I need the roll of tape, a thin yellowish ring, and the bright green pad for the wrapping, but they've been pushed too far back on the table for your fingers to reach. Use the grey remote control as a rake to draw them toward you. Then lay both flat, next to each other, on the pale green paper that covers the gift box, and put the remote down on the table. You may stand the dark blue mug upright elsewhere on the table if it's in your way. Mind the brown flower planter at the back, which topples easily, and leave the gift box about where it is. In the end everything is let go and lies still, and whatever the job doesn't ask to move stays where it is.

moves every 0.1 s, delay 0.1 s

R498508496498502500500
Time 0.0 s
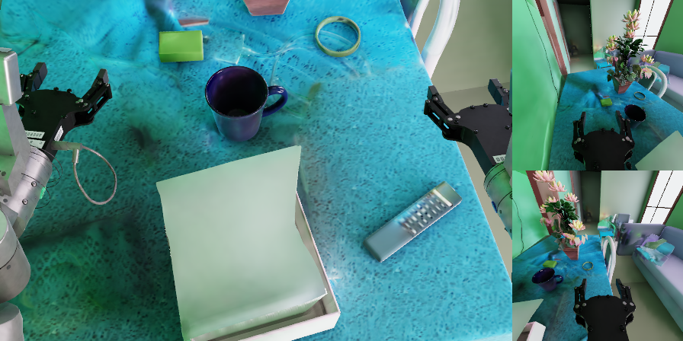C563 R562653356490529595599498511070e568676225 L442648360514524596599500485071e429676229

R496515493496505501500
R489533484490509503500
R485546477486513503500
R480553473485514504500
R479555472484515505500e457500481
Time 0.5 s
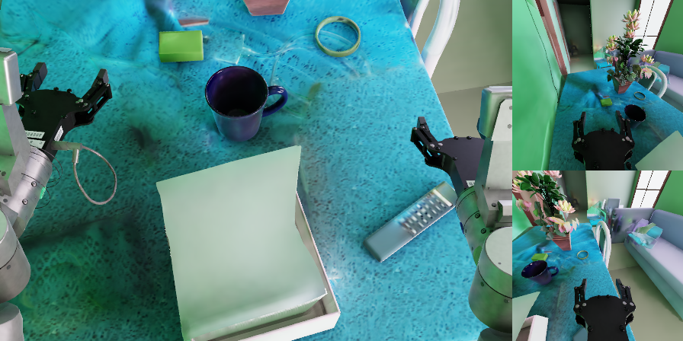C563 R560668349505543590600500494070e557678220 L442648360514524596599500485071e429676229

R479557472484516505500e459496484
R479558472484515504500
R478557473484514505500
R481553474485514504500
R486537482489510502500
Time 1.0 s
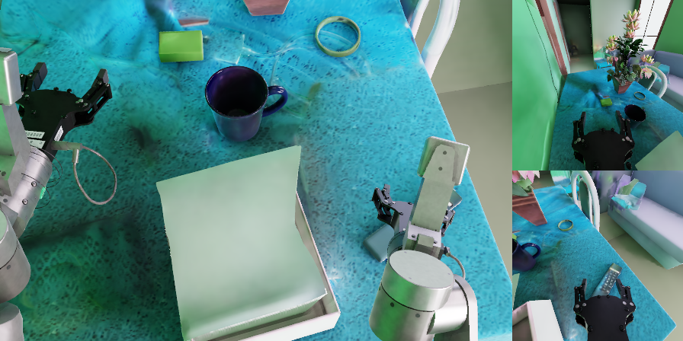C563 R553696335526567570593502464070e542677214 L442648360514524596599500485071e429676229

R490523489493505501500
R496509496497502501500
R498502500
R499499501
hold
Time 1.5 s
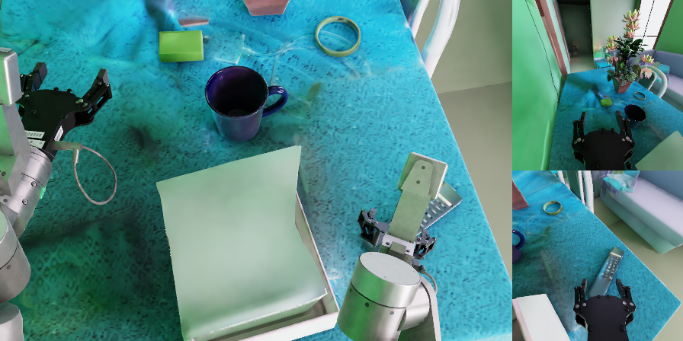C563 R550704331529573561590500457070e541677214 L442648360514524596599500485071e429676229

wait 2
R500508500
R501516499500501500500
R501519498
R501518498e522504500
R501513499e525504503
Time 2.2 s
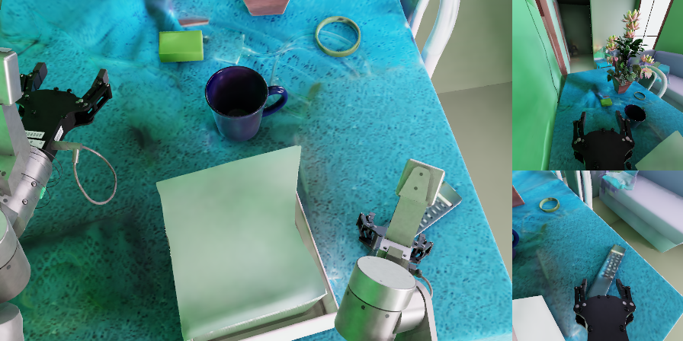C563 R549710331529574561590501456070e543677213 L442648360514524596599500485071e429676229

R504507500
R502502498501498499489
R503501495502495499489e529502493
R506500491505492497485e544501484
R511499489508490495491
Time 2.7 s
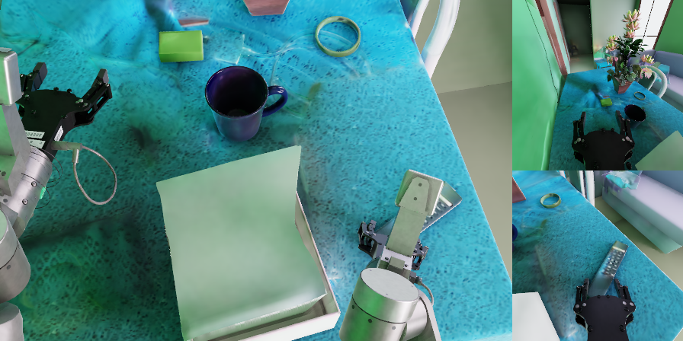C563 R550712330527572564592501460059e555678211 L442648360514524596599500485071e429676229

R508502487511489495491
R509502486513490494495
R506504486512492494500
R505506488511493495500
R502508491508495497500
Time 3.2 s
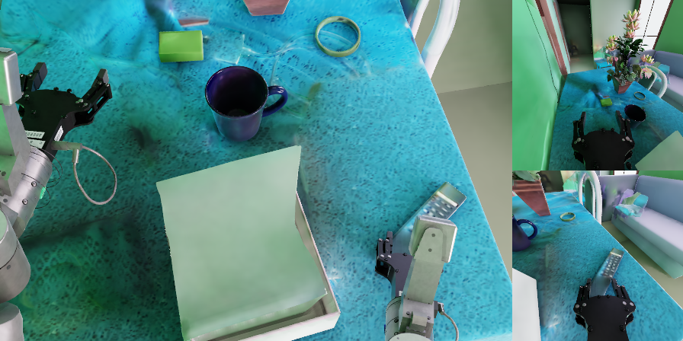C563 R554710326521552583597502475049e575676200 L442648360514524596599500485071e429676229

R502509492504497497500
R501509494500499498460
R500509495498499499460
R500509496498499500463
R498509496498499500481
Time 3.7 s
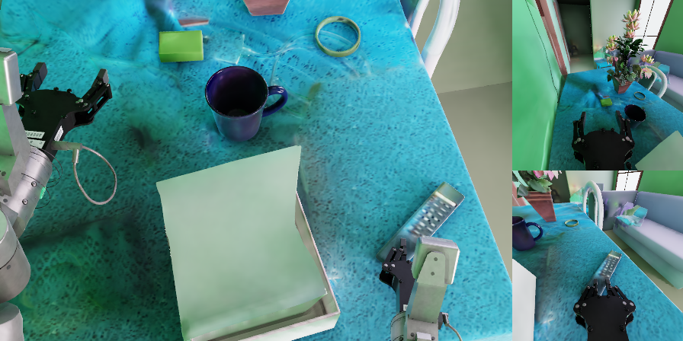C563 R555710325520545587598500478012e579674196 L442648360514524596599500485071e429676229

R498508496
R498507496
R498506496
R498506496
R498507496
R498506496
R498506496
R498506497
R498506497
R498506497
R498506497
R498506497
R498506497
R498506497
R498506497
R498506497
R498506497
R498497497498501500500
R497487498
R494486502499505501540
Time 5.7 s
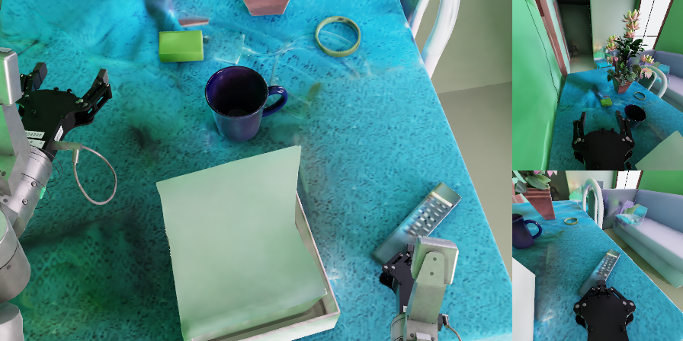C563 R555710324520547586597499478000e578674197 L442648360514524596599500485071e429676229

R495488506500509501540
R491493508499511502540
R492495509499511501540
R492495508500508501529
R495496506501505501516
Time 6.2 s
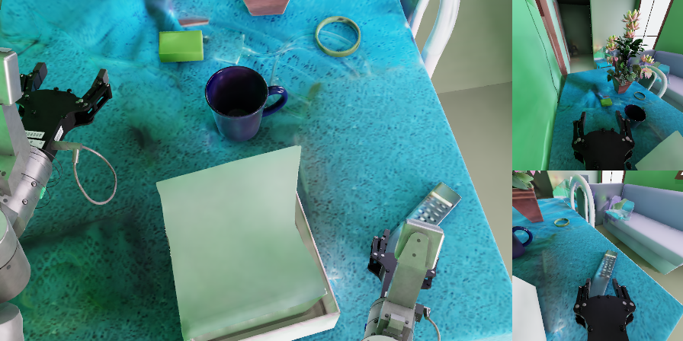C563 R552707326533550580593499462059e567677201 L442648360514524596599500485071e429676229

R498497504
R500497502
R501497501
R501497501
R501497501
R501497501
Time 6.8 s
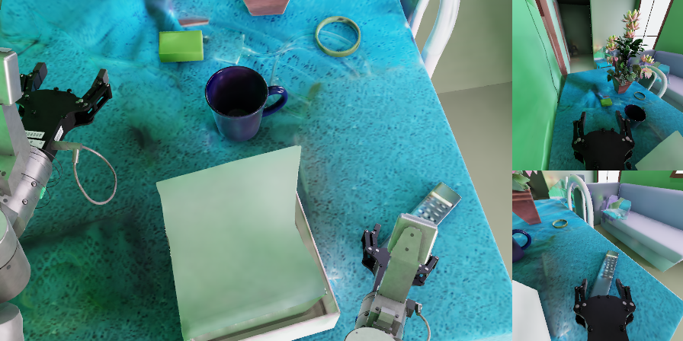C563 R551707326535550579591500459069e564678203 L442648360514524596599500485071e429676229

hold
hold
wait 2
R501507501498500500500
R502514502497501501500
R502517503497501502500
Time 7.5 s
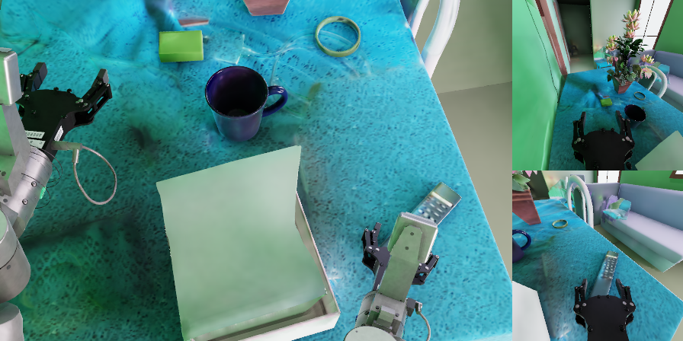C563 R552708327535551579591500459069e564678203 L442648360514524596599500485071e429676229

R502515503497501502500
R502510502e506500507
R501506502e507500507
R501502501500500500460
R499502500499500500460
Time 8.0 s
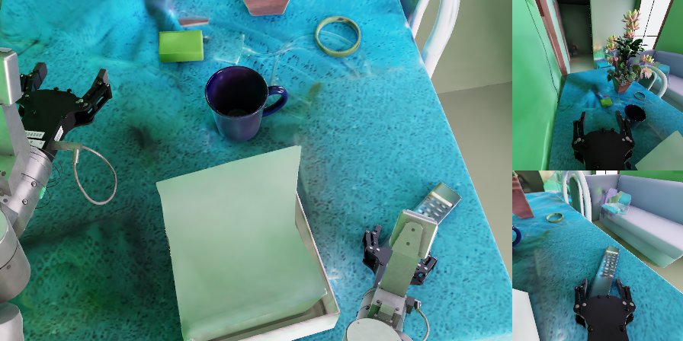C563 R553713328535554576591500458063e565678206 L442648360514524596599500485071e429676229

R499502500499500500460
R499502500500500500460
R499501499500500500460
R499502499499500500460
hold
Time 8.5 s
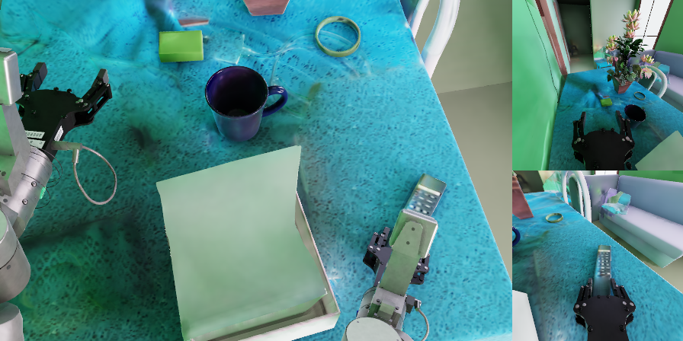C563 R553713328536554576591500458044e565678206 L442648360514524596599500485071e429676229

hold
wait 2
R500495500
R501489501
R504476506500498499490
R506466510501497497490
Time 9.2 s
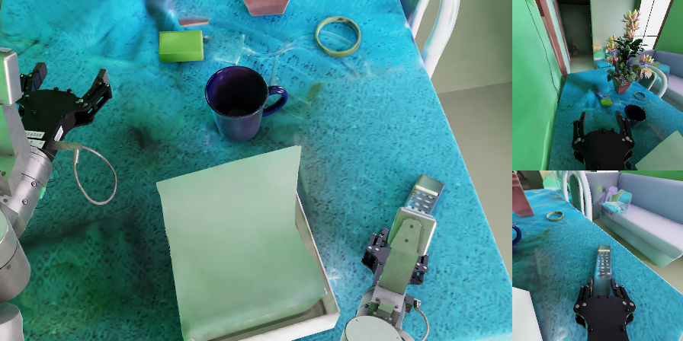C563 R552711328535556575591499459044e565678207 L442648360514524596599500485071e429676229

R506470518500493491490
R503482522498488486490
R501489527496484482490
R501492530495483481490
R502490536496482479490
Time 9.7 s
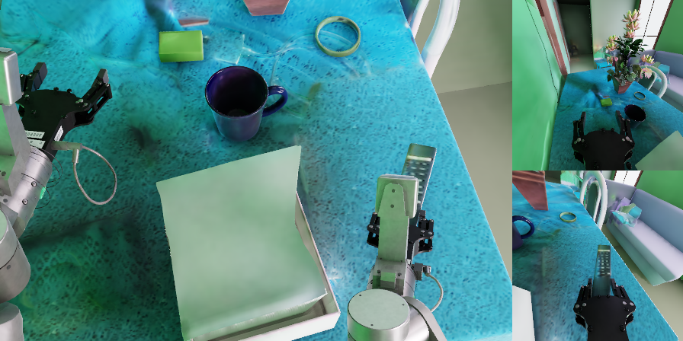C563 R552704337530554578595477479044e572676217 L442648360514524596599500485071e429676229

R503488539496482478490
R506484543495482478490
R507481546495482479490
R512475552495483478490
R513473554495483478490
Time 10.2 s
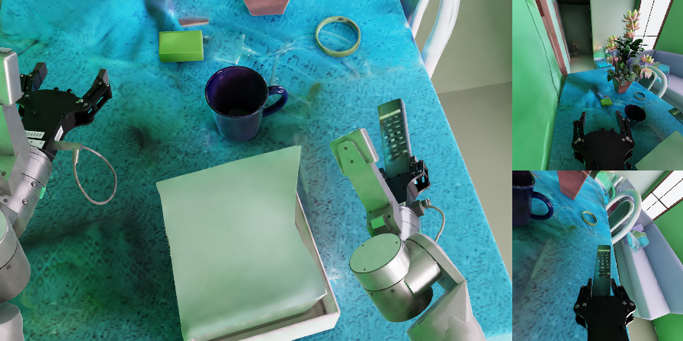C563 R552701355522555581582444515044e585666239 L442648360514524596599500485071e429676229

R514467557496483478490
R514466556495483477490
R511467551495483477490
R507468547496483478490
R504472541496483478490
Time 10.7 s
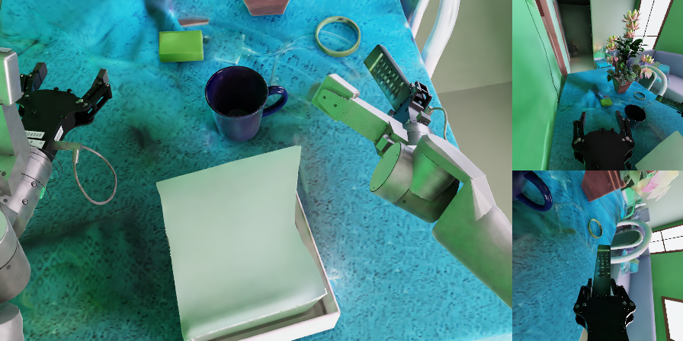C563 R556692380517558580546424545044e592642263 L442648360514524596599500485071e429676229

R500475536495483478490
R496479531495483479490
R496480528496484480490
R497486519497489486490
R498489513499493491490
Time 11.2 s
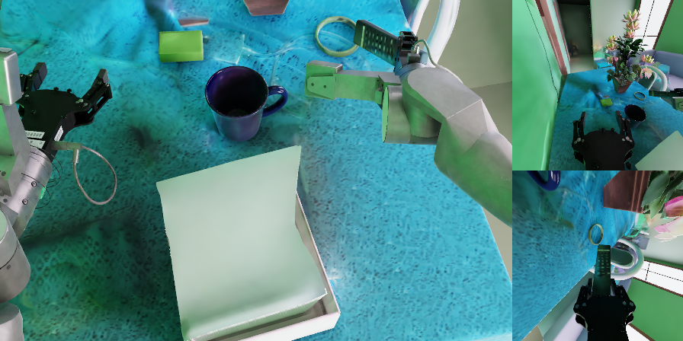C563 R555684394515560578503421561044e586624275 L442648360514524596599500485071e429676229

R498494506500496495490
R499496503
R499497501
R499498501
R499498501
R499498501
hold
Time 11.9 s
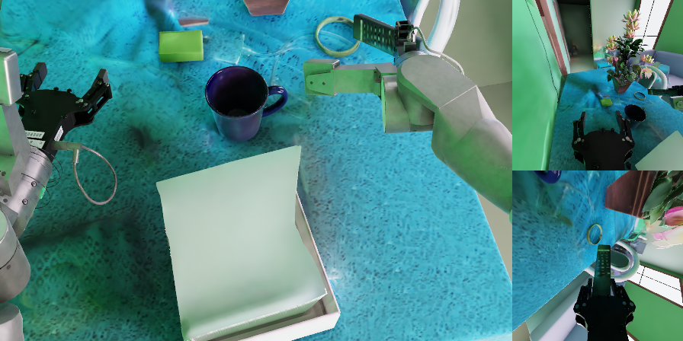C563 R554682397515560579495421561044e583621277 L442648360514524596599500485071e429676229

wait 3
R498502503
R496505507
R492512514500499500490
R490518519501498500490
R491521517
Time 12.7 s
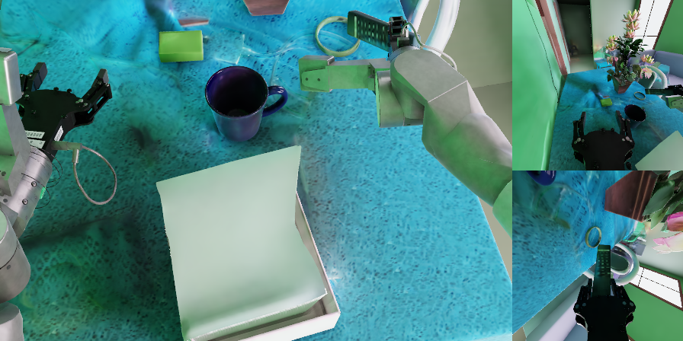C563 R552685401514559579493421561044e577623279 L442648360514524596599500485071e429676229

R493523513
R496523507
R499523501
R506515490498500499490
R511507482497500499490
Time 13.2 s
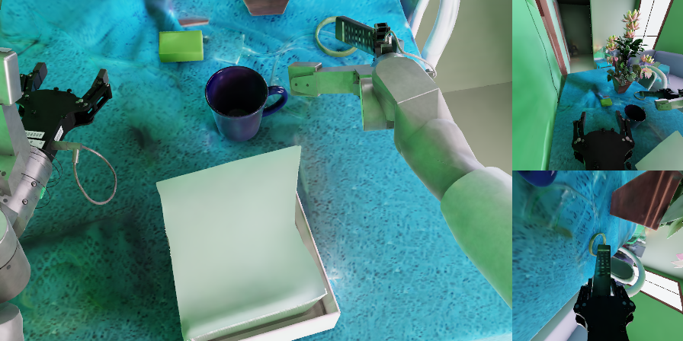C563 R549695405513559580493421560044e565628279 L442648360514524596599500485071e429676229

R516500477496500498490
R518497474495501497490
R518497469495500497490
R519497467495500497490
R521497466494500497490
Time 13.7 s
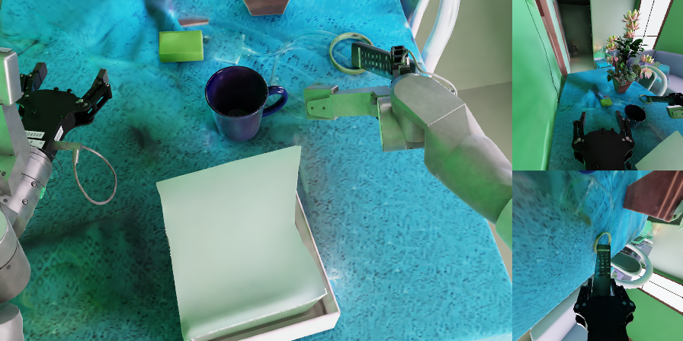C563 R556694392516565575490426566044e583625276 L442648360514524596599500485071e429676229

R520495467494500497490
R520495468495501497490
R519496469495501497490
R514497478496500498490
R510497486
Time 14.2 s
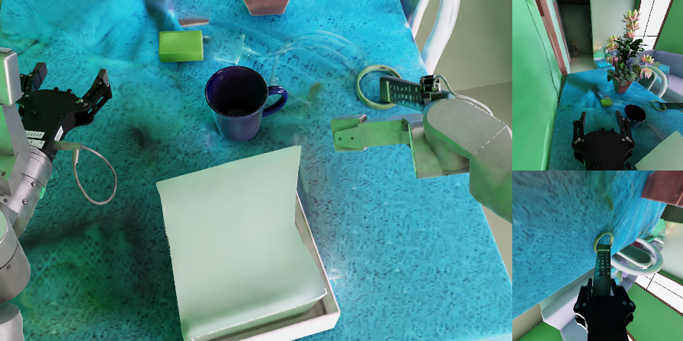C563 R566693377520571568486433573044e597619270 L442648360514524596599500485071e429676229

R504494496
R500491502
R497476506
R496465508502500500490
R497466508e503491499
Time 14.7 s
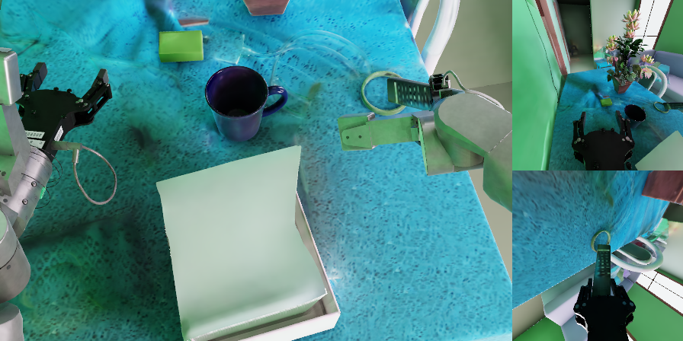C563 R567687375520571567486434574044e599615269 L442648360514524596599500485071e429676229

R499475504e503495498
R500488501
R500495501
hold
hold
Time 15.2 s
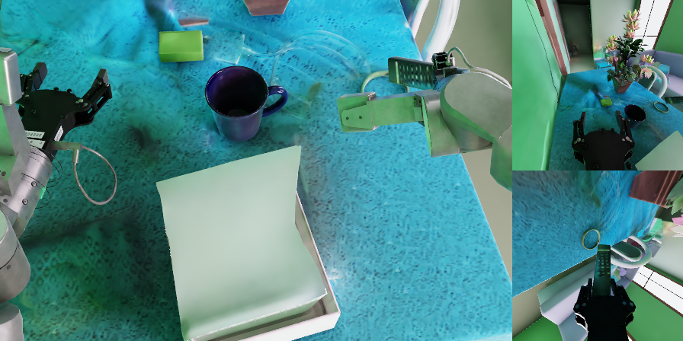C563 R566678377520570568486433573044e601612268 L442648360514524596599500485071e429676229

hold
R499496495500498504490 L505497502502503498500
R498492489499495506490 L510495504504506496500
R497484478498489512490 L518491508508511493500
R494478470498485517490 L526488512511516490500
R497472466499484519490 L532488512513518490500
R496471464498483520490 L534486511514518490500
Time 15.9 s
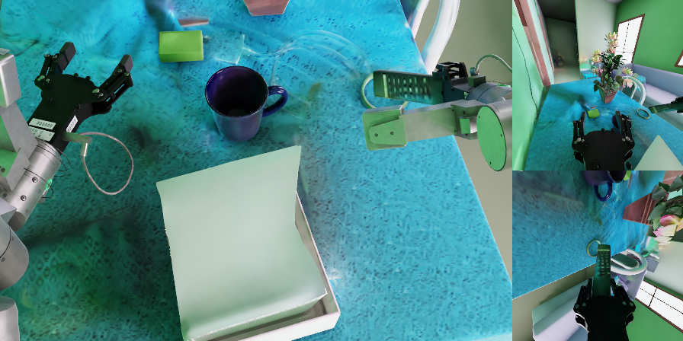C563 R562672366493574567485433573044e612611257 L452642364536507593593492465071e427676230

R496471464498482520490 L542487506516519492500
R497471464498483520490 L547487503517518494500
R497473463498483519490 L554491497517518498500
R496473463498483519490 L559491493519518501500
R497474464497483520490 L560495486519517506500
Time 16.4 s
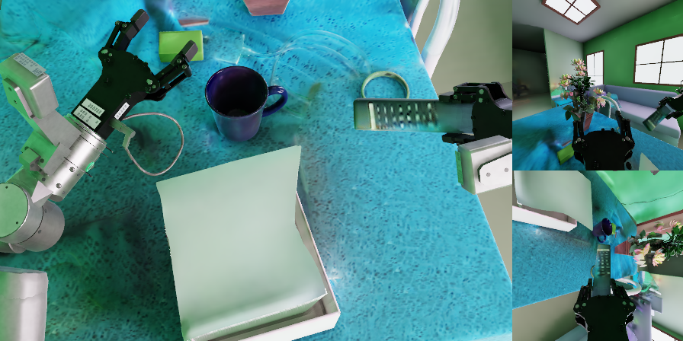C563 R557658347445566552484431571044e624610239 L476634364564475573575500434071e428674237

R497475465497483520490 L560497480518516508500
R498477467497484518490 L556498472518516511500
R497478468497484517490 L553501468518516513500
R498484478498489513490 L544504464518516514500
R499491488499494508490 L538506461517516514500e490491514
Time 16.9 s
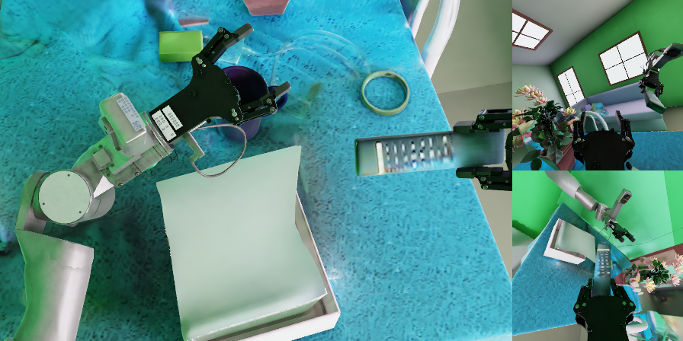C563 R554645328414544527485430570044e626610233 L504633351586470541550537422071e429671245

R499497494499497504490 L529508459516517514500e487490512
Re500505500 L525510456516518514500
L518511458516517513500
L515512459515516512500
L509509472511511509500
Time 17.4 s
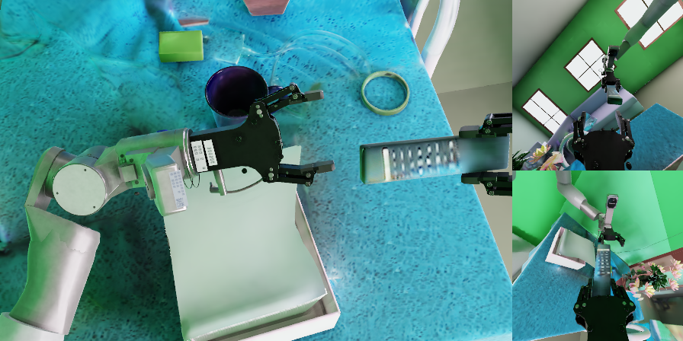C563 R554643326411540523486430570044e626612233 L518637329599485505513567427071e425666251

L506505482507507506500e487490508
L503502491503503503500e489492506
L501501497
hold
hold
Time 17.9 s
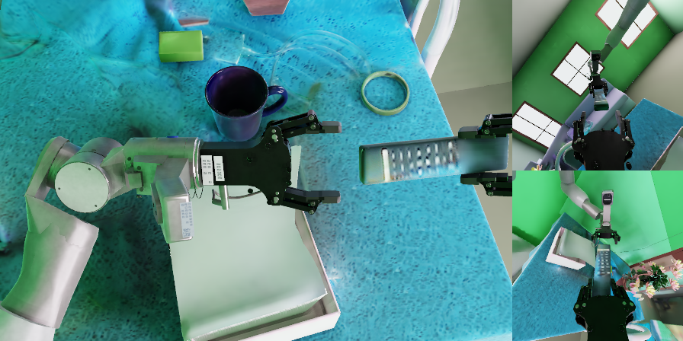C563 R554643326411540523486430570044e626612233 L520640322600493495502573432071e422664253

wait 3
L512500499
L524501499500499500500
L530501497499499500500
L528501497
L521500498499500501500
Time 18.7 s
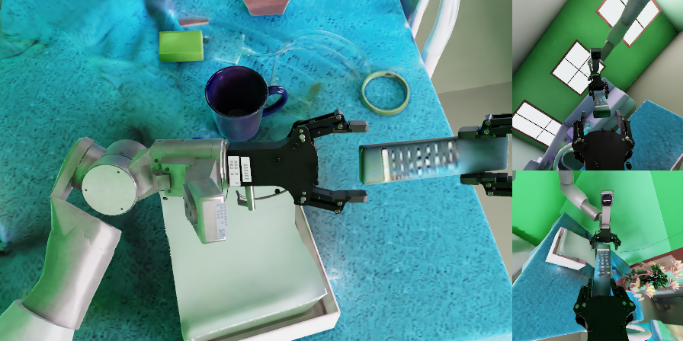C563 R554643326411540523486430570044e626612233 L529640322600493497503573432071e425664254

L514500499
L506500500500499500460
L502501500500500500460
L501501499500500500460
L500501500500500500460
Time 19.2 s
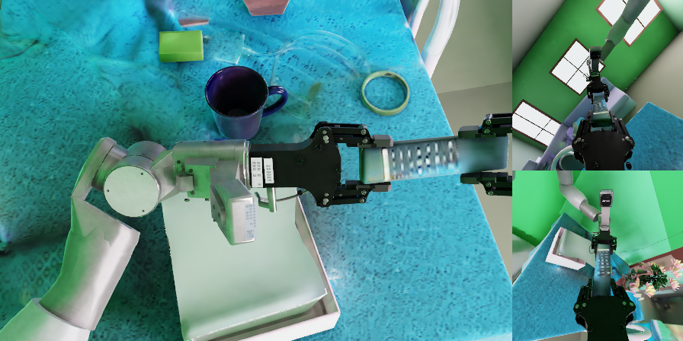C563 R554643326411540523487430570044e626612233 L534640322600494497503573431042e428665255

L500500500500500500460
L500500500500500500460
hold
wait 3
R500500499500500500517
R500500499500500500517
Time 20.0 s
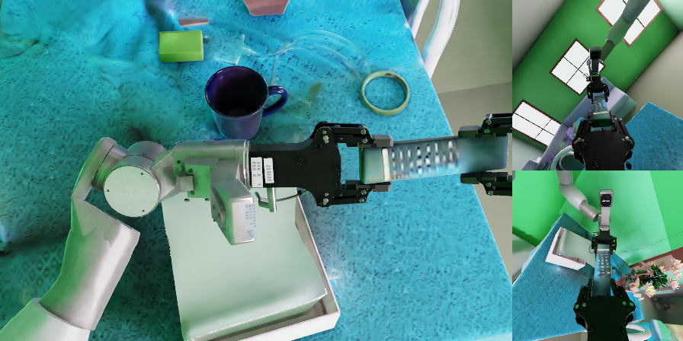C563 R554643326411540523487430570044e626612233 L534640322600494497503573431042e428665255

R500500500500500500515
hold
hold
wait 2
R506500501 L493500499
R512501501 L485499498
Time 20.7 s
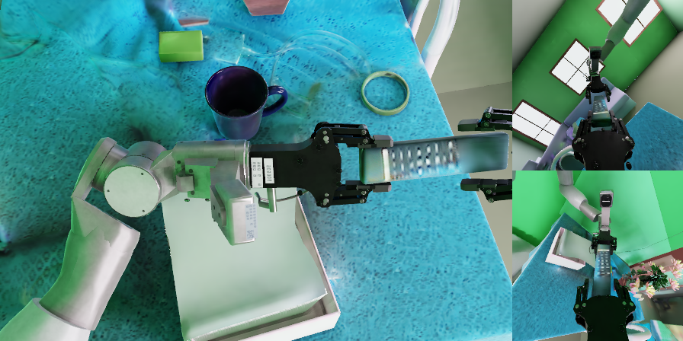C563 R554643326411540522486430570059e626612233 L533640322600494497502573431042e428665255

R518503506498504501500 L476497502498498497490
R522505511496508502500 L471495506497497495490
R516508515493515503500 L486495522492492490490
R506509518491520504500 L503494536487488484490
R498511518490521505472 L510497540483487482490
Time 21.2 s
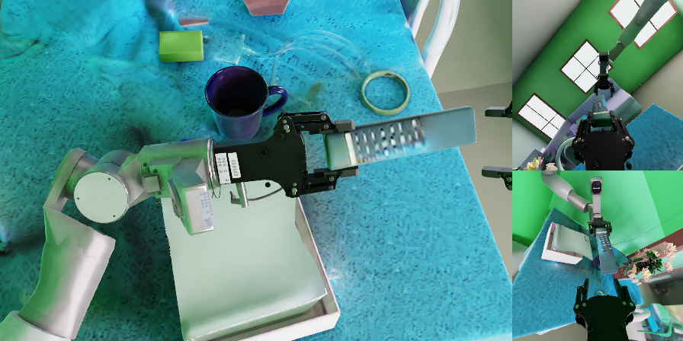C563 R562645332414539534501435576059e627612231 L525637328598483506517566427042e426667251

R497513519489522506472 L506500541482486484490
R497517520489523506482 L497502542481485487490
R496519520489524506500 L491503542480484488490
R496523521490524507500 L480505539480483492490e498505491
R496526521490523507500 L475506534480483495490e490504490
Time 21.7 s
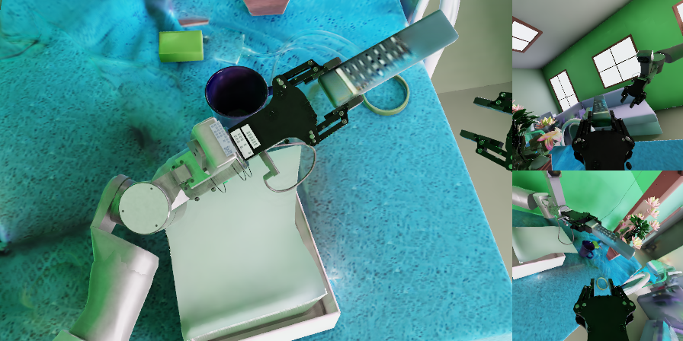C563 R562652344432539562542451577033e627612228 L524638350585467542552530420042e437671247

R497533523490524507500 L468508529480483499490
R496534525491524507500 L464508525480482501490
R496539526491523507500 L458508523481481503490
R496541528491523508500 L457509520483481504490
R497543529490524508500e481529532 L457513518483480505490e495501497
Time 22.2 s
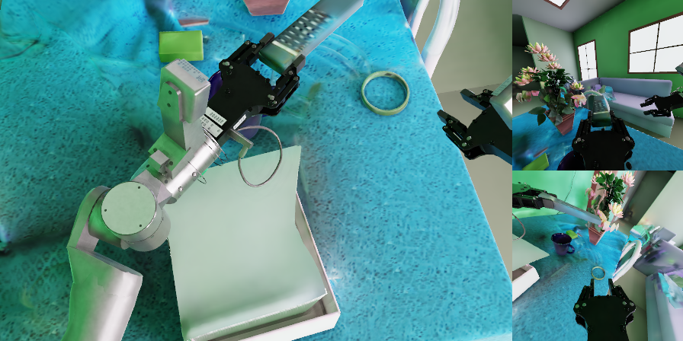C563 R563667359460543581578470555033e624617236 L505644365564490576577503436042e434673242

R498543530491524508500e476533533 L457516517483480505490e498499502
R496541532491524509500 L459520515483481506490
R497542532490523508500 L459520516484480505490
R496536535490523508500 L461523516484480505490
R497534535490524507500 L462526516483480505490e517492517
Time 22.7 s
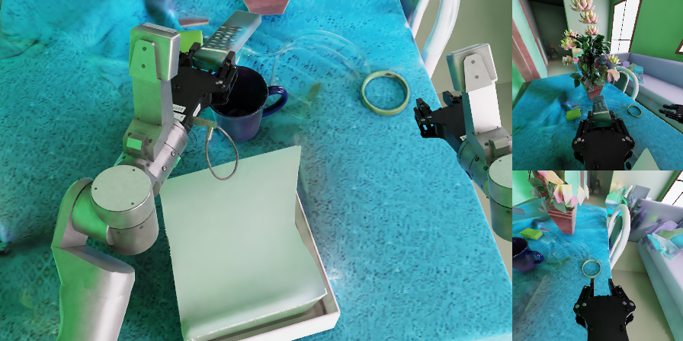C563 R564688375491554584598489518033e610631253 L483657374531523592595496469042e437673243

R496529534491523507500 L464529516483480505490e516490520
R495527532491522507500 L466528516485482506490
R497519523493516505500 L478520511489488503490
R496509516496510503500 L485512508493492502490
R500503508498505501500 L493504504497496501490e498495508
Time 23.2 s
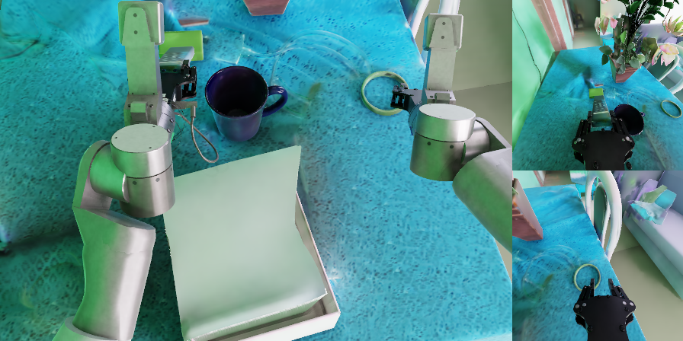C563 R563702389513566574599499484033e587638269 L466671380501549587600500499042e446669250

R499500503 L498500502e494497505
L499497502
L500497501
L500497501
L499498501
L499498501
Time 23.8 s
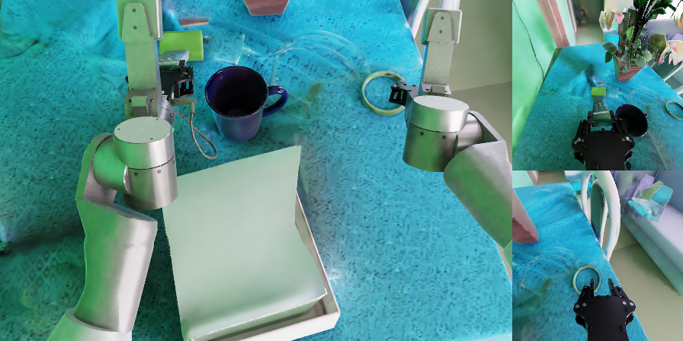C563 R563702391514567573598500481033e584638271 L465672380499550586600500502042e446668252

hold
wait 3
L500502507
L500504513
L500508527
L499510538499499500490e491476531
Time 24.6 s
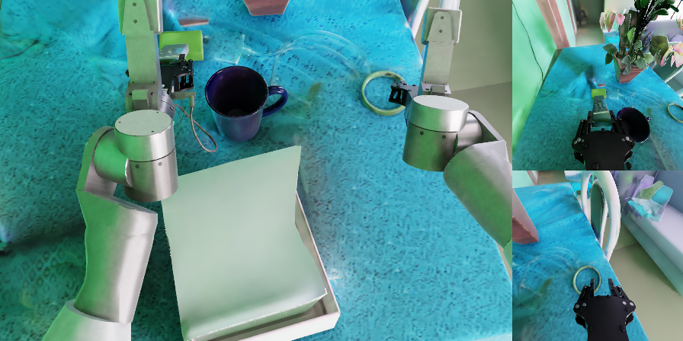C563 R563702391514567573598500481033e584638271 L465673385499550587600500502042e445665255

L498512544e492468537
L495511547499499502490
L498514542
L500515538498500501490
L501518523
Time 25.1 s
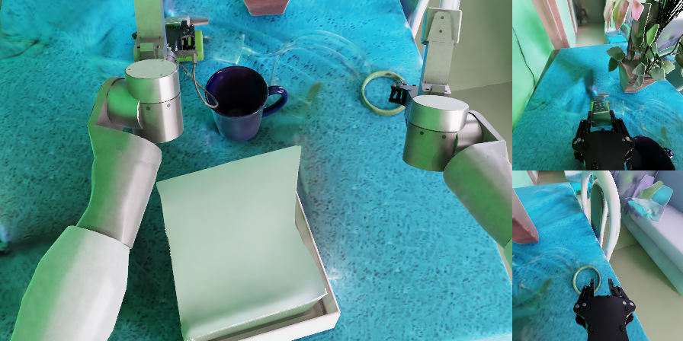C563 R563702391514567573598500481033e584638271 L464679406498551586600500503042e444651270

L500518509
L499518496498504500490
L498516488497507500490
L492509481497510500490e464521487
L492507475496514500490e456521484
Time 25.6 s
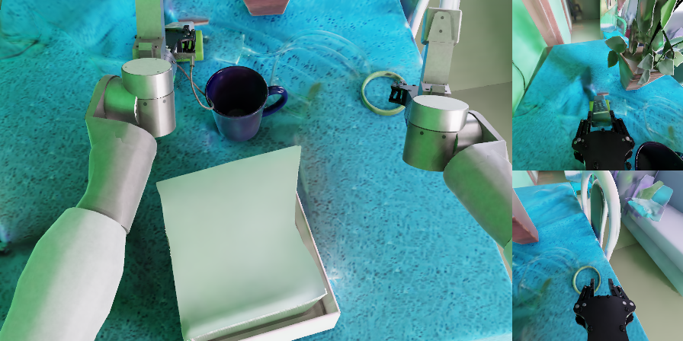C563 R563702391514567573598500481033e584638271 L464686407504553584600499495042e443648273

L487505469497514503490
L488504466497512502490
L491504464496505501490
L492503463496498500490
L500501466497490499490
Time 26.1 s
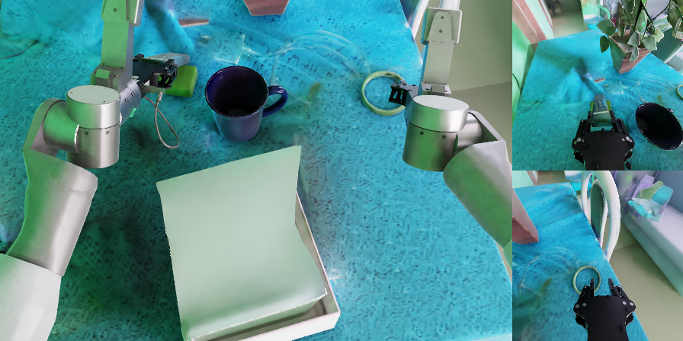C563 R563702391514567573598500481033e584638271 L459687392516559579598501479042e427657263

L501502468497485499490
L511502469497484498490
L511502470497483498490
L514502470497482498490
L515502470497482498490e535508486
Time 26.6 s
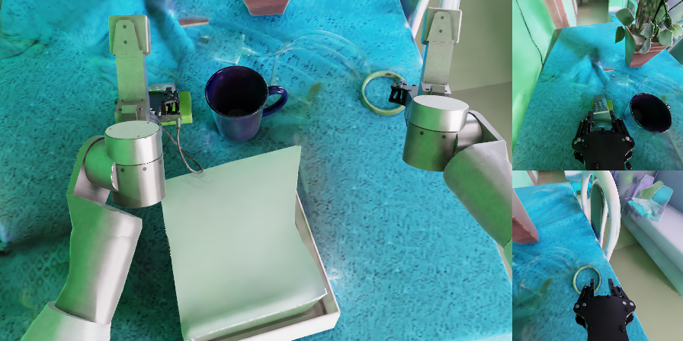C563 R563702391514567573598500481033e584638271 L459687377492562578600502508042e440667253

L517503470498485497490e525505488
L515502472499488499490
L514503479498492499490
L511503485498495499490
L505503493e497501500
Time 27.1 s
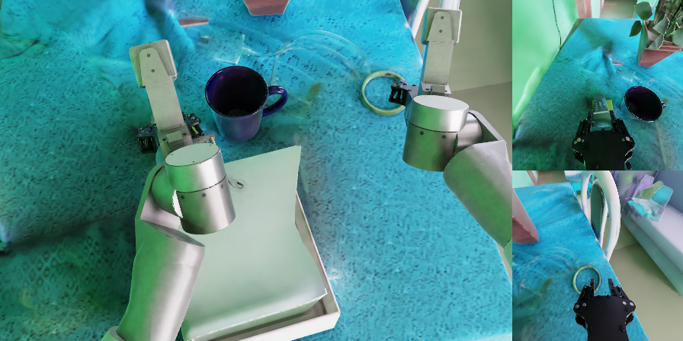C563 R563702391514567573598500481033e584638271 L464687365476564573595501531042e453669247

L502503497e492501501
hold
L501502499
L501502499
L501502499
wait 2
L500498501
L499494502
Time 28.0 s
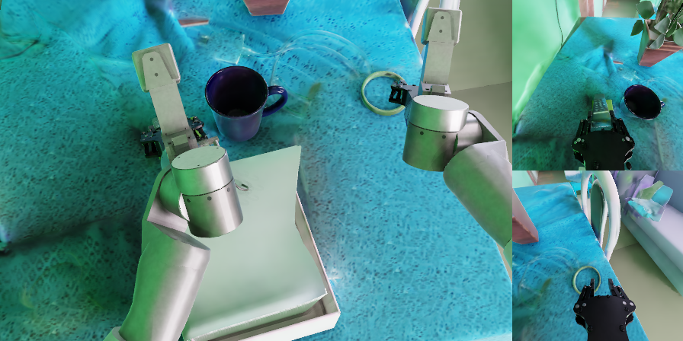C563 R563702391514567573598500481033e584638271 L465687364475565572595500533042e453669248

L498485505
L496476509e494493514
L492469510502502499490e488493516
L485465509502504501490
L487472505501503500490
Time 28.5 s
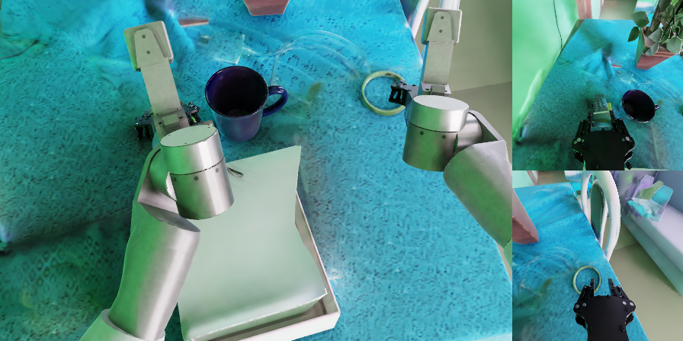C563 R563702391514567573598500481033e584638271 L463679366477566572596501530042e451667252

L490480504502502499490
L495490502e490498504
L497495501e492498504
L498496501
L499496501
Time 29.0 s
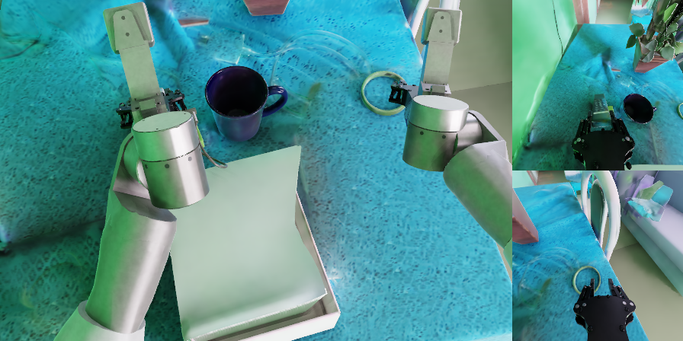C563 R563702391514567573598500481033e584638271 L460674367480565573596500527042e448666254

L499496501
L500496501
L500498501
hold
hold
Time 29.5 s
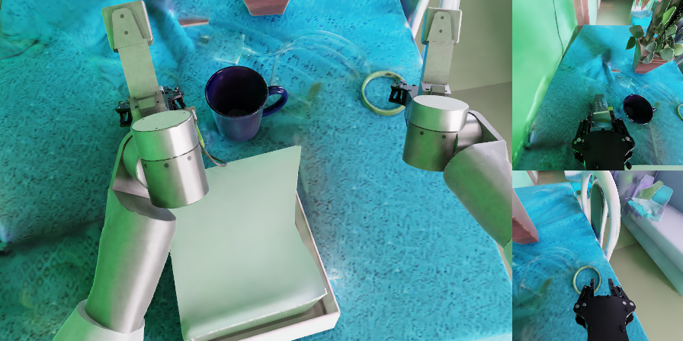C563 R563702391514567573598500481033e584638271 L460673367480565574596500527042e447666254

L499500501e501500500
L498501502501500499490e500501499
L495504505502500498490e499502497
L492506507503500497490e497504494
L488508508504499496490e496506492
L485509509505500496490e495507490
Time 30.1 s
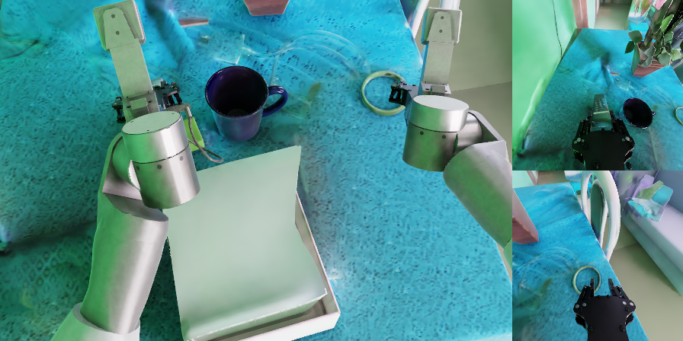C563 R563702391514567573598500481033e584638271 L459673370482562577596495526042e447667253

L483509510506501496490e494508489
L480509511507501497490e493508487
L479508510508502498490e493508486
L479508509508503499490e492508485
L478508507507504500490e492508485
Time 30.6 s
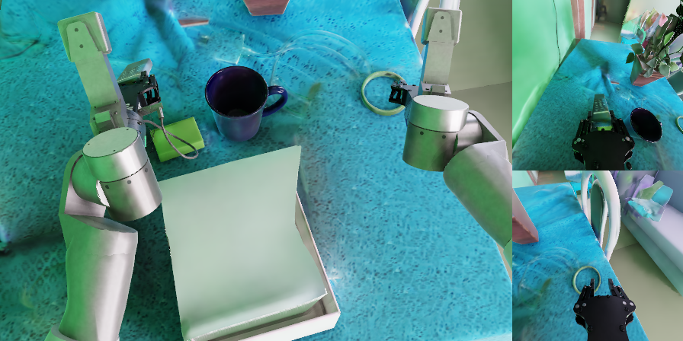C563 R563702391514567573598500481033e584638271 L451675376488551585597487521042e444671248

L478508505507505502490e492508485
L478508502507506503490e492508484
L480510499505507504490e492507484
L482511497504508505490e493506485
L484511495503508505490e493506486
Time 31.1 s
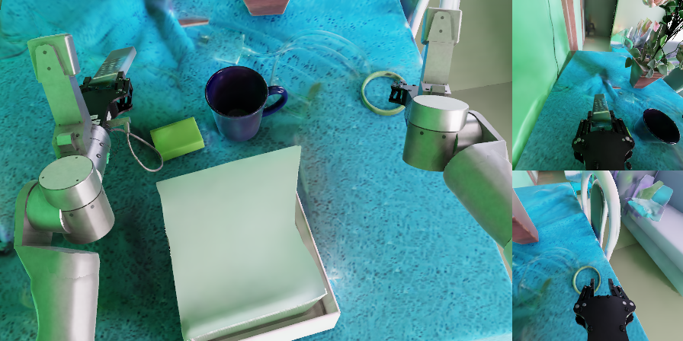C563 R563702391514567573598500481033e584638271 L442678378497539592599490507042e440674240

L486513493502508505490e494505486
L488513492501508506490e494504488
L490513492500507505490e495503489
L492512492500505504490e496503491
L494510493500504503490e497502493
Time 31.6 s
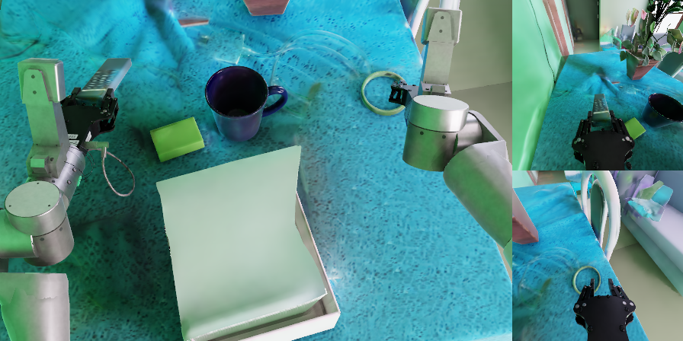C563 R563702391514567573598500481033e584638271 L437682376507537593600500492042e437676235

L496507495499502502490e498501496
L497503498e499500499
hold
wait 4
L499505500
L499510500
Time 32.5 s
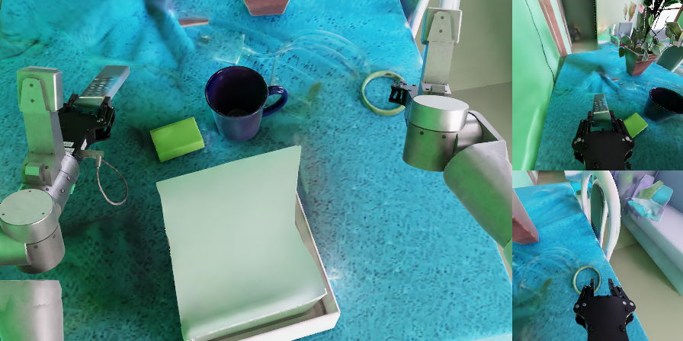C563 R563702391514567573598500481033e584638271 L436684374509537592599502490042e436676233

L499521499
L499529498e491501493
L499534495e489502491
L500535492
L500534489
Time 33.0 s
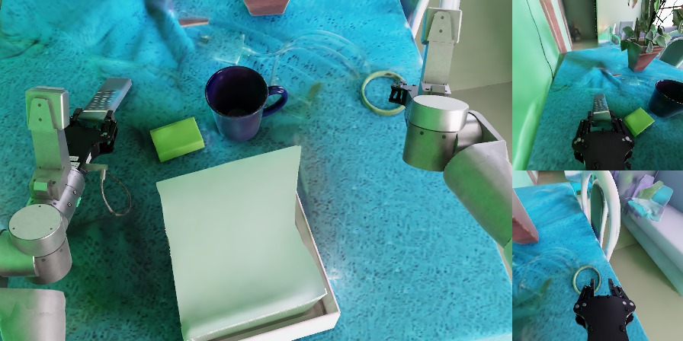C563 R563702391514567573598500481033e584638271 L435694374508536593599502490042e434677231

L499535488
L499537487
L499536487e491501490
L499528489e490500492
L499521491
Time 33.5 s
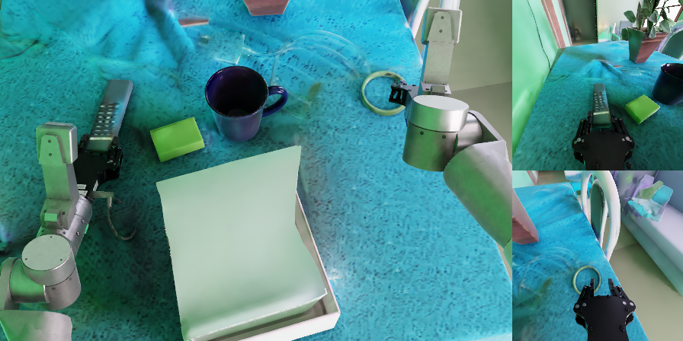C563 R563702391514567573598500481033e584638271 L435707369508536593600502490042e433678226

L500512495499500500520
L501508497499500500520
L501505498499500500518
L501503499
L501503499
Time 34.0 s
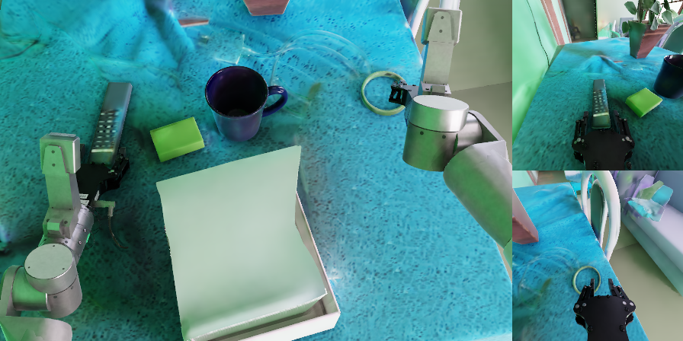C563 R563702391514567573598500481033e584638271 L435711368508537593599502490060e432678225

L501503499
L501502499
L501495500500500500510
L501488500500500500510
L500474500500500500507
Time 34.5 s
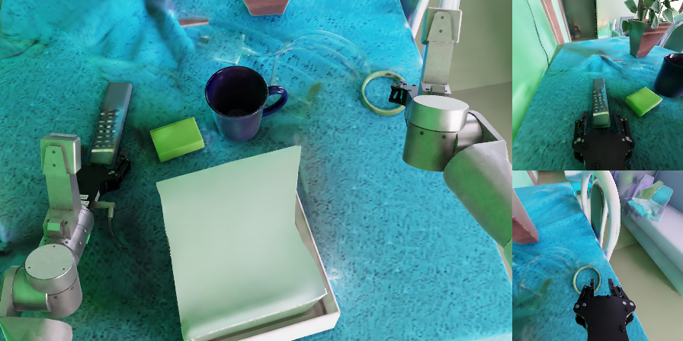C563 R563702391514567573598500481033e584638271 L435711367508538592599502490066e431678225

L500464500e491499499
L499467502e490498501
L500477501
L500489501
L500494501
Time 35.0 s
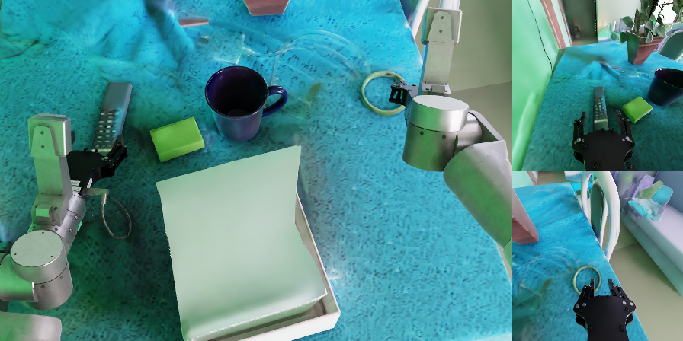C563 R563702391514567573598500481033e584638271 L435699367508538592599502490070e429677225

L499498501
L499498501
L499498501
L499498501
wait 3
L501499501e500500501
L503498505501503500500e501499505
L507497511501506501500e501498510
L508497516501508502500e501497516
L513496519502511502500e501495521
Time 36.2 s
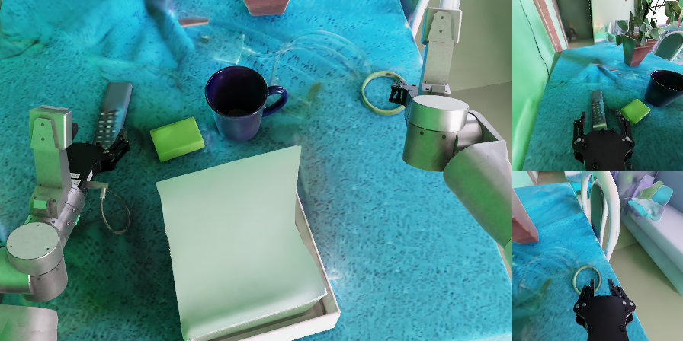C563 R563702391514567573598500481033e584638271 L437697370514537592599503484070e429677228

L515496520501513502500e501494524
L517498520500515503500e501492527
L519497518500517503500e502490530
L521499514498518503500e502488530
L521500510497518502500e501486531
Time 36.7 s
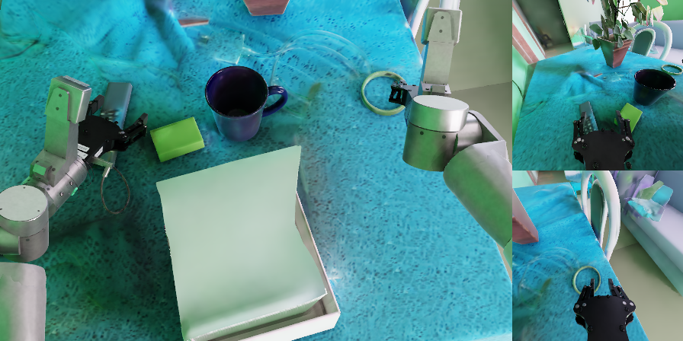C563 R563702391514567573598500481033e584638271 L446696379537538585590509457070e429673240

L521500506496519502500e501485530
L520502501495519503500e502483530
L519502496494518503500e502483528
L518502492493518502500e501483525
L515501489493517501500e501483523
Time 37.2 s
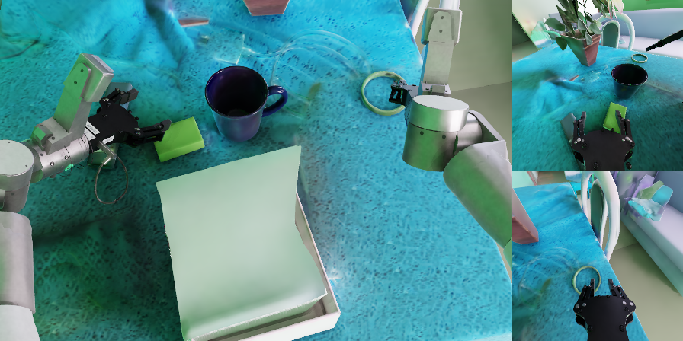C563 R563702391514567573598500481033e584638271 L457698378561548563569507428070e429666254

L512500488494514501500e501485519
L509500489495511501500e501488514
L507500491496509501500e501490511
L504500495497506500500e501493508
L503500498e501497503
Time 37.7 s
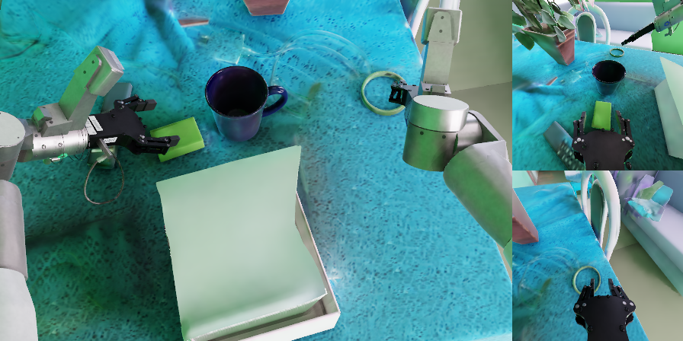C563 R563702391514567573598500481033e584638271 L462698372572554543551500414070e429659262

hold
hold
hold
hold
hold
hold
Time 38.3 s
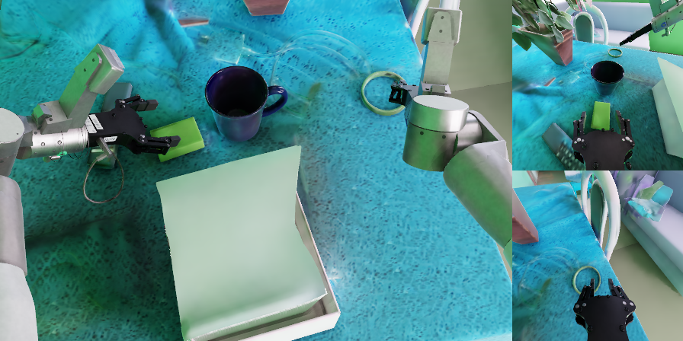C563 R563702391514567573598500481033e584638271 L463698372573554542550500414070e429658263

hold
L502505501
L505510502
L508518503
L510524503501499500500e500497503
L507525502e497497503
L502525499
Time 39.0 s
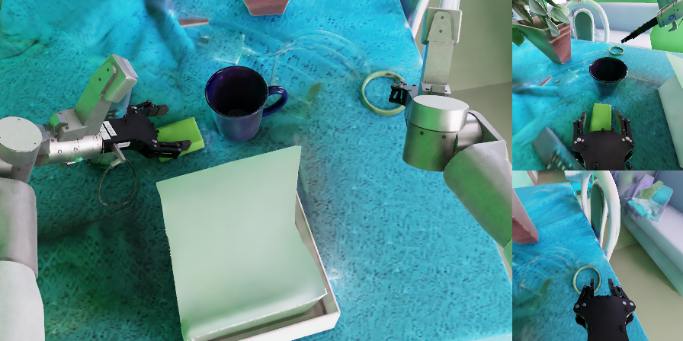C563 R563702391514567573598500481033e584638271 L467706374573553543551500414070e430657264

L498517500
L499510501
L499504501500500500470
L499501501500500501470
L499498501500500501480
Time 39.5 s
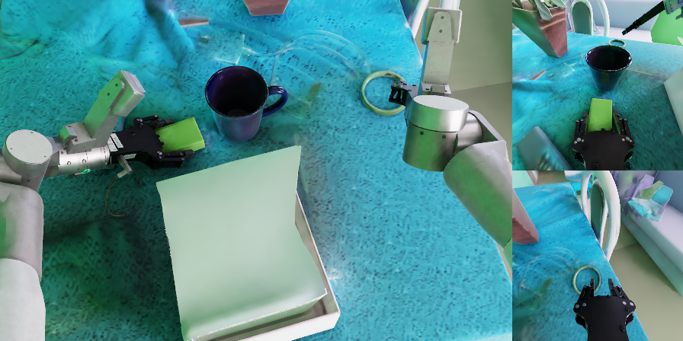C563 R563702391514567573598500481033e584638271 L467713373572554543551500414058e430656265

L499498501500500500487
L499499501500500500487
L499499501500500500487
L499499501
hold
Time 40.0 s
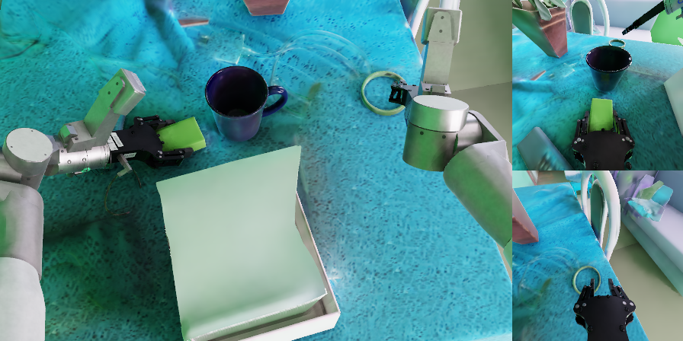C563 R563702391514567573598500481033e584638271 L467712373572554542551500414055e430656265

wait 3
L500494500
L500488500
L500473497502499497490
L500461493502499495490
L502449484504497491490
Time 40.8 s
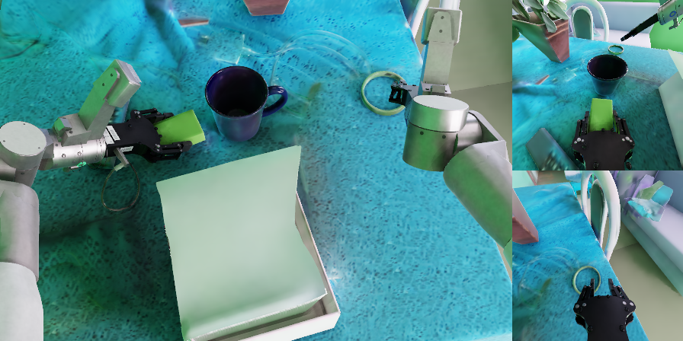C563 R563702391514567573598500481033e584638271 L467705372574552543551499414055e430659262

L504441477506495487490e491529460
L512446468503489490490e496532450
L518455463498485498490
L531464456497482503490
L534473453497478508490
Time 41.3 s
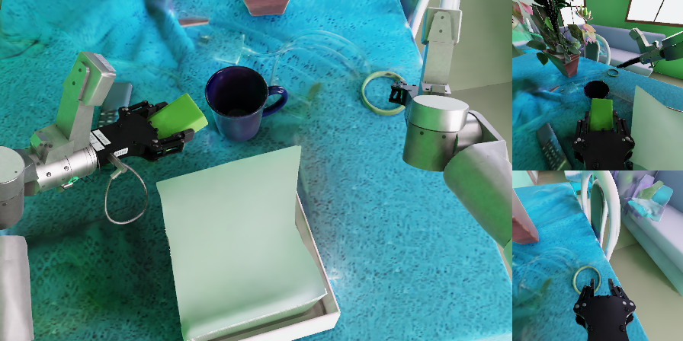C563 R563702391514567573598500481033e584638271 L471679360568543559567494426055e431672241

L531486443500478509490e534519437
L527492436504479508490e535513425
L515509439505484505490
L511515445507489501490
L502525468503493501490
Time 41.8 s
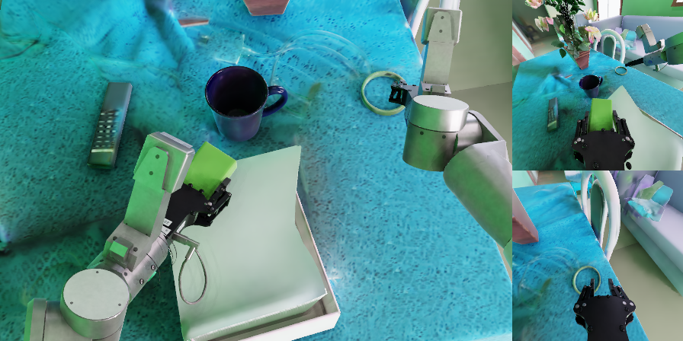C563 R563702391514567573598500481033e584638271 L481674335536546581589509456055e447679211

L504529485e488497476
L500519497e478501496
L499513498
L501505499
L501503499e495500500
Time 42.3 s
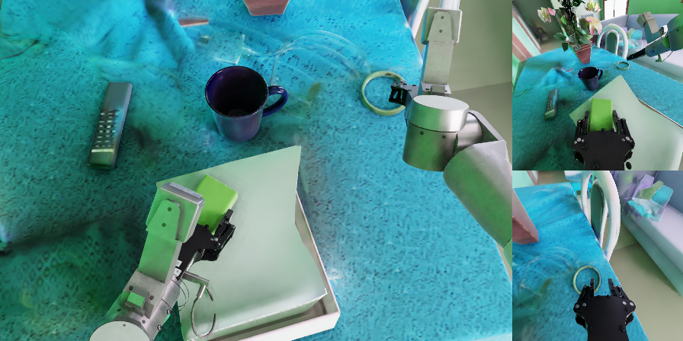C563 R563702391514567573598500481033e584638271 L481683330532545583591510460055e445678198

Le495500500
hold
hold
hold
L500500500500500499514
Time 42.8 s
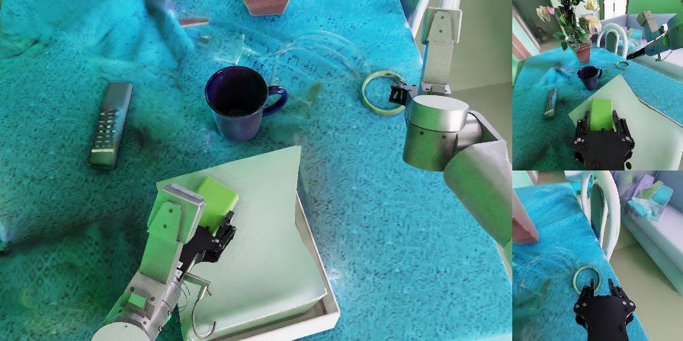C563 R563702391514567573598500481033e584638271 L482683329532545583591509459055e444678198

L500500500500500500513
L499501500500500500510
hold
hold
hold
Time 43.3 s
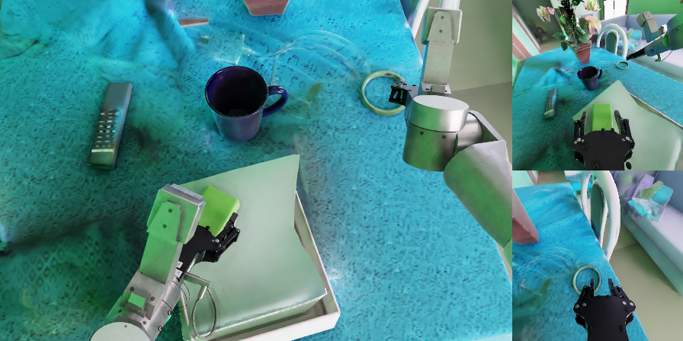C563 R563702391514567573598500481033e584638271 L482683329533545583591509459066e444678199

hold
L500493500
L500485499
L494470507e486504523
L489461514e482505535
L473461530
L463468541
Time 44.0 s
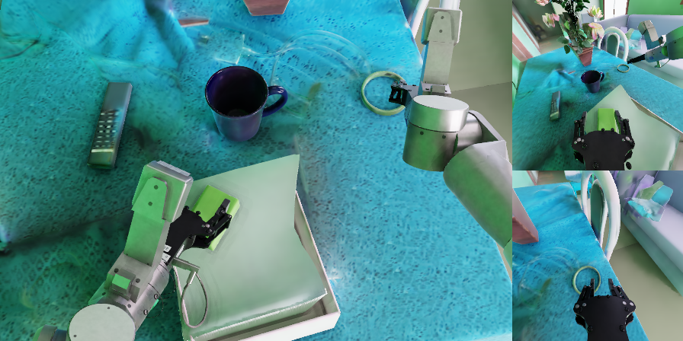C563 R563702391514567573598500481033e584638271 L478674332533546582591508459066e440679207

L464480537
L475486525
L490493511
L496496505
hold
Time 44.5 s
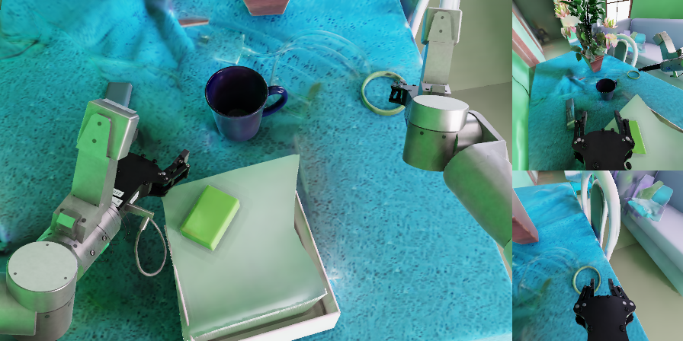C563 R563702391514567573598500481033e584638271 L467666344532545583591509460066e433679221

hold
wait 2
R501503503
R501507506
R502514511
R502520513
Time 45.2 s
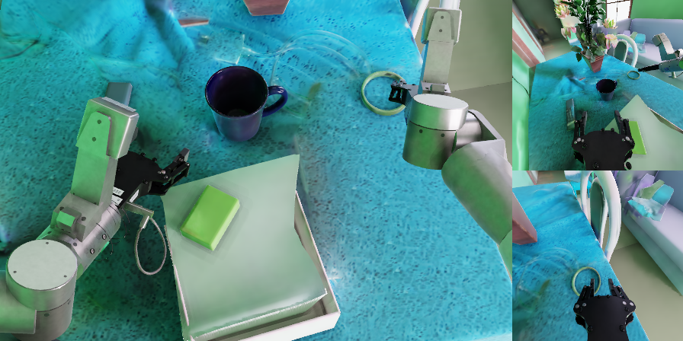C563 R564704392514567573598500481033e581638272 L467666345533545583591509460066e433678222

R502520508
R502517503
R501512501
R501510499
R500505499500500500467
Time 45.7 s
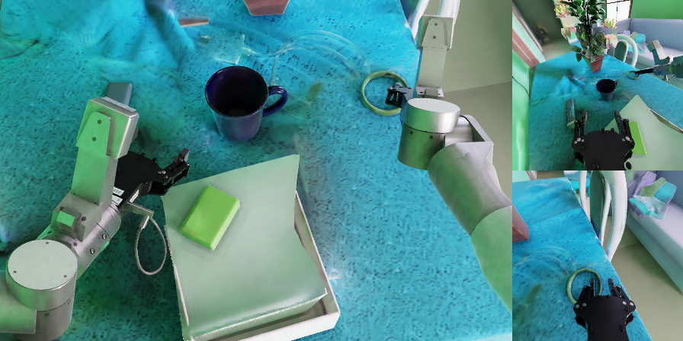C563 R564712396514567573598500481033e572639274 L467666345533545583591509459066e433678222

R500503499500500500467
R500502500500500500480
hold
hold
hold
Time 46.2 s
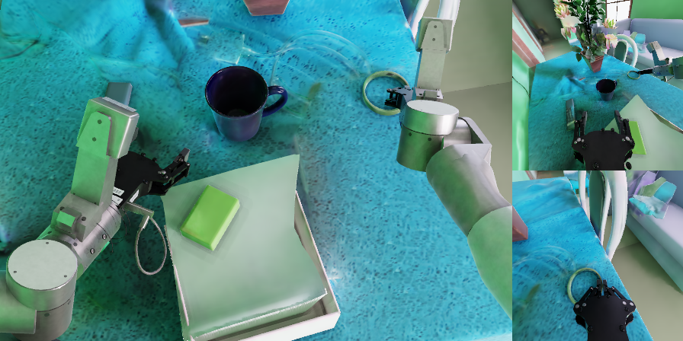C563 R564712396515567573598500480005e572639274 L467666345533545583591509459066e433678222

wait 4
R500495499
R500489499
R493478497502497501496
R485469494503495502496
R469469482504490504496
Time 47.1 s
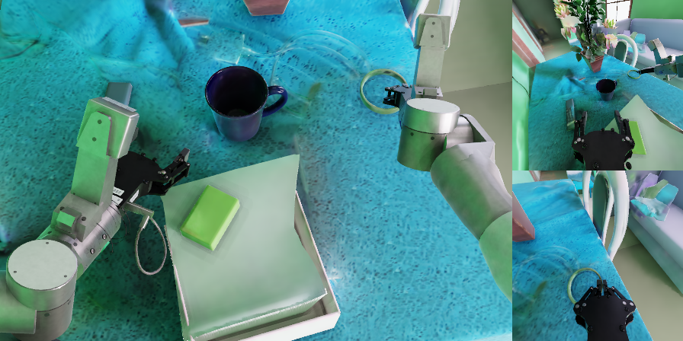C563 R562707394512566574599500484005e578639272 L467666345533545583591509459066e433678222

R455473470505485506496
R455475459503485506496
R462473455501488505496
R465470453500490504496e528505476
R465470451499490503496e522505478
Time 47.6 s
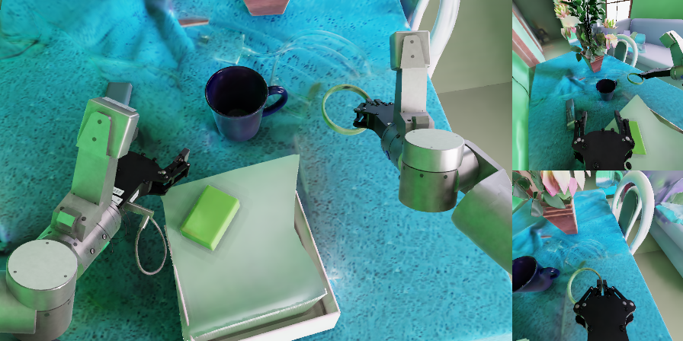C563 R541694376490564577599509506005e596639263 L467666345533545583591509459066e433678222

R465473450498490502496
R467475449498490501496
R466479448500490499496
R465484447500490497496
R462492445500489496496e501510491
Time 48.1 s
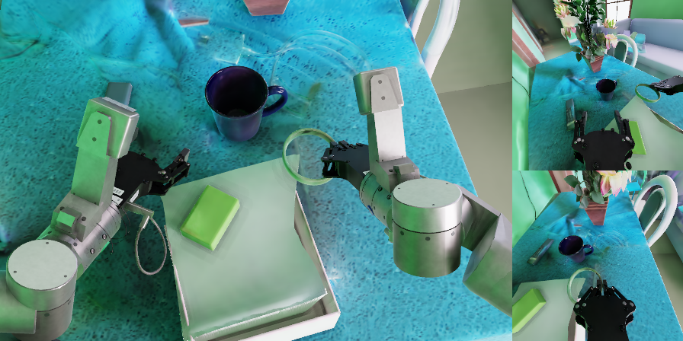C563 R524683350476566572597510523005e604640255 L467666345533545583591509459066e433678222

R462497445501488495496e497514492
R466505450501489495496
R469509456502490495496
R483517475501495497496
R493521490
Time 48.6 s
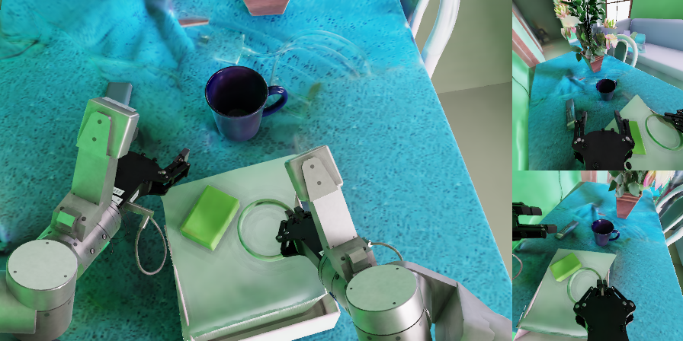C563 R508685326470567568592501540005e603645252 L467666345533545583591509459066e433678222

R501516500
R500509500
R500502501
hold
hold
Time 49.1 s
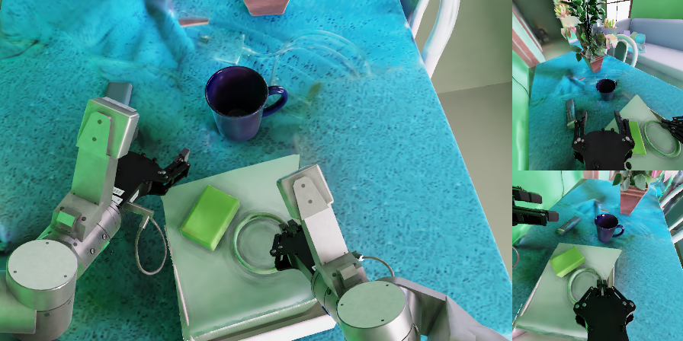C563 R507690325470566568592500540005e602646251 L467666345533545583591509459066e433678222

hold
R500501500500500499522
R500501500500500499522
R501501500500500500517
R501498501
R501498501
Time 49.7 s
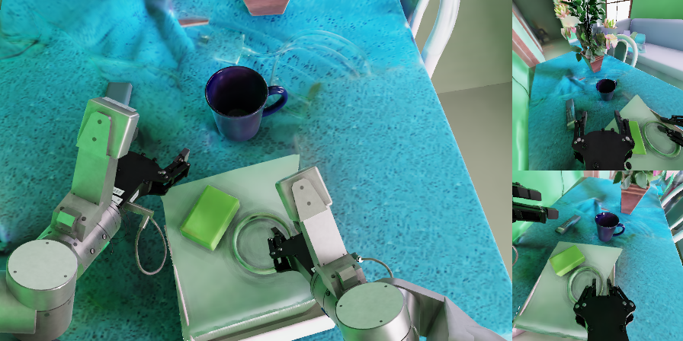C563 R507691324470567568591500540025e602646251 L467666345533545583591509459066e433678222

R500498501
R500498501
R500492501
R500487501
R510473507502499501540
R521463513503500501540
R537456522506501502533
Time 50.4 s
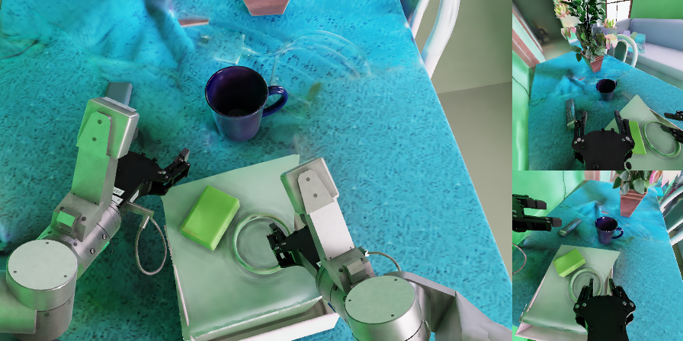C563 R510684325469566568591500541046e604644251 L467666345533545583591509459066e433678222

R542455524507500503514
R538467521506501501505
R525478514504501501500e513490487
R511490505e505498493
R505497502
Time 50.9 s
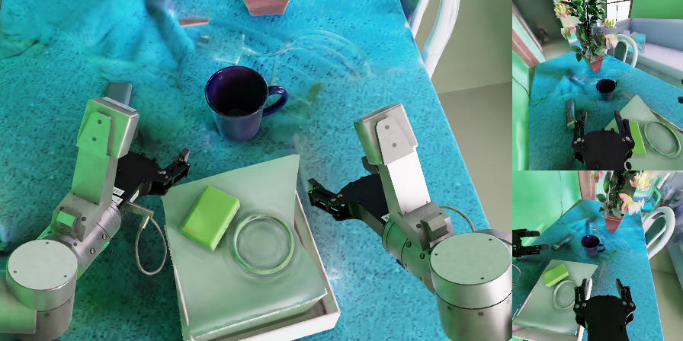C563 R524668334467559574591500541069e615634245 L467666345533545583591509459066e433678222

hold
hold
hold
hold
hold
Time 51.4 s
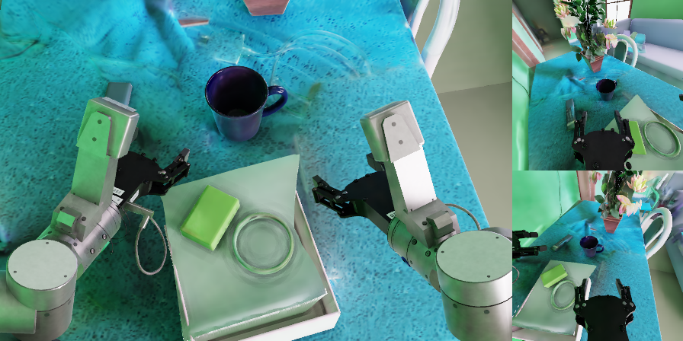C563 R525667335467559574591500541069e615634244 L467666345533545583591509459066e433678222

hold
hold
hold
hold
hold
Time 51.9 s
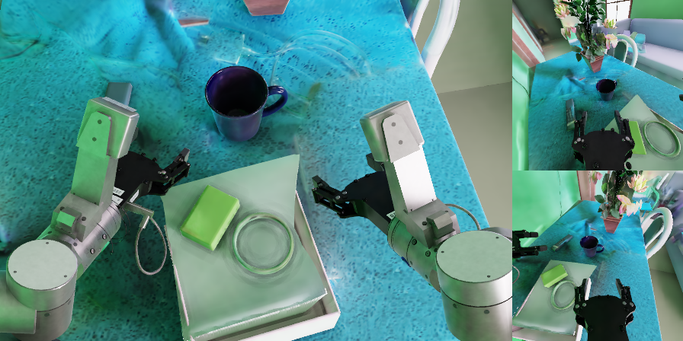C563 R525667335467559574591500541069e615634244 L467666345533545583591509459066e433678222

hold
hold
hold
hold
hold
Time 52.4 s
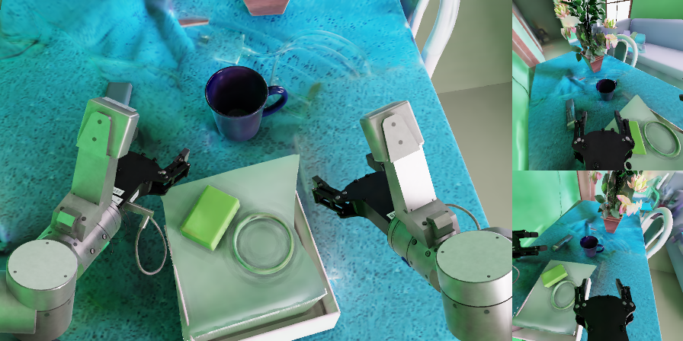C563 R525667335467559574591500541069e615634244 L467666345533545583591509459066e433678222

done
